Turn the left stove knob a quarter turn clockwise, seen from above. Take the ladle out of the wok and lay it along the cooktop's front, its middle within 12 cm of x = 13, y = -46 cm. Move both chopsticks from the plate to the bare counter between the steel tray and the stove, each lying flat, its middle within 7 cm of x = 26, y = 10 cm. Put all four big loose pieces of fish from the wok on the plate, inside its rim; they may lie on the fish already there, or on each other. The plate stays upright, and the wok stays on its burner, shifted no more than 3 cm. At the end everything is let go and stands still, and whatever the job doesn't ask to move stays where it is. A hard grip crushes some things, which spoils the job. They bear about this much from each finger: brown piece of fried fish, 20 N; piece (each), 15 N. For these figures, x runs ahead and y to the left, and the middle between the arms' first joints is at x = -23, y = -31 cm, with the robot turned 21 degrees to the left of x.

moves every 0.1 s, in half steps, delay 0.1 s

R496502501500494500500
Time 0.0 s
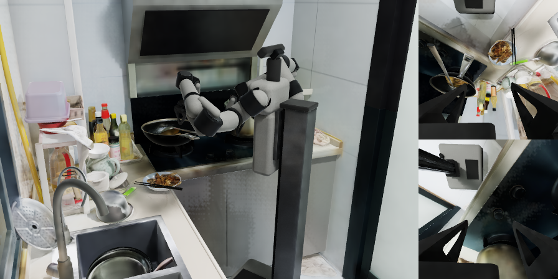C520 R530669733499600498418500557089e606582750 L475628662478595520444504418089e500600571

R492504503500488500500
R486510505500476500500
R482512506500466500500
R474516509503456500500e482484499
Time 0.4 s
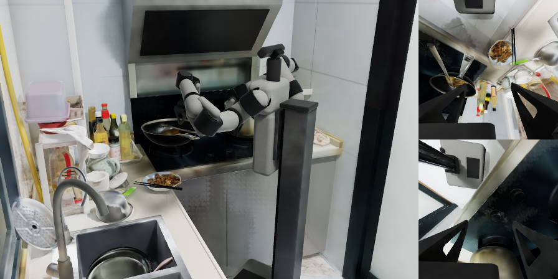C520 R528671734499600497411500546089e606583750 L475628662478595520444504418089e500600571

R471520511503448500500e474488499
R463516514502444503500
R462514516502444503500
R467520512503446500500
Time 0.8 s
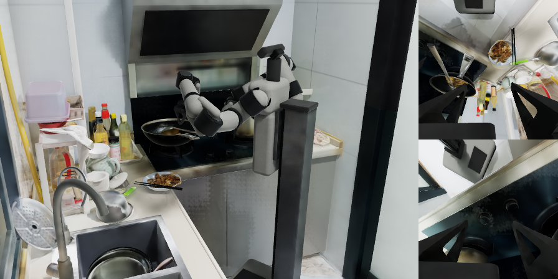C520 R523676736499600498400500509089e601582750 L475628662478595520444504418089e500600571

R466520510503446500500
R466522508500444500500
R466524508500444500500
R467524509500444500467
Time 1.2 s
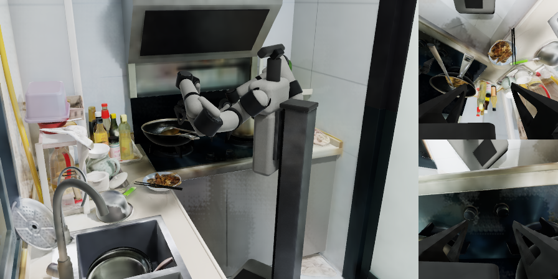C520 R516680739500600499405499469089e595586751 L475628662478595520444504418089e500600571

R466524505500444500467
R466524505501446502482
R466526500500444503500
R469530498498444501500
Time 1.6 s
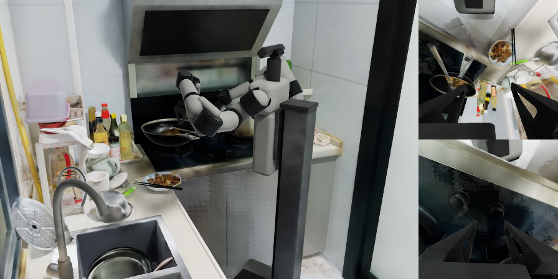C520 R510685741501600501426501433055e586592752 L475628662478595520444504418089e500600571

R470532497498446501500
R477528492498454501500
R481522491498460501500
R485514493498472501500
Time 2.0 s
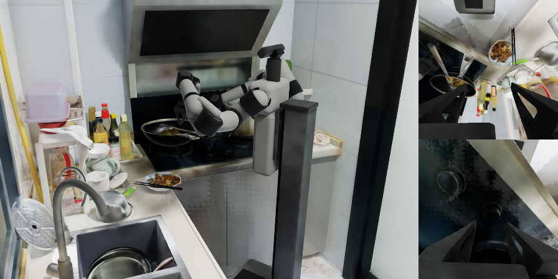C520 R506692742500600501455501411055e577599750 L475628662478595520444504418089e500600571

R488508497498484501500
R493504498498492501500
hold
hold
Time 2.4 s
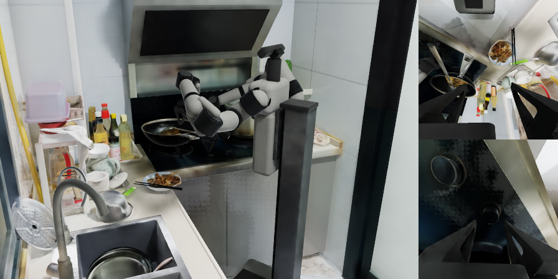C520 R504694741500600501465501406055e574602750 L475628662478595520444504418089e500600571

R497496500
R497496500
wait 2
R500508500
R498516501
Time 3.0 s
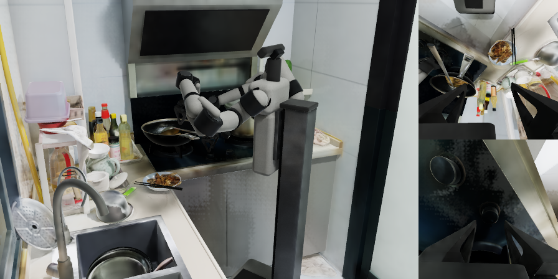C520 R504694741500600501465501406055e573602749 L475628662478595520444504418089e500600571

R500532500
R500544497
R501538494
R501526494
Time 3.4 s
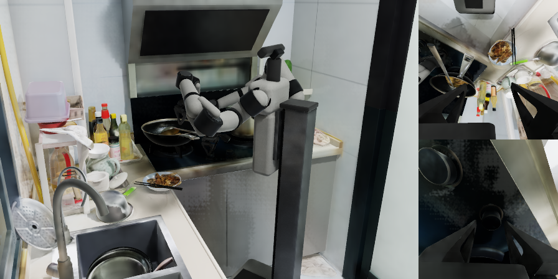C520 R504700742500600501466501406055e572605749 L475628662478595520444504418089e500600571

R497510500498500501478
R497502502500500500478
R498500501500500500489
R497500500501500502495
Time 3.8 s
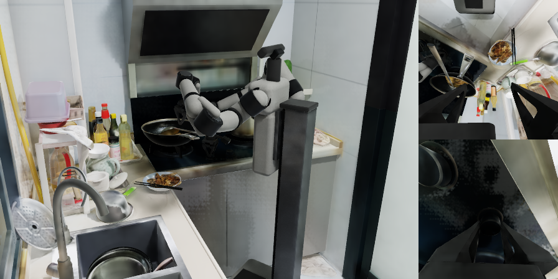C520 R504702742500600500466500406039e572607748 L475628662478595520444504418089e500600571

R497500500501500502495
R500502500500500500495
R501502502502500499505
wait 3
R499500498500512500500
R500500500500524500500
R501500504501546502500
R500500503501562502500
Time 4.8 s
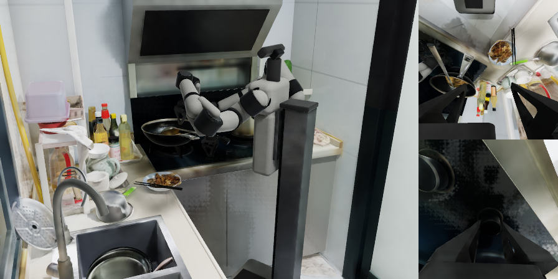C520 R504702741500600500454500411039e573607749 L475628662478595520444504418089e500600571

R501500504500574500500
R501502502500578500500
R501502502500580500500
R501502502500582500500
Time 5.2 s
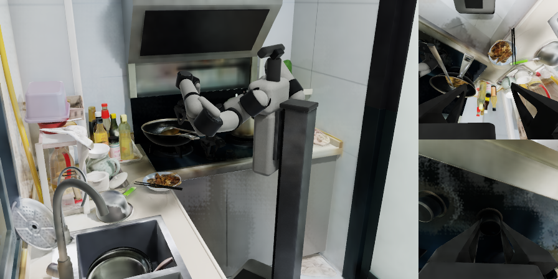C520 R504702741500600500415501447039e580607750 L475628662478595520444504418089e500600571

R501502502500580500500
R501500502500576500500
R500500500498566501500
R500500500498558501500
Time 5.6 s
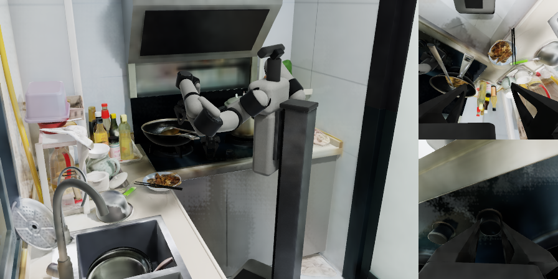C520 R504702741501600500400501501039e584609750 L475628662478595520444504418089e500600571

R500500500500546500500
R500500503501536502500
R500500503500524503500
R500500503500516503500
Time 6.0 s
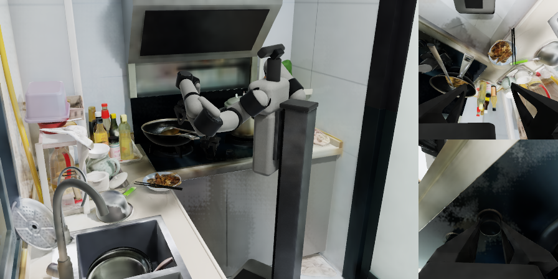C520 R504702741501600501405501531039e584612749 L475628662478595520444504418089e500600571

R498500501501508502500
hold
hold
hold
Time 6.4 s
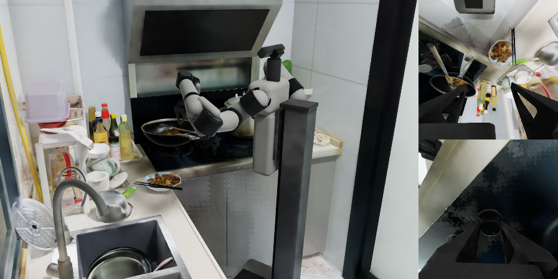C520 R504702741500600501406500535039e584613749 L475628662478595520444504418089e500600571

R498500501498502501516
R500500503500502500516
R501500502500500500511
hold
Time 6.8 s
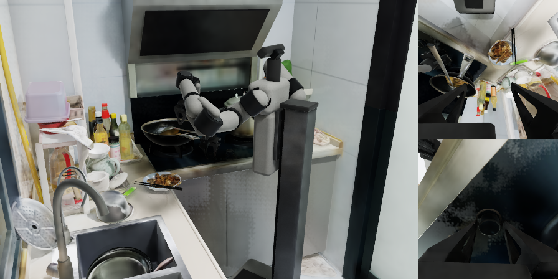C520 R503702742500600501407499536053e584613749 L475628662478595520444504418089e500600571

hold
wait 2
R502496499500496500500
R502490499500492500500
R507476500499478498500
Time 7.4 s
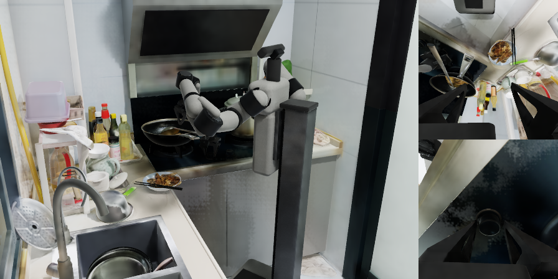C520 R504702741500600501406499535053e584612749 L475628662478595520444504418089e500600571

R512462499500466500500
R521448502503454500500
R532444499502446499500
R534438500503444498500
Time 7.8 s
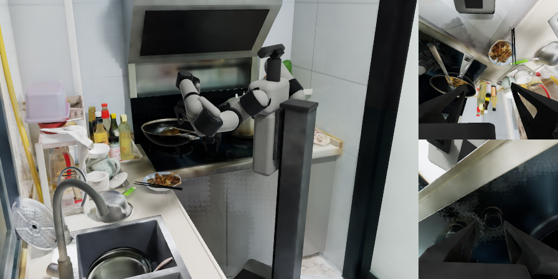C520 R506694739499600498400499507053e588604751 L475628662478595520444504418089e500600571

R533432501504446499500
R516420498503452500500
R498408501503460500500
R470394503503470500491
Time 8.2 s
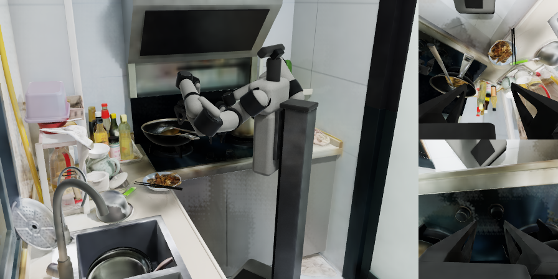C520 R511680737500600499405500470053e592593752 L475628662478595520444504418089e500600571

R450386502503476500491
R428408506503476500495
R413432514502476499500
R395464520500478500500
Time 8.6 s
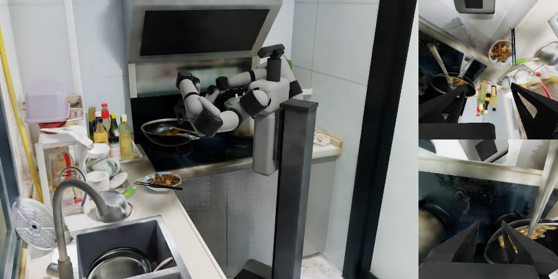C520 R500660740500600501411500454044e586587752 L475628662478595520444504418089e500600571

R383486519500478500500
R387500516500478500500
R399506512500480500500e381508453
R429508505499486498500e409492458
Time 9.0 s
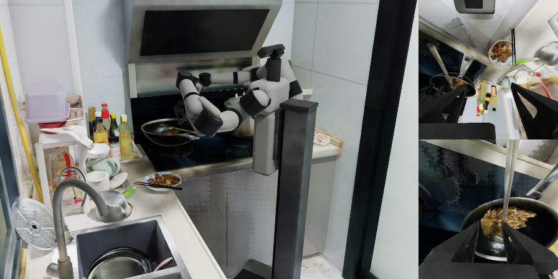C520 R478657746500600500419500442044e566593748 L475628662478595520444504418089e500600571

R450498502500490500500
R470490497500494503500
R490498497
hold
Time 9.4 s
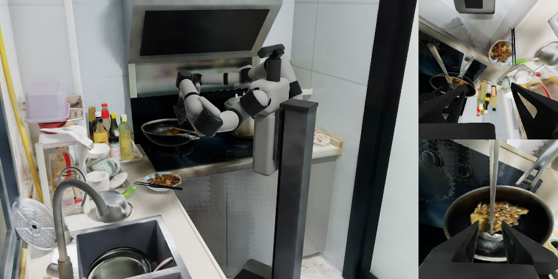C520 R469657746499600498422498438044e554593742 L475628662478595520444504418089e500600571

hold
R502502503
R502502503
hold
R500510500
R499520498
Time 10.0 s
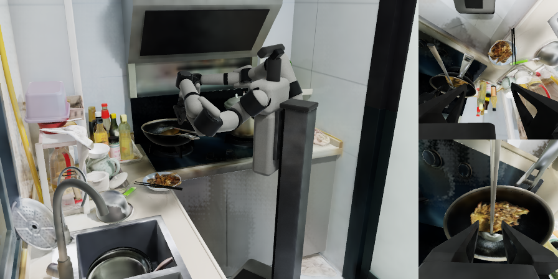C520 R469657746500600499422499437044e553593742 L475628662478595520444504418089e500600571

R494538495
R491554492500500500500e482512486
R494560489e482512486
R496552491
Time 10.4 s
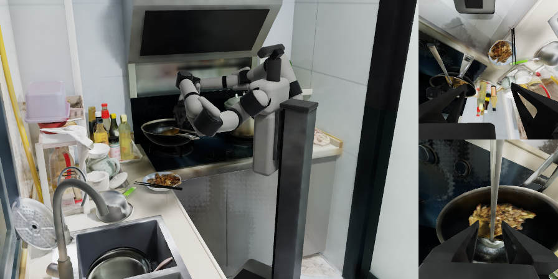C520 R469666746501600501422501437044e552595741 L475628662478595520444504418089e500600571

R492534493
R496524495
R498514497498500501460
R498504497498500501460
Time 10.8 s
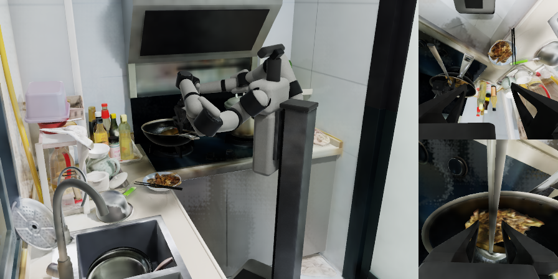C520 R468672746501600501422502437037e550597739 L475628662478595520444504418089e500600571

R498500497498500501471
R498500497498500501492
R498500497498500501493
R498500497498500501493
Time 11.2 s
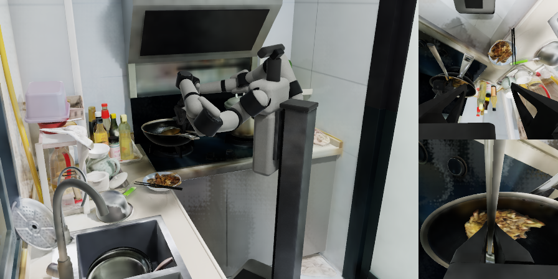C520 R468672745501600501422501437008e550598739 L475628662478595520444504418089e500600571

R498500497
hold
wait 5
R500488500501500502493
R500478500502500503493
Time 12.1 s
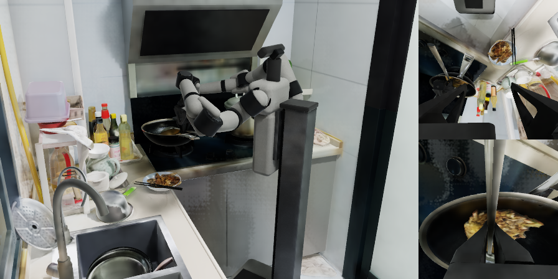C520 R468672745500600501422501437008e550597739 L475628662478595520444504418089e500600571

R504454502506506505493
R503428508510512507493
R511402522515526507493
R519390533515538507493
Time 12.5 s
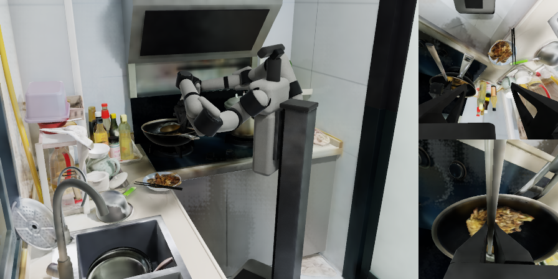C520 R469664743497600504419499442008e556593743 L475628662478595520444504418089e500600571

R528394534512550503493
R532402533511560502493
R533426521507562500493e535428497
R533446508504560499493e524436489
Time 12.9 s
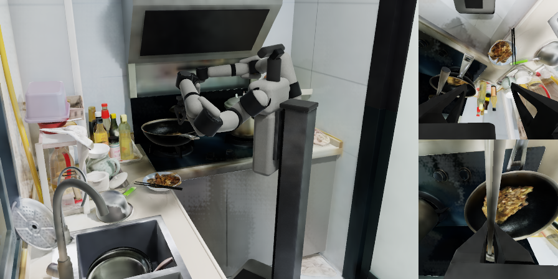C520 R473645748497599511403500476008e565581746 L475628662478595520444504418089e500600571

R529468496504560502493
R525480484501560502493
R536498478500560500493
R545508477497560500493
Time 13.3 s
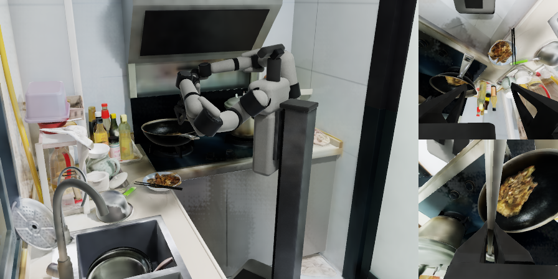C520 R479640746502599512402499521008e568573745 L475628662478595520444504418089e500600571

R562518469495558504493e522482499
R577528476495558506493e536494508
R601540475492558509493
R611550473489558513493
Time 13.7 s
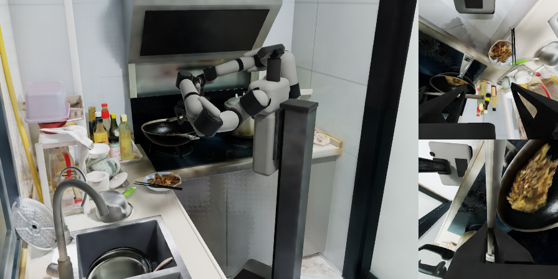C520 R492645739502600506419498559008e573573746 L475628662478595520444504418089e500600571

R626562472487558509493
R629570472488556507493
R631574476488548504493
R637580476490540500493
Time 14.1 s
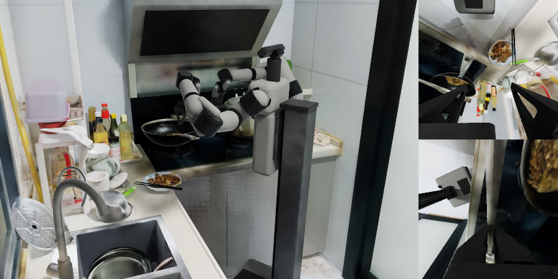C520 R513654733491600500449496586008e589589753 L475628662478595520444504418089e500600571

R638578485495528496493
R642578490496518495493e617448481
R627582511501510482493
R594572537509504478493
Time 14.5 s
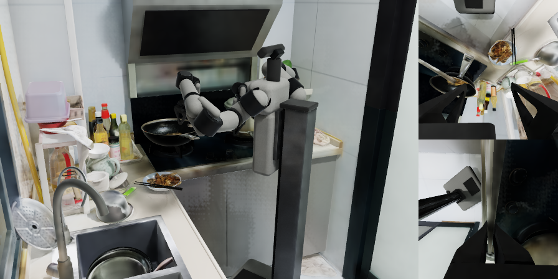C520 R539671729493600496464501593008e608596752 L475628662478595520444504418089e500600571

R548578549513500473493
R540594548510502460493e445554506
R506586545510500466493e422548505
R480564544509498476493
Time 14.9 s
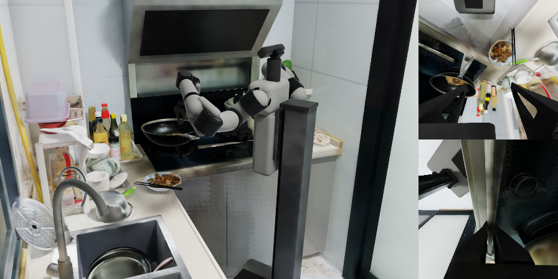C520 R551689740516599505466501594008e606600751 L475628662478595520444504418089e500600571

R473542537509498488493
R494536512501498492493
R503524500
R498512507e480486500
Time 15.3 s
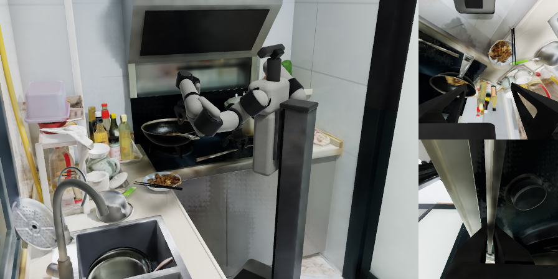C520 R548699745525596509465501594008e596606751 L475628662478595520444504418089e500600571

R498504504e484484502
R498496507
R496494505
R500494503
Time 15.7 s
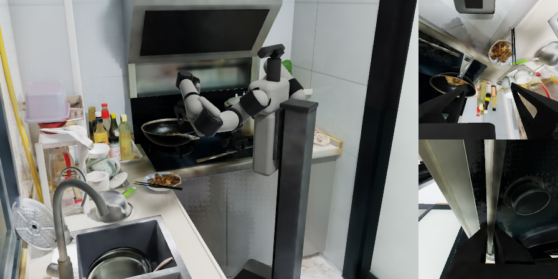C520 R548701745524597508465501594008e594604751 L475628662478595520444504418089e500600571

R501496502
R502496503
R504498502
hold
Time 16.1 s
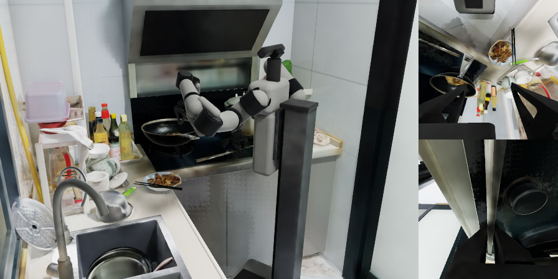C520 R547700746524597508465501594008e594604751 L475628662478595520444504418089e500600571

hold
hold
R500500500500500500531
R500500500500500500531
R499500498500500500523
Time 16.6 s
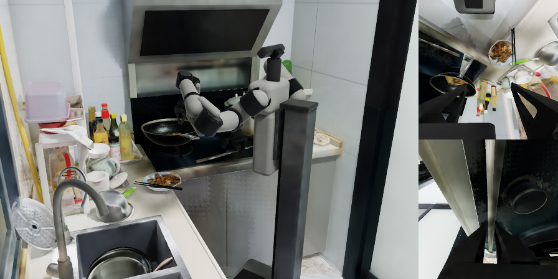C520 R548700746525596509465501594024e594604751 L475628662478595520444504418089e500600571

R499500498500500500505
hold
hold
hold
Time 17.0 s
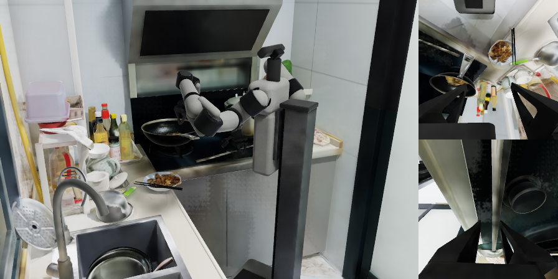C520 R548700746525596509465500594037e594604751 L475628662478595520444504418089e500600571

hold
R500498500
R496482498
R492468496
R476442495501498502500e485454503
R466426495502498503500e480442503
R439408498503494510500
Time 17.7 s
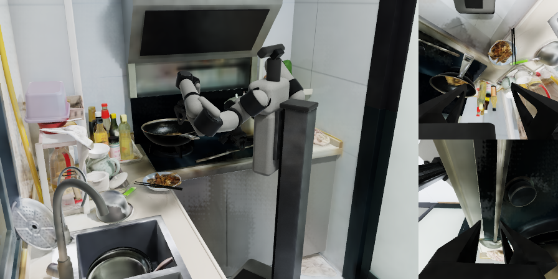C520 R545692744525596508465501593037e593599752 L475628662478595520444504418089e500600571

R427402492503492515500
R414400481500488517523
R409406480499486518523e461430491
R399416487500486520513e454422484
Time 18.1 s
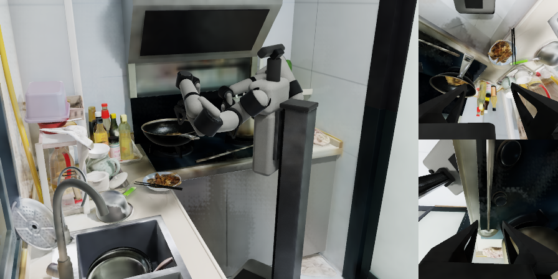C520 R530673741515598510459497591053e588589752 L475628662478595520444504418089e500600571

R388422500501486522500
R383442509501486522500
R379460517500486520500
R372472525500484520500e439470475
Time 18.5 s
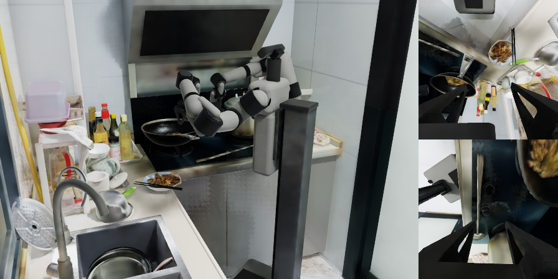C520 R508659742499599511451490587060e578577749 L475628662478595520444504418089e500600571

R371478528501484519500e437480475
R368476530501486519500
R369478527499486518500
R385482523497486517500
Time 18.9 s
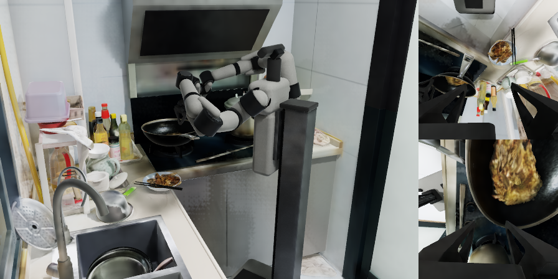C520 R482654749485598510445483582060e566575744 L475628662478595520444504418089e500600571

R399486517499488516500
R430492509500492510500
R455498503499494506500
R480504500
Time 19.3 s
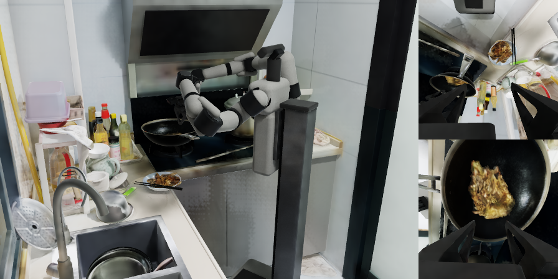C520 R464650754474596509442477578060e557577740 L475628662478595520444504418089e500600571

R494504499
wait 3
Le500500500
L497504502e498498501
L492508503499498498500e495496504
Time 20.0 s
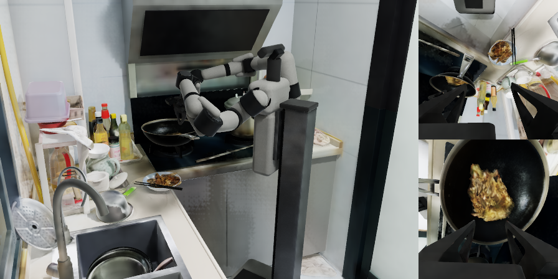C520 R462651753474596509441477577060e556577740 L475628662477595520444504417089e500600571

L489512506499496496500e492496503
L483514507501494494500e491494504
L477516509502494496500e489492506
L476518511499492496500e486488508
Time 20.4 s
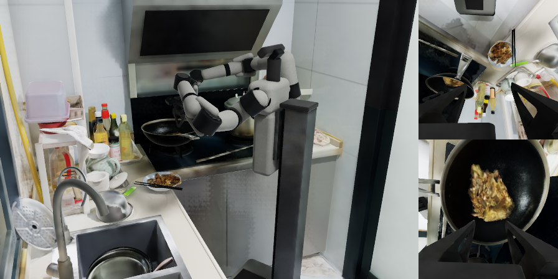C520 R462651753474596509441477577060e556577740 L473631662479596519446505416089e498600572

L474522509499492496500e484486509
L473524510499492496500e483486507
L472526509499492496500e483484507
L469526508498492497500e484480509
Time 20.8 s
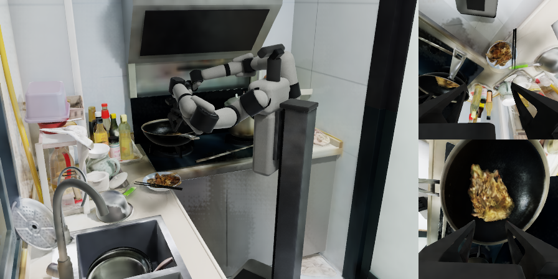C520 R462651753474596509441477577060e556577740 L468637664482597516451506413089e496598573

L470530507498490497500e484480509
L468536504498488497500e486480508
L470538500498490497500e486478508
L472534499499490498500e488476507
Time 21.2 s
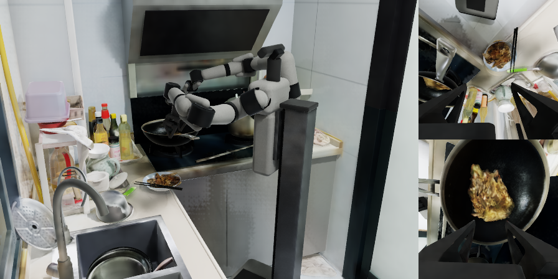C520 R462651753474596509441477577060e556577740 L462645664485598512458505409089e493594575

L473532497498492501500e489474508
L475530496498492501500e490472507
L475532493498492501500e493472508
L479538485498492501500e495472506
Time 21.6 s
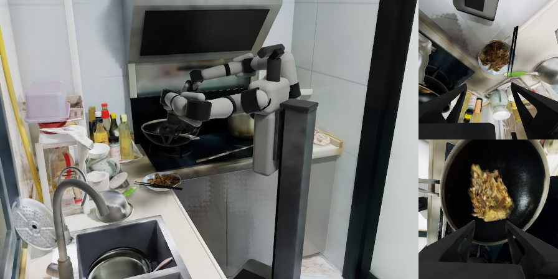C520 R462651753474596509441477577060e556577740 L457653662485599509464503407089e491590576

L483542477496490501500e498472504
L485528486501492504500e501470504
L487528479499496506500e502468503
L494532472497496502500e504474502
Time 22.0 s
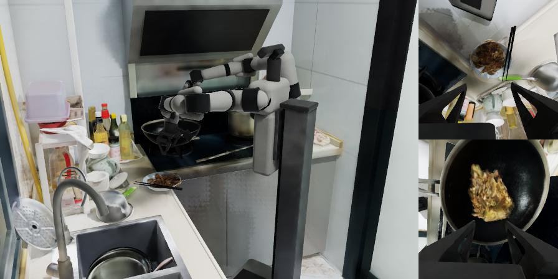C520 R462651753474596509441477577060e556577740 L454663657485599505470500405089e491584577

L494524475e506472501
L499528468498496504500e508472501
L505528466e512474499
L505520469e513474498
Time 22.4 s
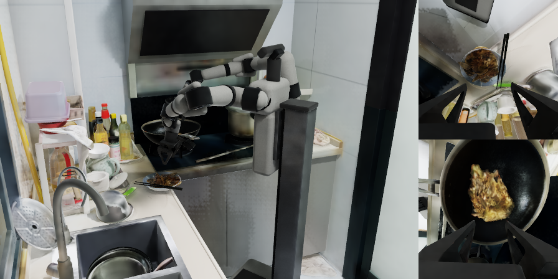C520 R462651753474596509441477577060e556577740 L455671650485599502472498404089e492580577

L506516471501498504500e513474498
L507514470e513474498
L513516471e515476497
L517514473e515480497
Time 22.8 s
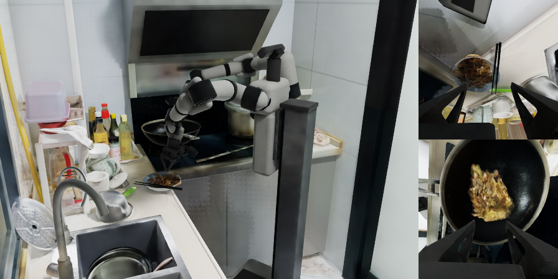C520 R462651753474596509441477577060e556577740 L459676643484599502473497404089e495575576

L518510477e516482495
L519508479e516482495
L517504483e515484497
L515504484502502503500e515484497
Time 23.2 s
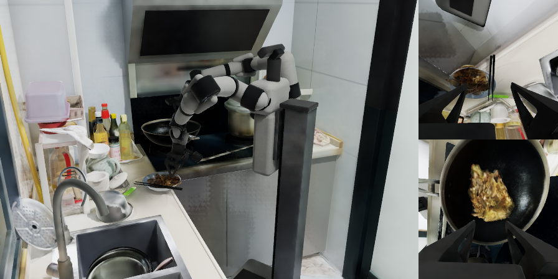C520 R462651753474596509441477577060e556577740 L464680637484599502473497404089e498572576

L518504487e515488497
L513502491e512490496
L508500494504500502500e509492498
L503500498e506494498
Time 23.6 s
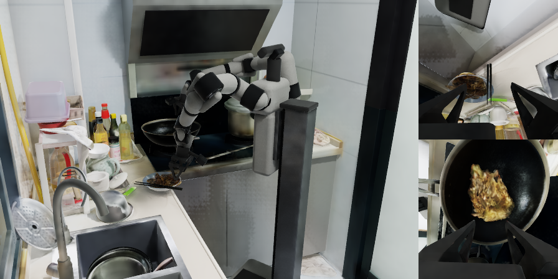C520 R462651753474596509441477577060e556577740 L468681634484599503472498404089e500570575

L504500495e504496499
Le502498499
hold
hold
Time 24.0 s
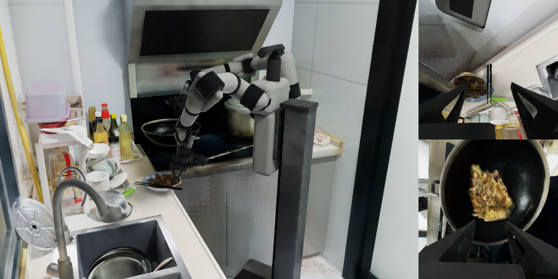C520 R462651753474596509441477577060e556577740 L469681634483599504472499404089e501569575

hold
hold
L497504500502500499460
L497510500500502500460
L490524500500502500460
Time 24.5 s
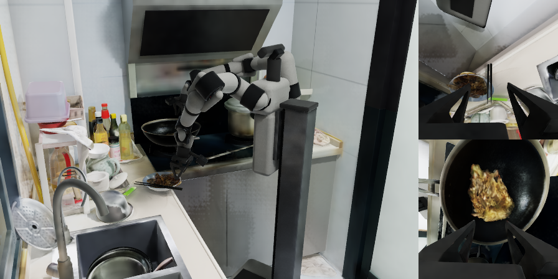C520 R462651753474596509441477577060e556577740 L468681633483598504472499404064e501570575

L488536504502502499479
L484548505502502499494
L484552509
L490550510
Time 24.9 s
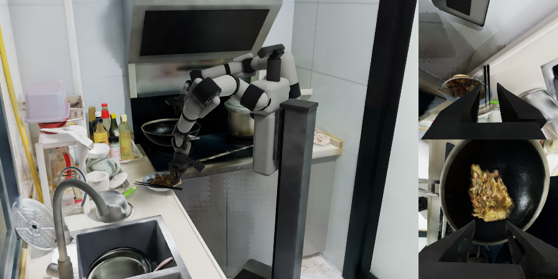C520 R462651753474596509441477577060e556577740 L465689633482598504471499404032e498575575

L494546509
L496534508
L498524507
L496510508500500500476
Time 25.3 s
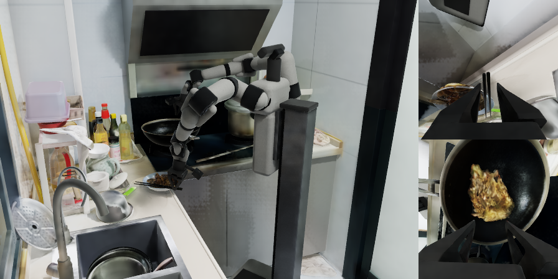C520 R462651753474596509441477577060e556577740 L464697633483599504471499404032e495583576

L495502506500500500476
L496500505500500500490
hold
hold
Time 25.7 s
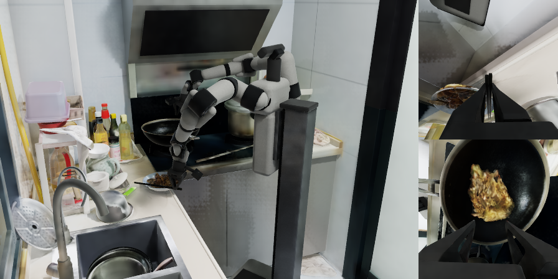C520 R462651753474596509441477577060e556577740 L463697634483598505470499404012e495584576

hold
hold
hold
hold
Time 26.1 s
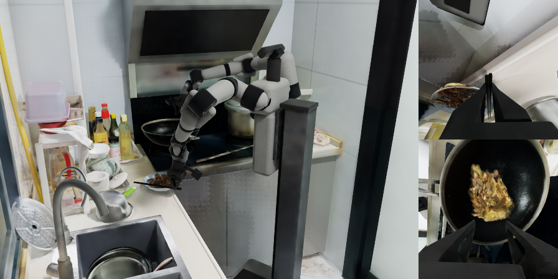C520 R462651753474596509441477577060e556577740 L463697634483598505471499404012e495584576

hold
L502490499
L500478500
L491458512500502500500
L481444524501504502500
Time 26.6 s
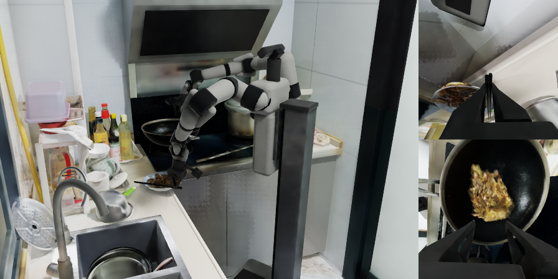C520 R462651753474596509441477577060e556577740 L463695635484599504471500404012e495584576

L461440551500508503500
L451444568500512503500
L441466598504514502500
L438486608503514500500
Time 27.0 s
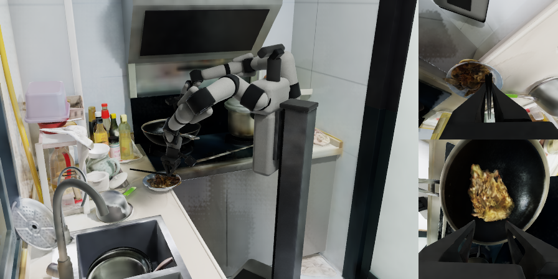C520 R462651753474596509441477577060e556577740 L454685645483598504465498406012e492585579

L436498619502514499500
L441504625503516498500
L438508625504514499500
L440512621504514499500
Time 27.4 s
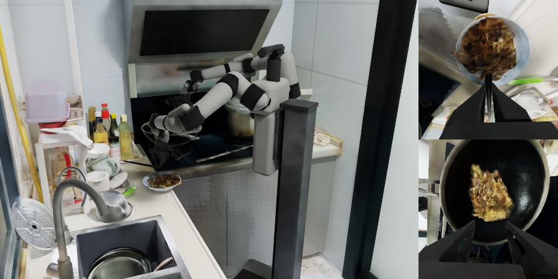C520 R462651753474596509441477577060e556577740 L440685666484599505457498410012e484604593

L449530607504512499500
L460544597506510501500
L480558574504508499500
L492564553503504498500
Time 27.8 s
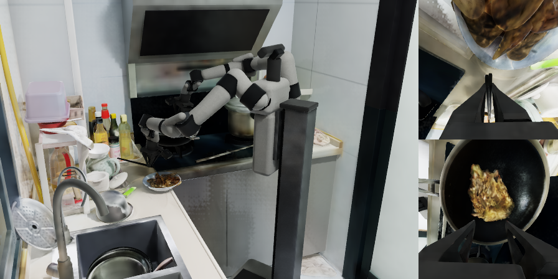C520 R462651753474596509441477577060e556577740 L428693683483598506451497413012e480616615

L498550531
L504536519
L504520512
L500510507
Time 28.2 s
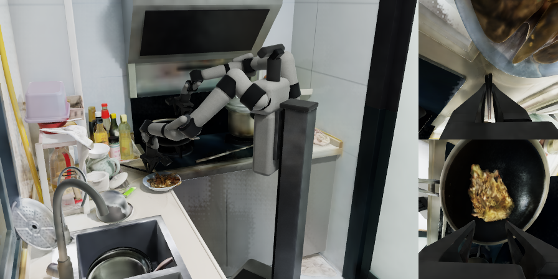C520 R462651753474596509441477577060e556577740 L427703688484598507450498414012e481621626

L498502504
hold
L499500506
L499498506
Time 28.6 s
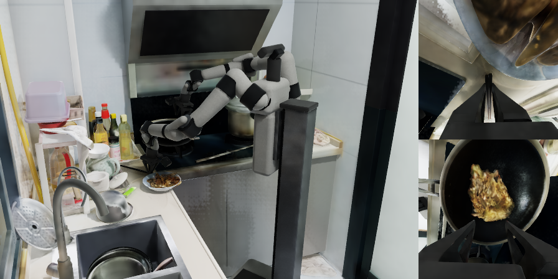C520 R462651753474596509441477577060e556577740 L427703688484599507450498414012e481621627

hold
hold
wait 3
L500500500500500500515
L499500498500500500515
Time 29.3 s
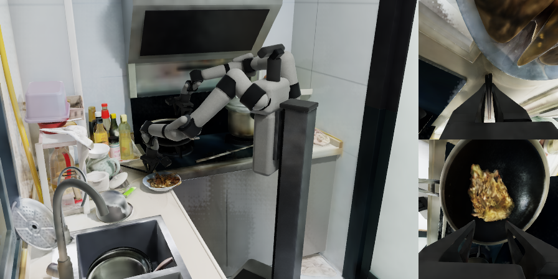C520 R462651753474596509441477577060e556577740 L427703689484598508450499414014e481621627

L499500498500500500510
L499500498
L500502500
L500500500
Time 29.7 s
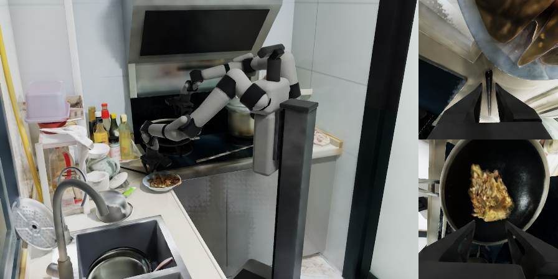C520 R462651753474596509441477577060e556577740 L427703689484598508450499414026e481621627

hold
L500492500
L502484499
L500462493
L497446482
L493424463498498501500
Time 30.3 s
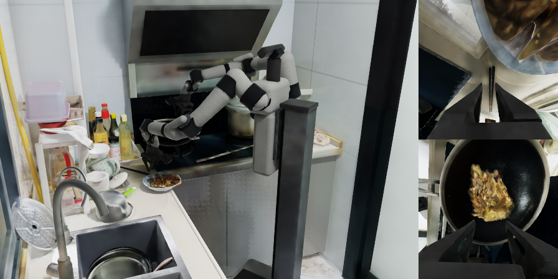C520 R462651753474596509441477577060e556577740 L428698690485598510451501413026e481619623

L495412449498496501500
L492410422497492502535
L492414409498488501534
L495426392498488501520
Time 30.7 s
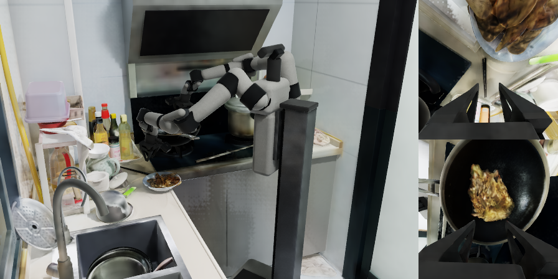C520 R462651753474596509441477577060e556577740 L428680681486598512454504411048e479609609

L497436381500488503500
L505450372500488500500
L512462367500486497500
L512466365502486499500
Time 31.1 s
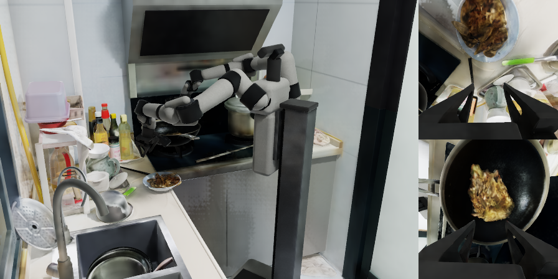C520 R462651753474596509441477577060e556577740 L429666660484598514461506408059e484593590

L515466365502488499500
L516466364499488498500
L516466367499486498500
L514464368502486499500
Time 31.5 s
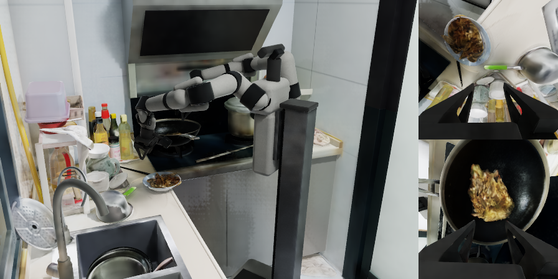C520 R462651753474596509441477577060e556577740 L432659635484597516469510406059e494574578

L514462368502488499500
L513466386500490500500
L509468404500490500500
L505478432500492500500
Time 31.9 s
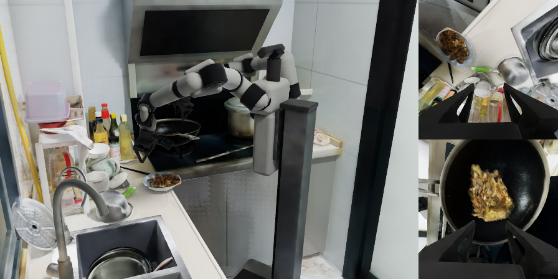C520 R462651753474596509441477577060e556577740 L435652612484597517476513404059e504560575

L505486449500494500500
L506494478
L503500488
L501500494
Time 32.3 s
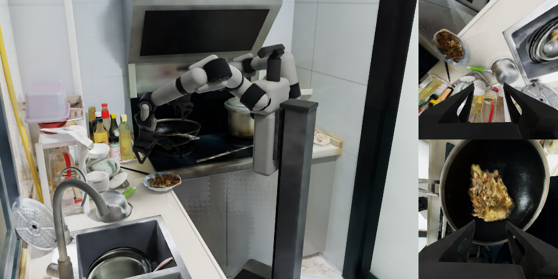C520 R462651753474596509441477577060e556577740 L436649605483597518478514403059e508557576

L501500494
L501500494
L502500493
L501500494
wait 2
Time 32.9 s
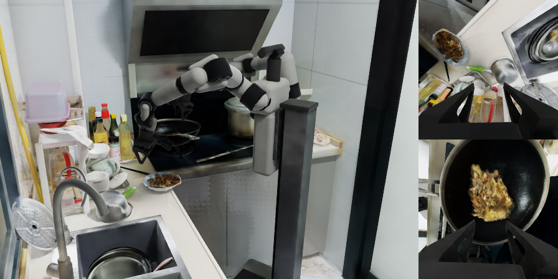C520 R462651753474596509441477577060e556577740 L436649604483597517479514403059e508556575

hold
hold
R497508502503494498478
R496514505505488496478
R494528505510476490489
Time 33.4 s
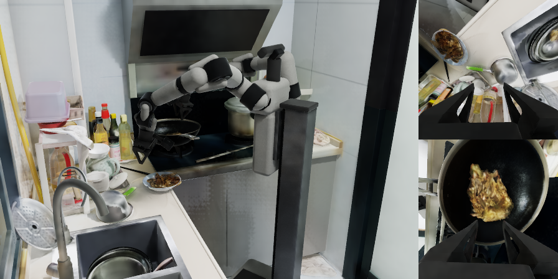C520 R461651754474596509439476575043e555578739 L435649604483597517479514403059e508556575

R490538507516468488500
R486550508519460486500
R482556509520454483500
R484564509523452481500
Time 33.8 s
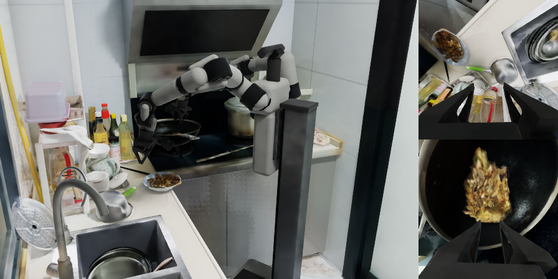C520 R459660757479597515420474554037e551580736 L435649604483597517479514403059e508556575

R485566506523450481500
R485556503520456483500
R488548504517464485500
R491536502510476490500
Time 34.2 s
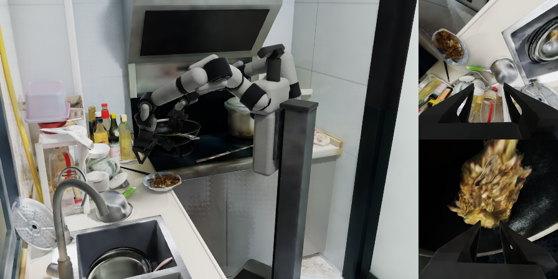C520 R456672759485596525404479521037e545586732 L435649604483597517479514403059e508556575

R494526499507484492500
R499512498504492495500
R500504497
hold
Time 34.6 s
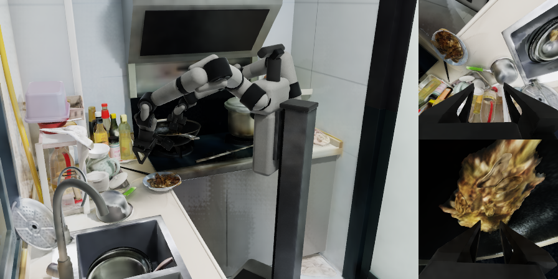C520 R455676759486595528402483511037e542589729 L435649604483597517479514403059e508556575

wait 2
R500506503
R499512506
R496524505
R492530506
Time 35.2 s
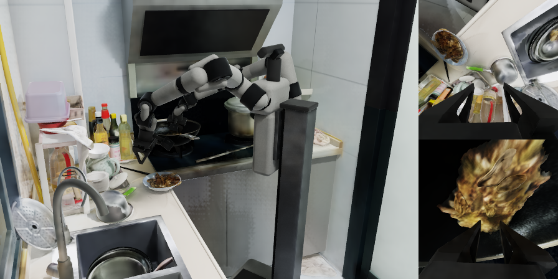C520 R455677761487595529402484510037e541590728 L435649604483597517479514403059e508556575

R491532504
R492532503
R493522500
R495514496
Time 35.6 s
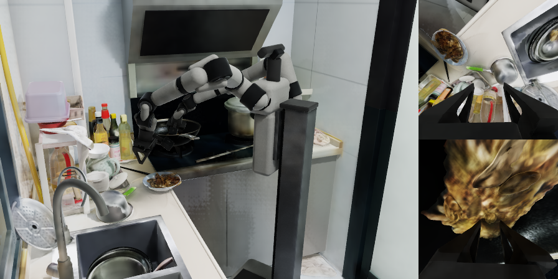C520 R455683763488595529402484511037e538594725 L435649604483597517479514403059e508556575

R495506496500498503495
R496502498500498503495
R497502500500500503495
R497504500500500503495
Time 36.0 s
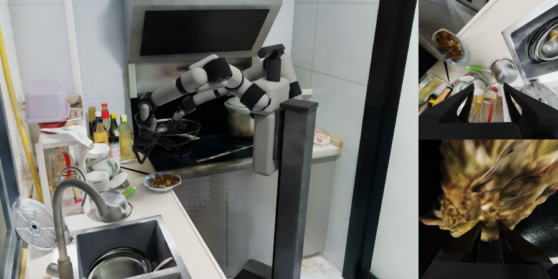C520 R454685762487595528402484510031e537595724 L435649604483597517479514403059e508556575

R497504500500500503495
R497502500498500501495
R497502500500500500495
R500502500500500500495
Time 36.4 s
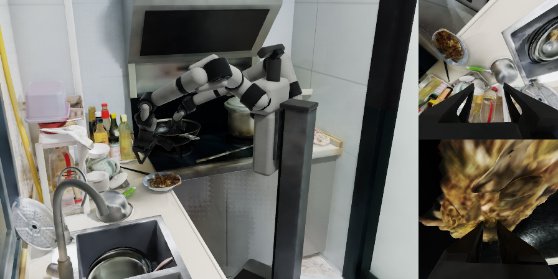C520 R454685763487595528402483510024e537596724 L435649604483597517479514403059e508556575

R498500497498500501495
R499500498498500501495
R500500500500500500495
hold
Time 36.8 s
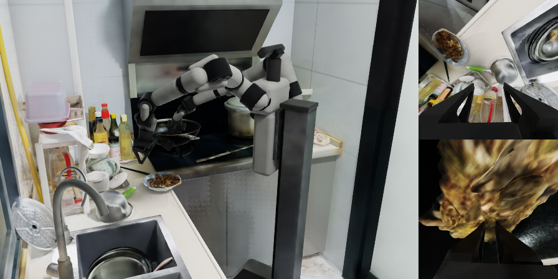C520 R454685763487595528402483510019e537596724 L435649604483597517479514403059e508556575

hold
hold
R499490498500500500495
R499478498500500500508
R500458483498502501500
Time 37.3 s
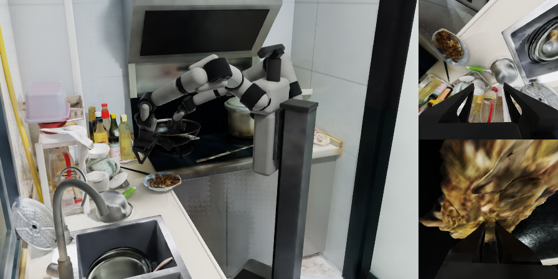C520 R454685761486595527402483509018e538595725 L435649604483597517479514403059e508556575

R501440474
R499418458500506503500
R501410444498508504500
R499414424496508505500
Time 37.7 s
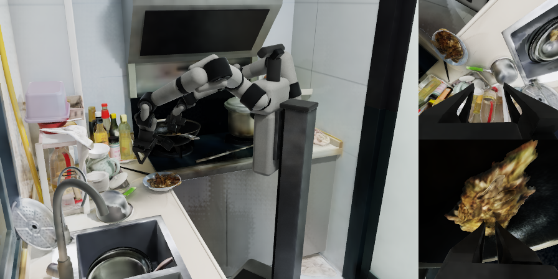C520 R453674752486596525402482513018e541587728 L435649604483597517479514403059e508556575

R500422413495510504500
R501438400495510504500
R500448396495510504500
R500470388495508504500
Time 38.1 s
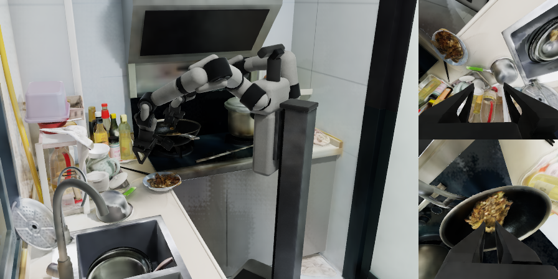C520 R453660733484596522404479521018e543577728 L435649604483597517479514403059e508556575

R498486380494508505500e480504480
R496506374492506506500e473522477
R496520376491506504500
R502540377492508503500
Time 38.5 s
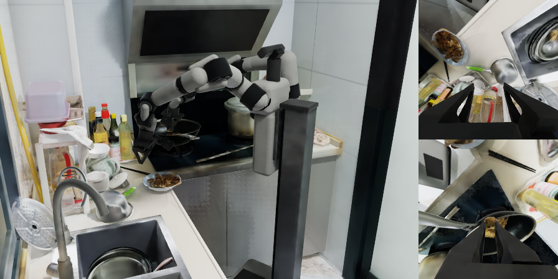C520 R453657710481596519407477528018e539578723 L435649604483597517479514403059e508556575

R499546374492508503500
R500550371491506504500
R499550377491508504500
R500558396492508503500
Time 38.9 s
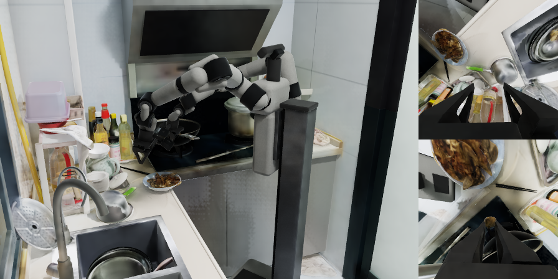C520 R452666685479597515409475534018e531588714 L435649604483597517479514403059e508556575

R500562406494506502500
R502570429
R501576444497502500500
R500570463
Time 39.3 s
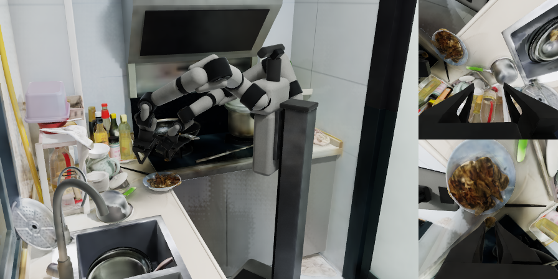C520 R452680669479597512411476539018e527600703 L435649604483597517479514403059e508556575

R500562473
R499542481
R499528486
R497510492
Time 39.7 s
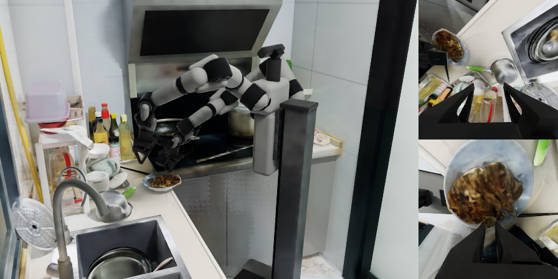C520 R453691665480597512412477541018e527608697 L435649604483597517479514403059e508556575

hold
hold
hold
R498504501
R498508501
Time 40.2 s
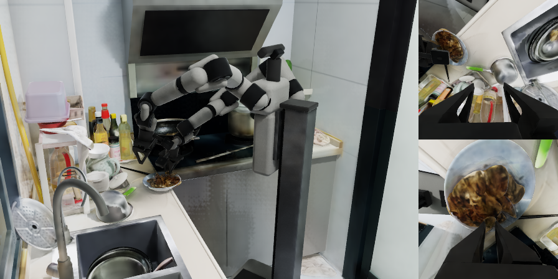C520 R453692664479597512412476540018e527609696 L435649604483597517479514403059e508556575

R500508500
R500506500
R499508498
R500508500
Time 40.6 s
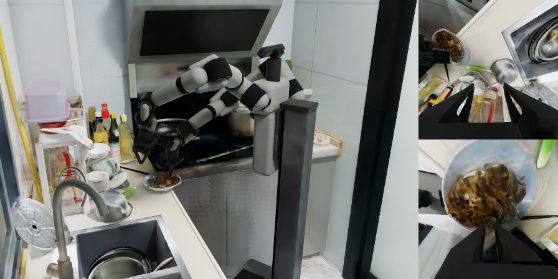C520 R453694664479597512412476540018e527609695 L435649604483597517479514403059e508556575

R500508500
R499508498
R500508500e505514504
R500508500e505516504
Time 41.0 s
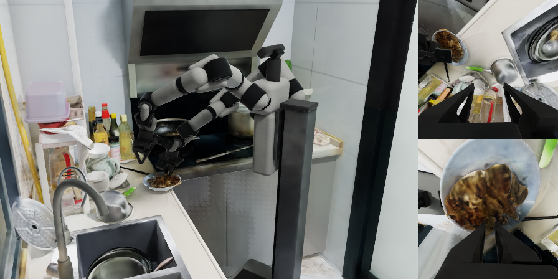C520 R452695664478597512412475540018e527610694 L435649604483597517479514403059e508556575

R500500500500500500500
R500500500
hold
hold
R503502500499500498514
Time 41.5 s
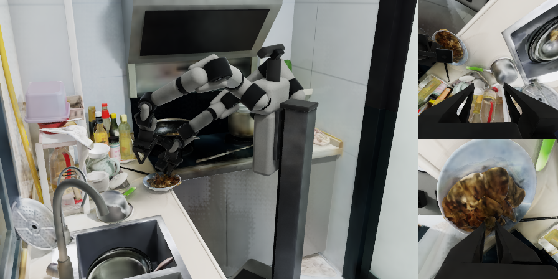C520 R451695664477596513411474538018e527612694 L435649604483597517479514403059e508556575

R503502500499500498509
hold
hold
hold
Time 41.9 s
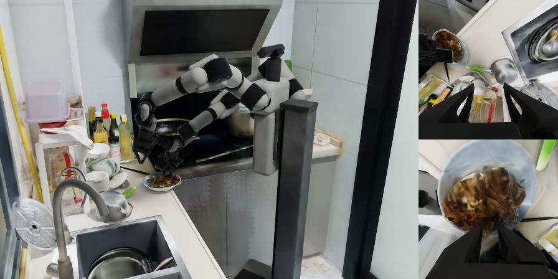C520 R451695663477597512411474538027e527612694 L435649604483597517479514403059e508556575

hold
R501492502
R500482503
R500454507
R500430510
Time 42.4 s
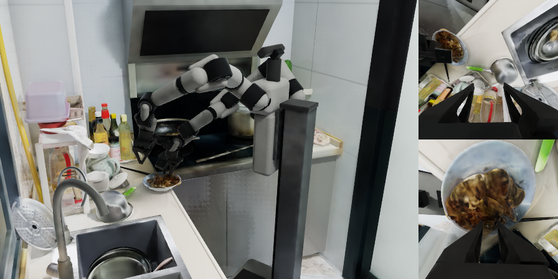C520 R452693663478597512411475539027e527610696 L435649604483597517479514403059e508556575

R500408527501500502511
R504400542502500499511
R508412578500500497507
R512426598499498496500
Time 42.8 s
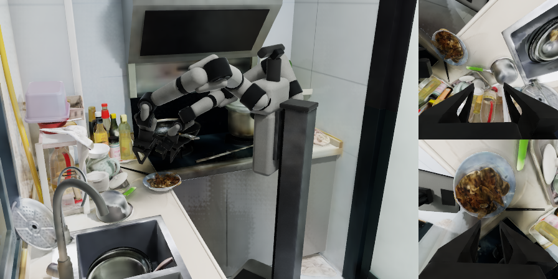C520 R453674667478597509411476538037e528600705 L435649604483597517479514403059e508556575

R518446629498498494500
R520454639497498492500
R524458644497500492500
R523456639495498494500
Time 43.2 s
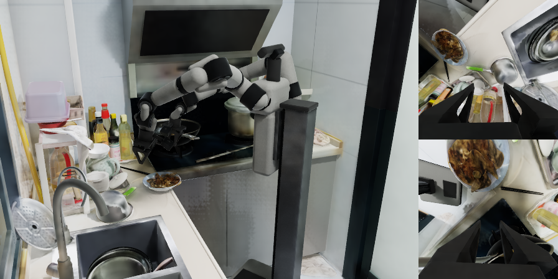C520 R457664690483598506409482536037e536589722 L435649604483597517479514403059e508556575

R524464637494496495500
R525472638494498492500
R526488637494498492500
R525496638495498494500
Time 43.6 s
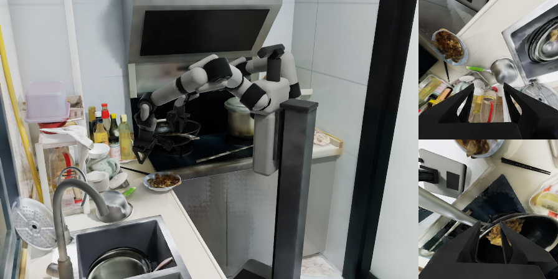C520 R461658716489599500406490534037e548581735 L435649604483597517479514403059e508556575

R526518630495498494500
R525532621494500492500
R523556595494498492500
R519568576494498492500
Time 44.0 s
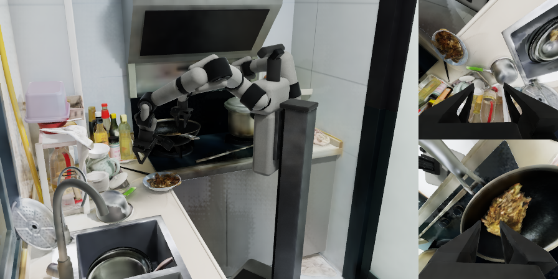C520 R465661742493600496405495532037e555582740 L435649604483597517479514403059e508556575

R514570549494496492500
R509566528494496495500e490550500
R503550510496496498500e493540500
R504536505
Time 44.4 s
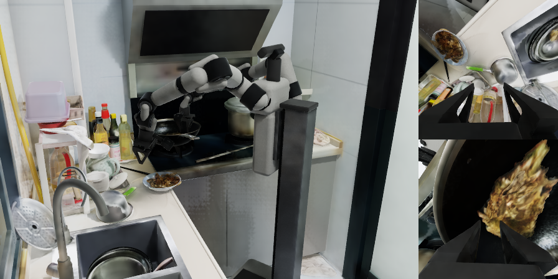C520 R468673753497600493405500531037e554590741 L435649604483597517479514403059e508556575

R501516502
R497504500
R494498499
R494498499
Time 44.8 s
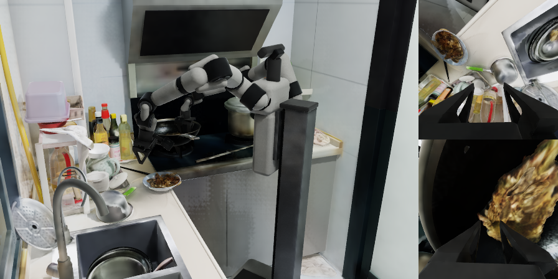C520 R469677753498600492405501531037e553593741 L435649604483597517479514403059e508556575

R496498498
R497500500
hold
R497506500
R497512500
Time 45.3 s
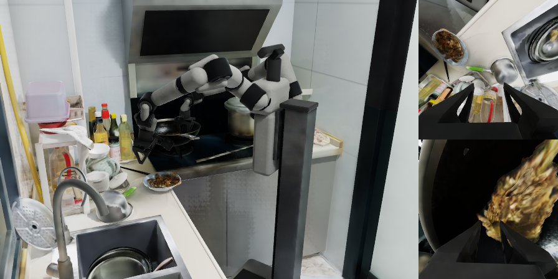C520 R469677753498600492405501530037e553593740 L435649604483597517479514403059e508556575

R496524498
R495532496
R495534494
R497532492
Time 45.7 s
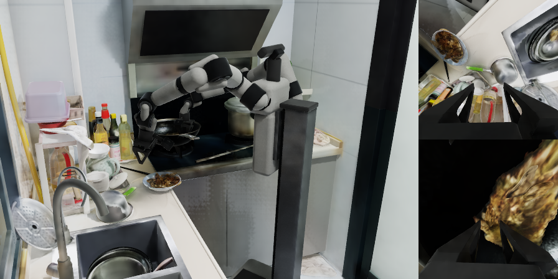C520 R468681754498600492405500530037e551596739 L435649604483597517479514403059e508556575

R498522494
R498514497
R500506500498500501495
R502506499497500500495
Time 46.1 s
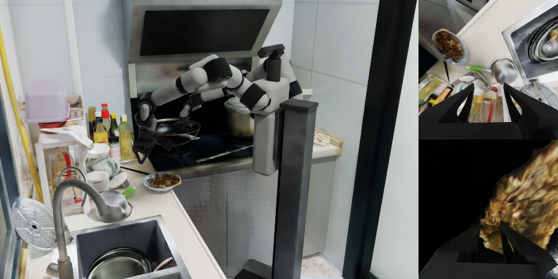C520 R467685753498600492405500530037e550598738 L435649604483597517479514403059e508556575

R502506499499500498495
R503504500500500500495
R500504497500500500495
R502502499500500500495
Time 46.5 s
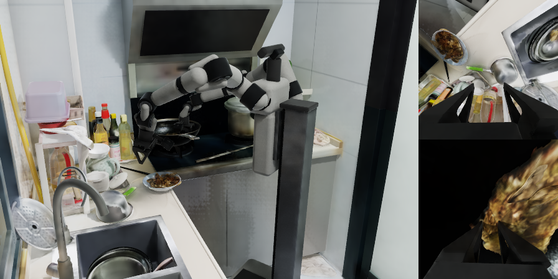C520 R467685753498600492405500530028e550598738 L435649604483597517479514403059e508556575

R502502499500500500495
R500502500500500500495
R500502500500500500495
R500500500500500500495
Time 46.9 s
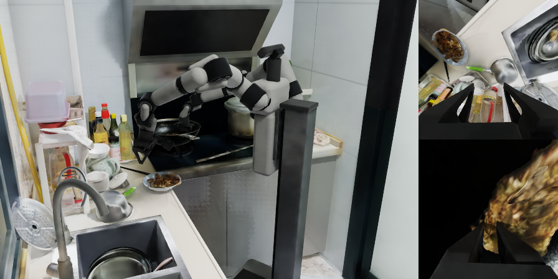C520 R467686753498600492405500530022e550598738 L435649604483597517479514403059e508556575

hold
hold
hold
R502488499500500500495
R500476497500500500508
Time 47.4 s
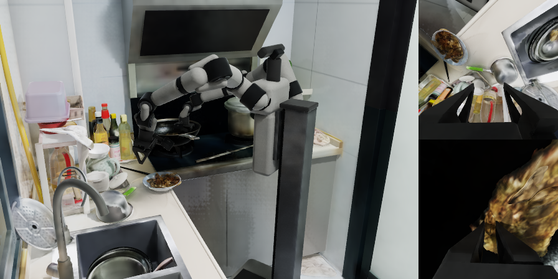C520 R467686752498600492404500529019e550598738 L435649604483597517479514403059e508556575

R497448485
R493424478498502501500
R487402455498504504500
R487398442
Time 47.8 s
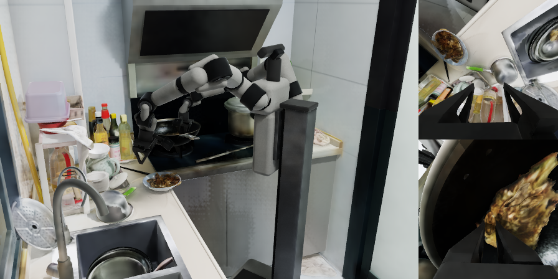C520 R466676747496599490405500530019e552593740 L435649604483597517479514403059e508556575

R483412416500502503500
R478426399498504504500
R478456382495504504500
R475478375496502505500
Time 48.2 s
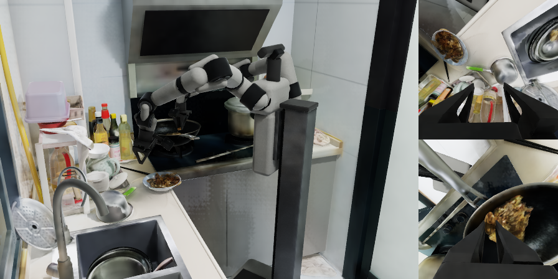C520 R463660730494599489406498534019e552585739 L435649604483597517479514403059e508556575

R474502367496502505500
R473518366496502505500
R475534365495502504500
R479550364494502502500
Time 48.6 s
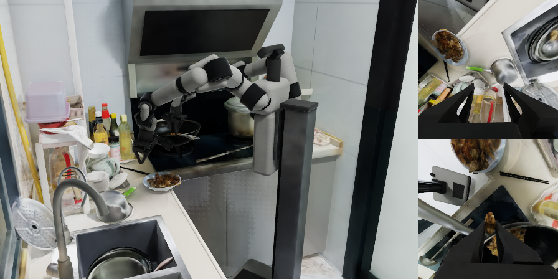C520 R457660705489599488407494537019e544588732 L435649604483597517479514403059e508556575

R478552365494502502500e450564442
R478552369495502504500
R478552369494502505500
R478552372495502504500
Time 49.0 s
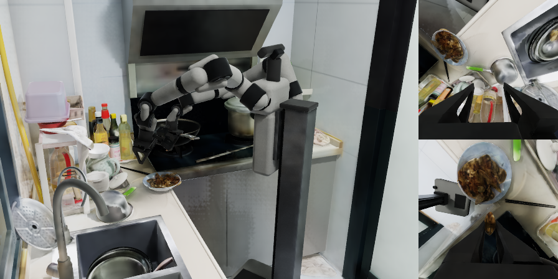C520 R452671679486598484408494540019e535599720 L435649604483597517479514403059e508556575

R481558387497502502500
R483562396497502502500
R488560422
R492554442
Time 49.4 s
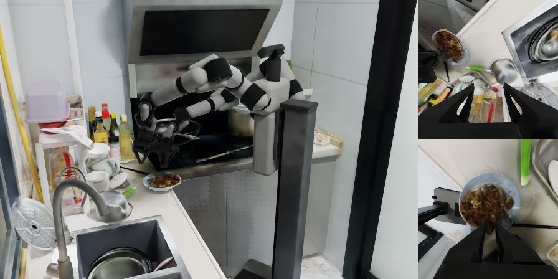C520 R449684659485597483410493542019e528609704 L435649604483597517479514403059e508556575

R494538462
R498526474
R497510485
R497502492
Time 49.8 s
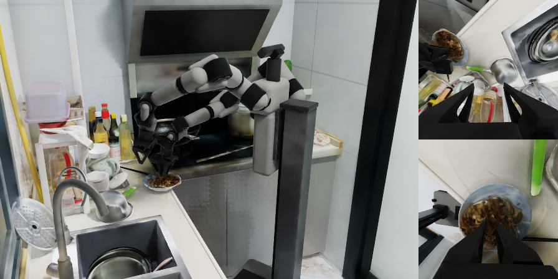C520 R448692653485597482410494542020e527612696 L435649604483597517479514403059e508556575

hold
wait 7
R500502500
R500508500
R500508500
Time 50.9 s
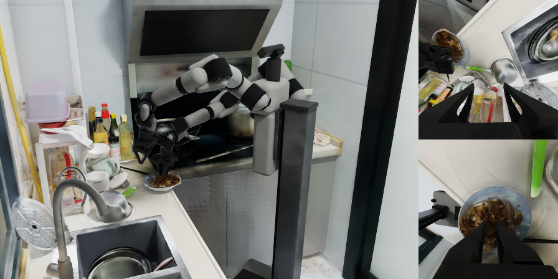C520 R448692652484597482410493542020e527612695 L435649604483597517479514403059e508556575

R502508499
R502508499
R502506499
R502508499
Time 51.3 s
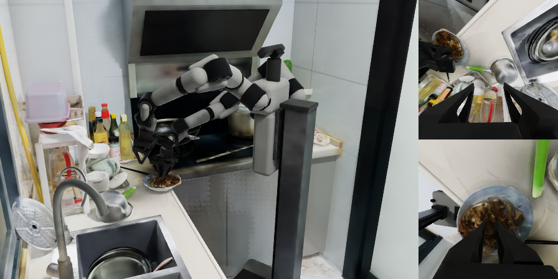C520 R448693652484597482410493542020e527613695 L435649604483597517479514403059e508556575

R502512499
R500500500
R500500500
hold
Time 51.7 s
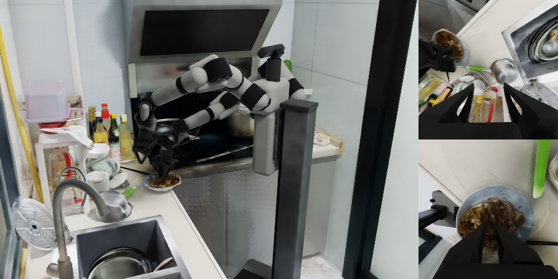C520 R447694652484597483409493542020e527613694 L435649604483597517479514403059e508556575

hold
R501500502500500500514
R501500502500500500508
hold
hold
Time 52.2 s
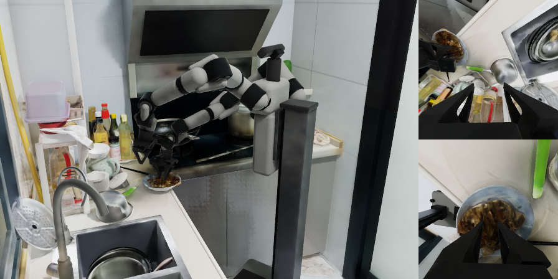C520 R447694652484597483409493542029e527613694 L435649604483597517479514403059e508556575

hold
hold
R501494502
R501488502
R499468513500502500510
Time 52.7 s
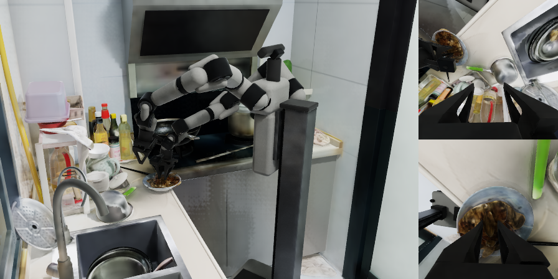C520 R447693651484597482409492541028e527613695 L435649604483597517479514403059e508556575

R498452524500504500510
R496440552498510501506
R497434574498518501500
R498440608500526503500
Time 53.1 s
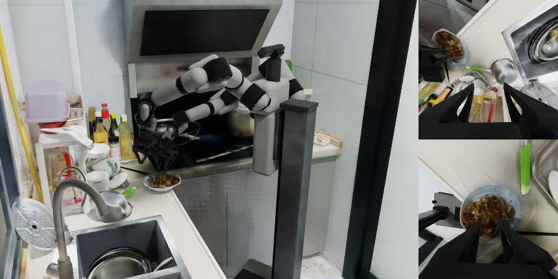C520 R447683657482596481411492545037e528610703 L435649604483597517479514403059e508556575

R495446625498530504500
R495452635498532504500
R496454637498534504500
R497452631496532505500
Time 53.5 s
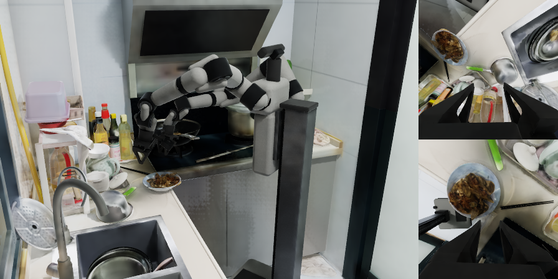C520 R446671680476595482422492563037e534608718 L435649604483597517479514403059e508556575

R496450630496532505500
R497456631498534504500
R499460630496534505500
R499472630495532504500
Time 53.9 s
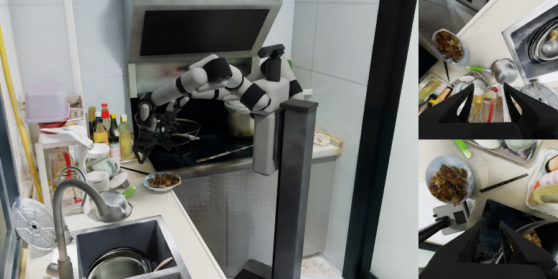C520 R445662706468594486439491579037e540606728 L435649604483597517479514403059e508556575

R498484633495532504500
R498506626495532504500
R499520617495530504500
R500544592495528504500
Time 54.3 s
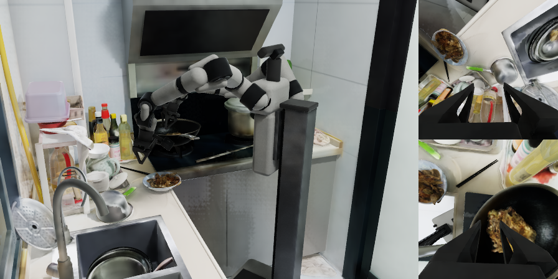C520 R444658732462592490459493591037e544605733 L435649604483597517479514403059e508556575

R502562570495528504500
R501570539497522502500
R499570513497516502500
R496550498497510502500
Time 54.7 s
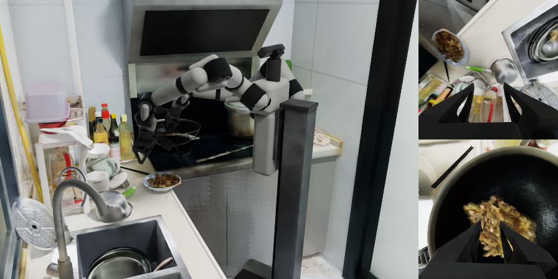C520 R444670746459591496476494597037e545611733 L435649604483597517479514403059e508556575

R497534500497508502500
R496516501
R496504501
hold
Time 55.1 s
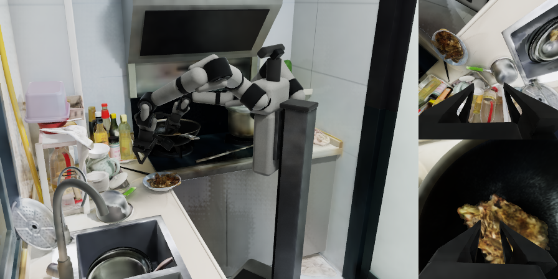C520 R444676746458591496481495598037e544615731 L435649604483597517479514403059e508556575

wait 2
R496504501
R494510499
R492520496
R488528494
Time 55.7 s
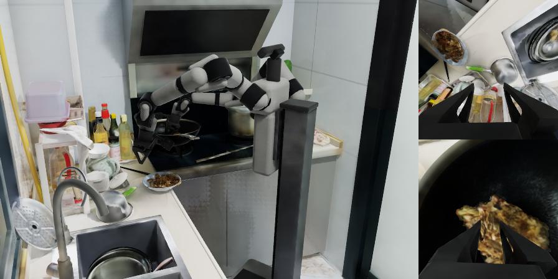C520 R443677746457590496481495598037e543615730 L435649604483597517479514403059e508556575

R488532494
R486528495
R489518496
R492510493
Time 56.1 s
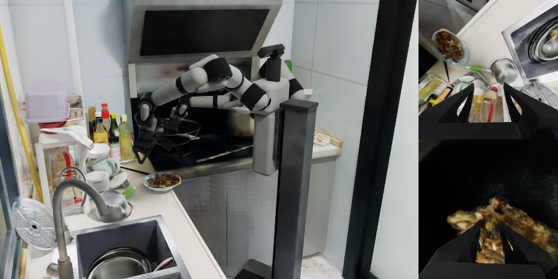C520 R441683746458590497481495598037e540616727 L435649604483597517479514403059e508556575

R496502495
hold
hold
hold
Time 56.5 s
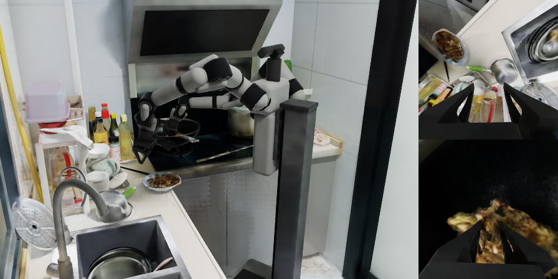C520 R440684745457590496481495598037e539615726 L435649604483597517479514403059e508556575

hold
R499502498
R499504498
R499506498
R499506498
R506506498
R513504501
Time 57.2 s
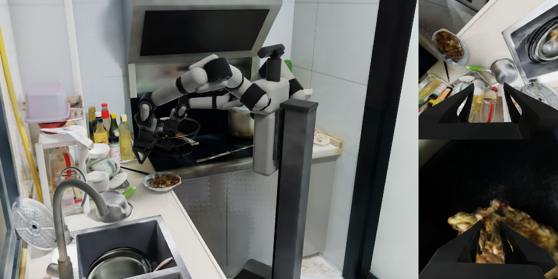C520 R440684745457590496481495598037e539616726 L435649604483597517479514403059e508556575

R518502504
R523506508
R516508505500502497495
R510508503500500497495
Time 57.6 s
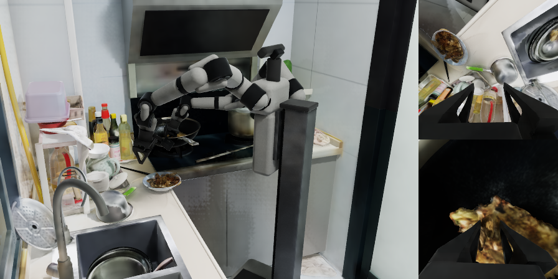C520 R442684745456590496481495598036e542618728 L435649604483597517479514403059e508556575

R506508501500500497495
R504506499500500497495
R503506500500500497495
R503504500502500499495
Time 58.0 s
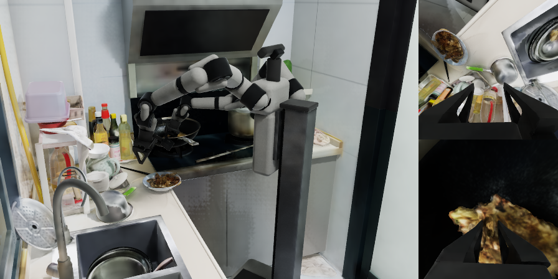C520 R443684745457590496481495598028e542618728 L435649604483597517479514403059e508556575

R503504500500500500495
R503502500500500500495
R504502502500500500495
R501502502500500500495
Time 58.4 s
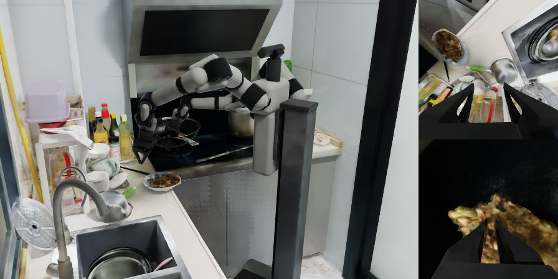C520 R443685746457590496481495598020e542618728 L435649604483597517479514403059e508556575

R500500500500500500495
R498498497500500500495
hold
hold
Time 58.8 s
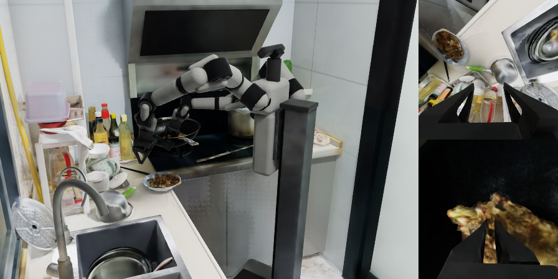C520 R443685746457590497481495598015e543618728 L435649604483597517479514403059e508556575

hold
R500488500500500500495
R500478500500500500495
R498452491502494499500
R499430488502488499508
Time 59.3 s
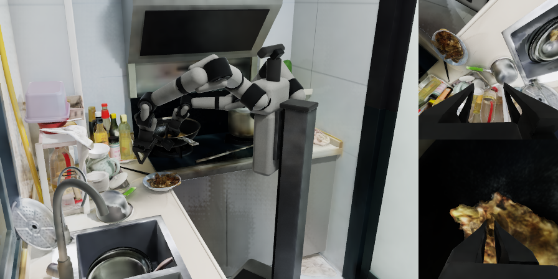C520 R444683745459591496480495598014e543617729 L435649604483597517479514403059e508556575

R494404475503478500500
R495394466506474498500
R499408444508468497500
R497418425508464497500
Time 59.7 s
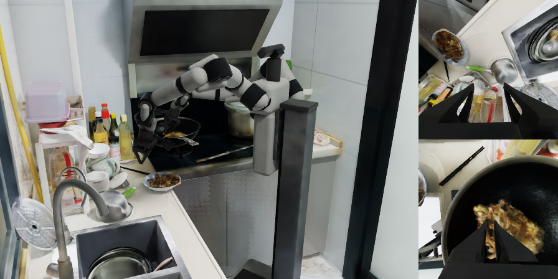C520 R444666738462592492465493593014e544609732 L435649604483597517479514403059e508556575

R500448403506464495500
R501466393506464495500
R501492383506464495500
R499506374506462495500
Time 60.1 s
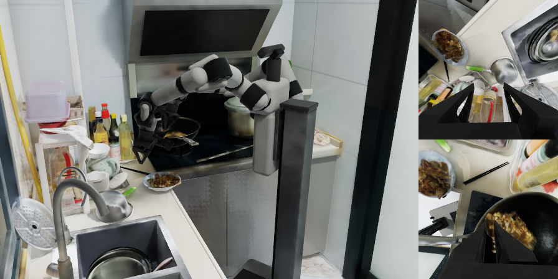C520 R444658719468594489443490581014e542601732 L435649604483597517479514403059e508556575

R496522374505460496500
R494532378505460496500
R498544382506464495500
R499548384506464495500
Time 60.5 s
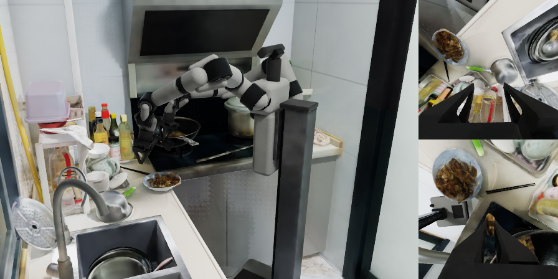C520 R445664695476596485423490563014e536601724 L435649604483597517479514403059e508556575

R496552394503468498500
R500560406502474496500
R502568429500482497500
R500574443499488498500
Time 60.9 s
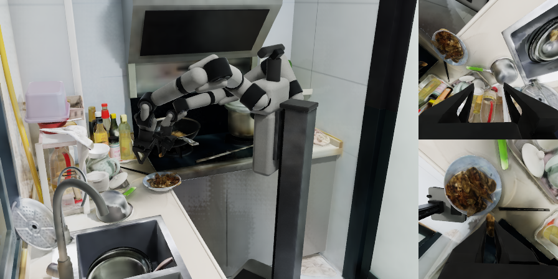C520 R445676676481597485412490546014e531604713 L435649604483597517479514403059e508556575

R500568460500494500500
R500560470
R498538477
R497526482
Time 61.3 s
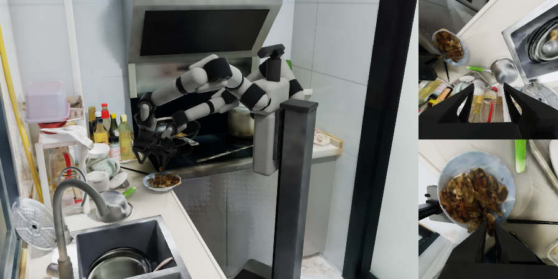C520 R445689670483597485410491543014e529610706 L435649604483597517479514403059e508556575

R497512490
R498504494
R496498495
R496498495
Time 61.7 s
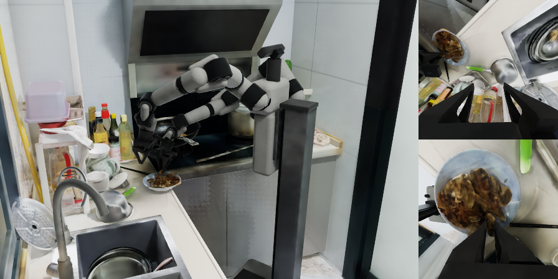C520 R445692669483597485410491543014e529612704 L435649604483597517479514403059e508556575

R496498495
R496498495
hold
hold
hold
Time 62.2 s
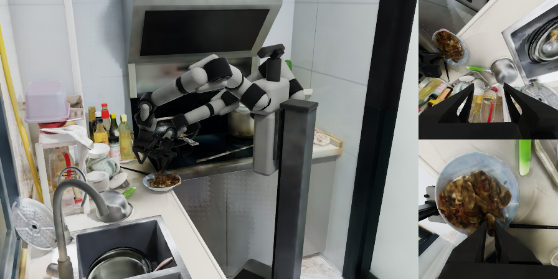C520 R445692668482597484410491542014e529612704 L435649604483597517479514403059e508556575

hold
R500504500
R500508500
R500506500
R500506500
R499508498
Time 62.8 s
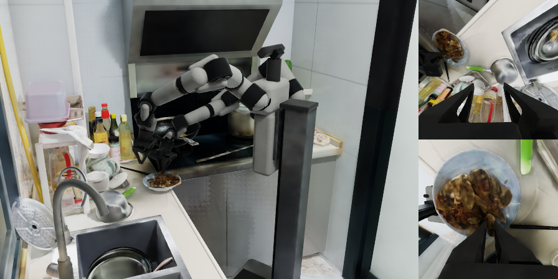C520 R445693668482597484410490542014e529612704 L435649604483597517479514403059e508556575

R502506499
R502506499
R500510500
R500508500
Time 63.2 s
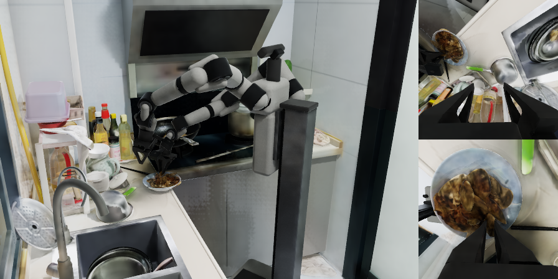C520 R445694668482597484410490542014e529613703 L435649604483597517479514403059e508556575

R500506500
R499506498
R499506498
R500508500
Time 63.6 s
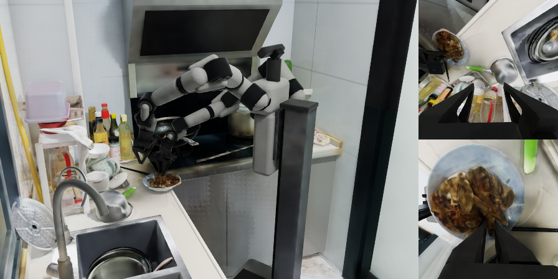C520 R445696668482597484410490542014e529613702 L435649604483597517479514403059e508556575

R500508500
R502508499
R503508500
R500500500
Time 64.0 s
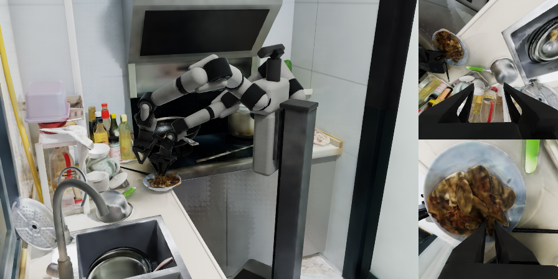C520 R445697668482597485410490542014e529614702 L435649604483597517479514403059e508556575

R500500500
hold
hold
hold
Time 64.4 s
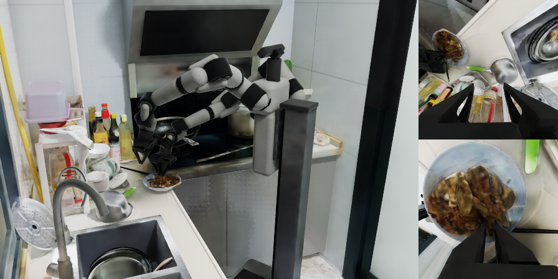C520 R444697668482597485410490542014e529614701 L435649604483597517479514403059e508556575

R501500502500500500514
R501502502500500500513
R502500499500500500508
hold
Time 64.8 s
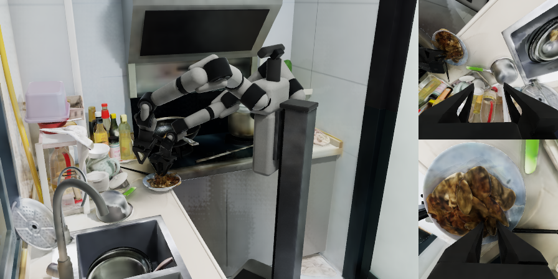C520 R444697668482597485410490542026e529614701 L435649604483597517479514403059e508556575

hold
hold
R501494502
R500486503
R501466514500502500512
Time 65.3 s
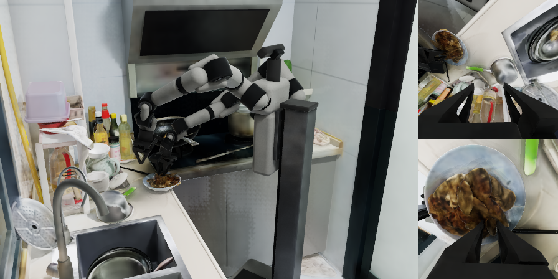C520 R444697667481597484410490542026e529613703 L435649604483597517479514403059e508556575

R502450523500502500512
R505432551502506499506
R509424573500512497500
R507420601500516497500
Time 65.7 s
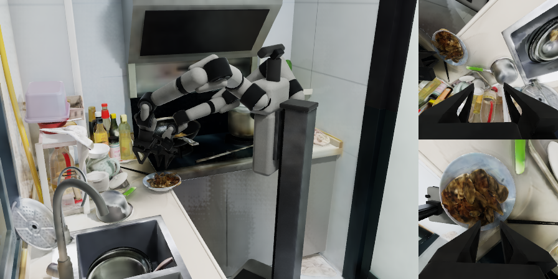C520 R446686672482597483411491544037e531609710 L435649604483597517479514403059e508556575

R511426616500518497500
R514428624499522498500
R515428625499522498500
R517434624498522497500
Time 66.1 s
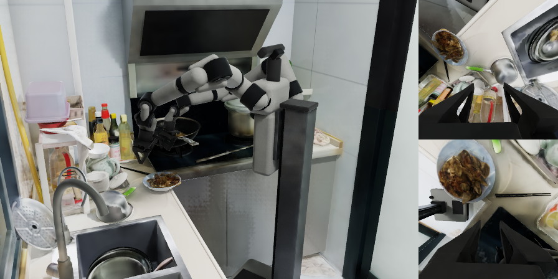C520 R448670693481597483417493555037e537601724 L435649604483597517479514403059e508556575

R516438623498522497500
R516456627498522497500
R518470629498520497500
R517498621498520497500
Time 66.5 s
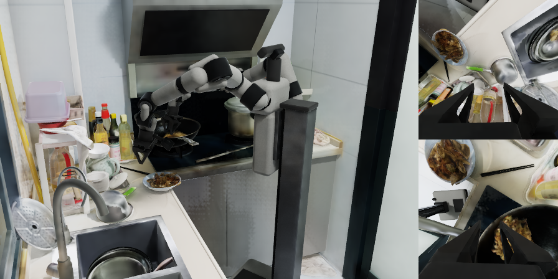C520 R450660718480597484426496567037e544594733 L435649604483597517479514403059e508556575

R517516617498520497500
R512540588496518498500
R510558564496516498500
R508570534498514497500
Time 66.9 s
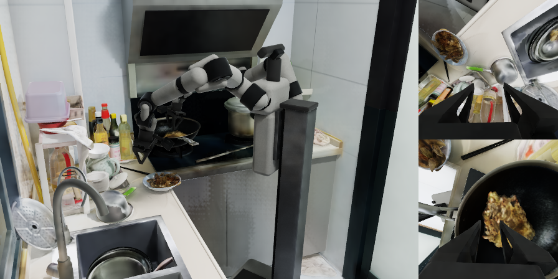C520 R453663739479597485436498577037e547595736 L435649604483597517479514403059e508556575

R501570512499510498500
R495548496498506501500e493536490
R495530494
R498514501
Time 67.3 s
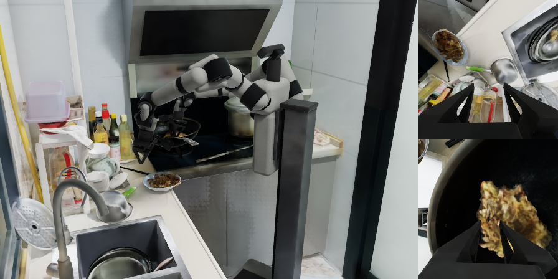C520 R454676743480597485441500581037e546601735 L435649604483597517479514403059e508556575

R497504502
R496498501
R496498501
R497498500
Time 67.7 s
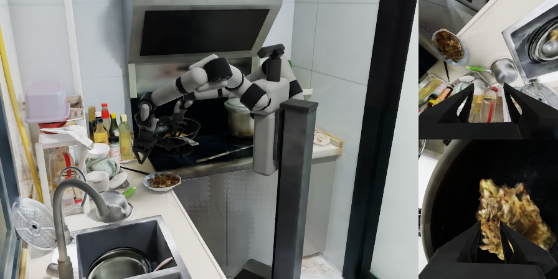C520 R454677743480597485441500581037e546603735 L435649604483597517479514403059e508556575

R497498500
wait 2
R496504498
R493510498
R491524494
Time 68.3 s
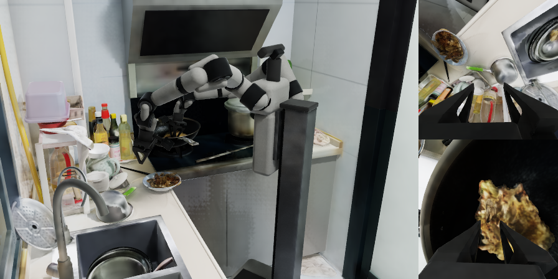C520 R454677743479597485441500581037e545603735 L435649604483597517479514403059e508556575

R490534493
R491536492
R492530489
R494520492
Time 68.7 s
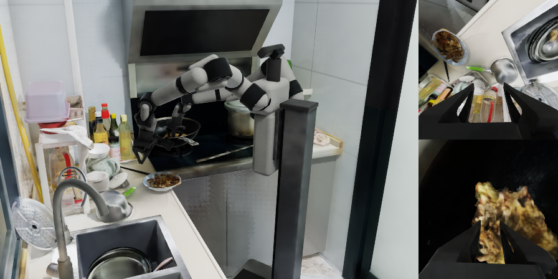C520 R452683742479597485441500581037e543605732 L435649604483597517479514403059e508556575

R496514495
R499508498500502500495
R500504500500502500495
R500502500500500500495
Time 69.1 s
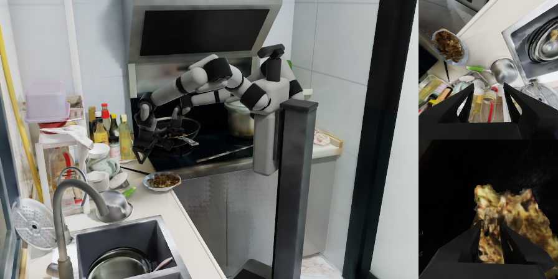C520 R451685741479597485441500581034e541606730 L435649604483597517479514403059e508556575

R500502500499500498495
R501502502499502498495
R502500499500500500495
R502500499500500500495
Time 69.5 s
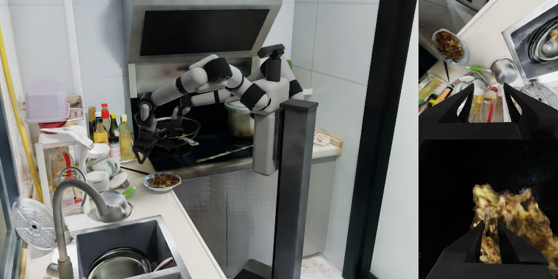C520 R451686741479597486442500581026e541607730 L435649604483597517479514403059e508556575

R500500500500500500495
R502502503499500498495
R503502500499500498495
hold
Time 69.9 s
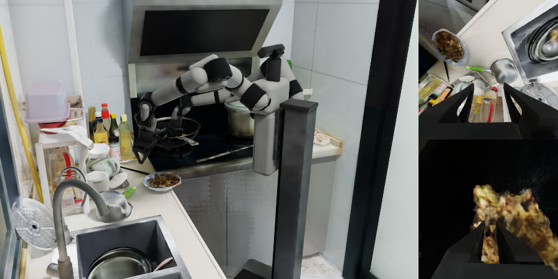C520 R451686741479597485442500581021e541607730 L435649604483597517479514403059e508556575

hold
hold
R499488498500500500495
R500476500500500500508
R501450494501496502500
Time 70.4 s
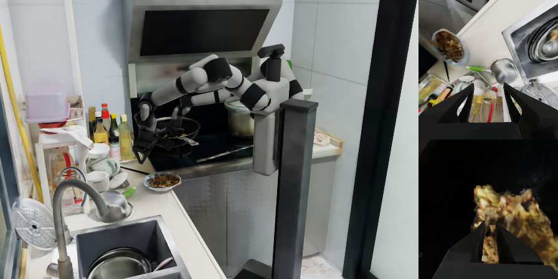C520 R451685741479597485442500581020e541606730 L435649604483597517479514403059e508556575

R499426498502494503500
R495406486504490505500
R495402474505488506500
R491414444505486506500
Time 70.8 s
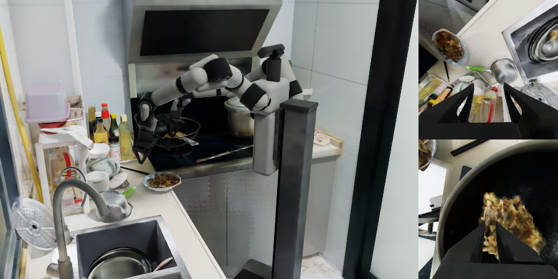C520 R450670738478596485437498578020e544600734 L435649604483597517479514403059e508556575

R490430426505484506500
R488462402503482508500
R484482387504482509500
R483506379506482508500
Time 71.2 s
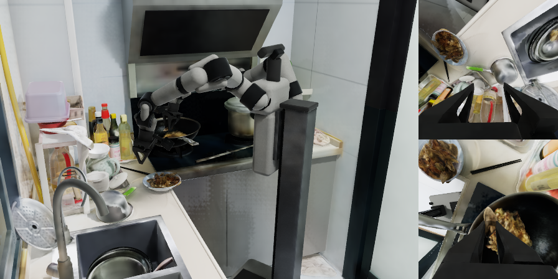C520 R448658722474595485429492570020e544596734 L435649604483597517479514403059e508556575

R482522371503482508500
R482542374503482508500
R481550380503482508500
R483552379503482508500
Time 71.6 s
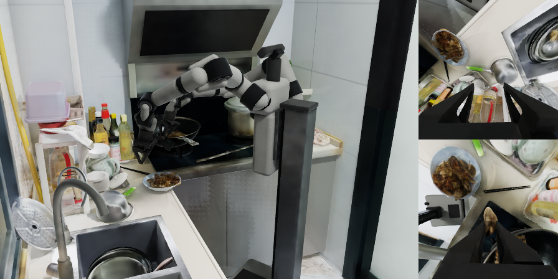C520 R444663697471594484421486560020e539601727 L435649604483597517479514403059e508556575

R481552380503482508500
R481552380503482508500
R482552381503482508500
R485556395500486507500
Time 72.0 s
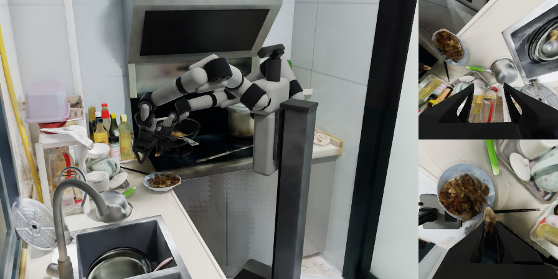C520 R441675674469594484415481549020e533608715 L435649604483597517479514403059e508556575

R487560408500490507500
R490558433501494504500
R494554448
R492536466
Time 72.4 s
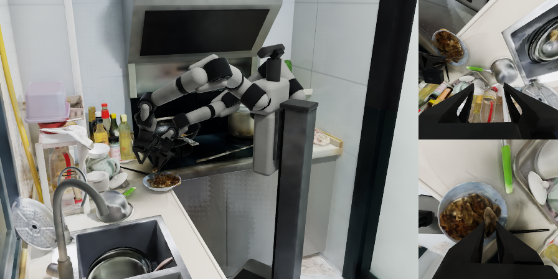C520 R439687659468593483413478544020e529614702 L435649604483597517479514403059e508556575

R497524475
R495508486
R497502492
R498498497
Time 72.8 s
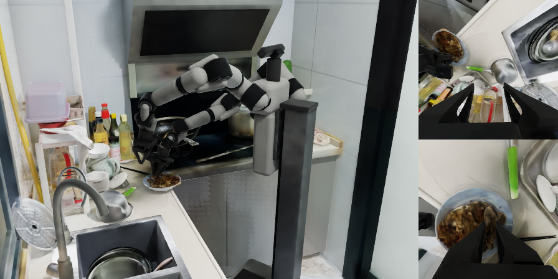C520 R439692655468593482413478544020e528616697 L435649604483597517479514403059e508556575

hold
hold
hold
hold
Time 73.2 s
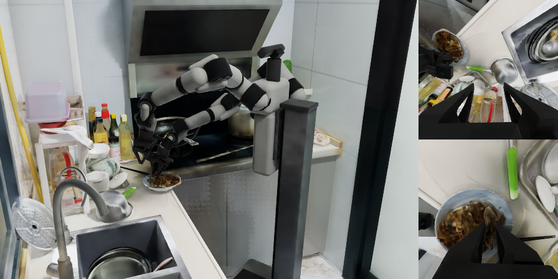C520 R439692655467593483413477544020e528616697 L435649604483597517479514403059e508556575

R500504500
R500508500
R500508500
R500508500
R499508498
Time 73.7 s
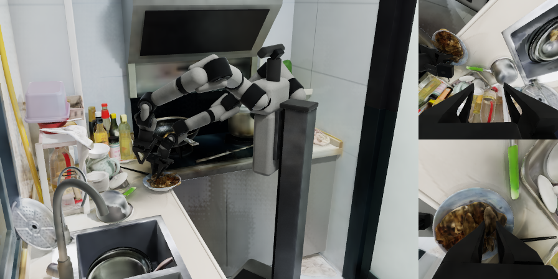C520 R439693655467593483413477544020e528616697 L435649604483597517479514403059e508556575

R499506498
R499506498
R499508498
R499506498
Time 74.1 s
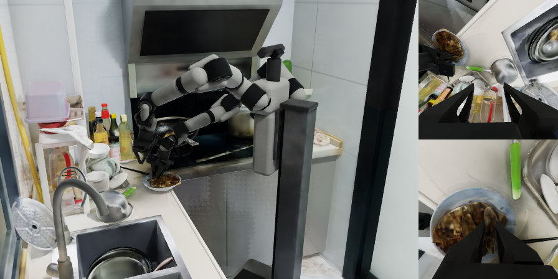C520 R439695655467593483413477543020e528617696 L435649604483597517479514403059e508556575

R500508500
R500510500
R500510500e503514498
R500500500
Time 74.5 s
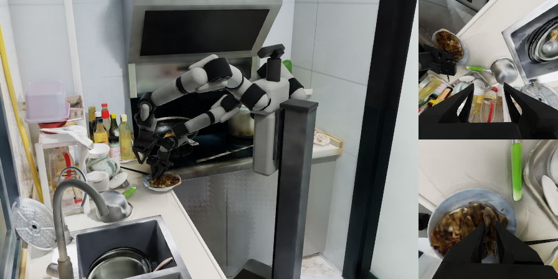C520 R438696655466593483413476543020e528617695 L435649604483597517479514403059e508556575

R500500500500500500500
hold
hold
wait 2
R501500502500500500514
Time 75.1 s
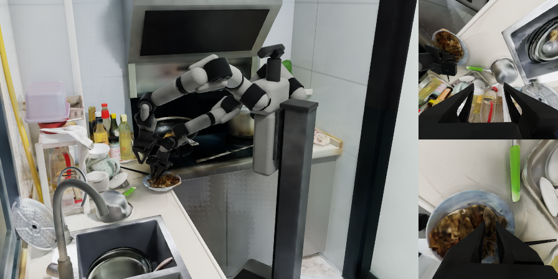C520 R438695654465592483413475542020e529618694 L435649604483597517479514403059e508556575

R501500502500500500507
hold
hold
hold
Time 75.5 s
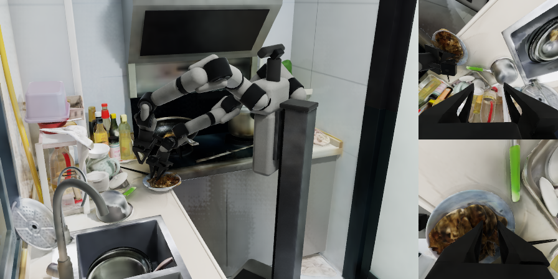C520 R438695654465592483413475542028e529618695 L435649604483597517479514403059e508556575

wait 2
R500496500
R500492500
R500474500500500500533
R504460502500500497533
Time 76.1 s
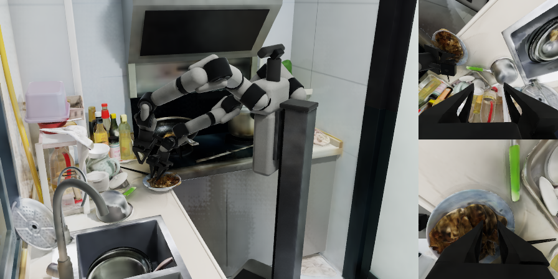C520 R438694655465592483413475543034e529618696 L435649604483597517479514403059e508556575

R516438508502502496520
R526426515505504494500
R541420529508506491500
R553418535512508489500
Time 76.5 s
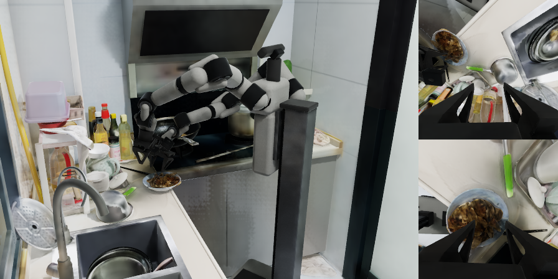C520 R442681656468594485413478545059e529614702 L435649604483597517479514403059e508556575

R553430535512506489500
R549442533509506488500
R536462526506504491500
R523474518504504495500
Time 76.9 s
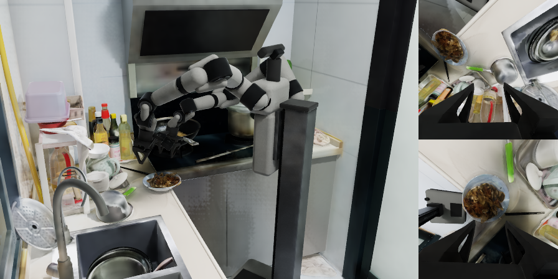C520 R452668662475597492414481547059e530607710 L435649604483597517479514403059e508556575

R513488508
R504496502
hold
hold
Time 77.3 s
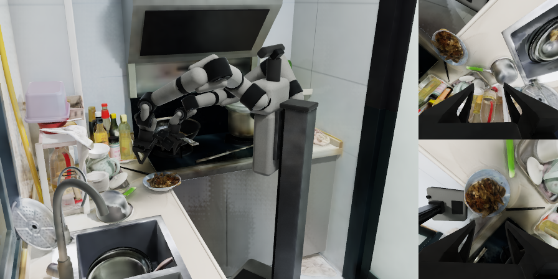C520 R454666664476597494414482548059e531605712 L435649604483597517479514403059e508556575

hold
hold
hold
hold
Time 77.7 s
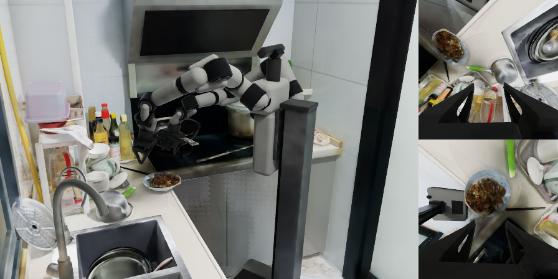C520 R454666664477597494414482548059e531605712 L435649604483597517479514403059e508556575

hold
hold
hold
hold
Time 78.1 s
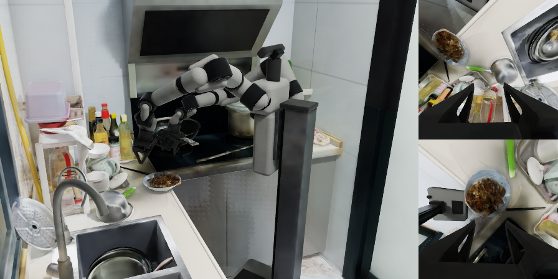C520 R454665664477597494414482548059e531605712 L435649604483597517479514403059e508556575

hold
hold
hold
hold
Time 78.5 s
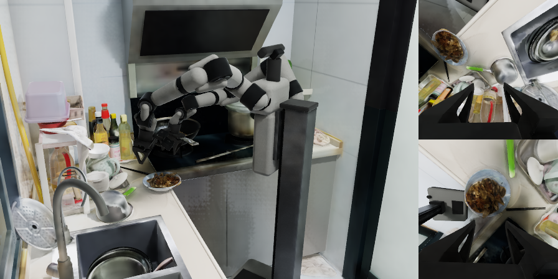C520 R454665664477597494414482548059e531605712 L435649604483597517479514403059e508556575

done
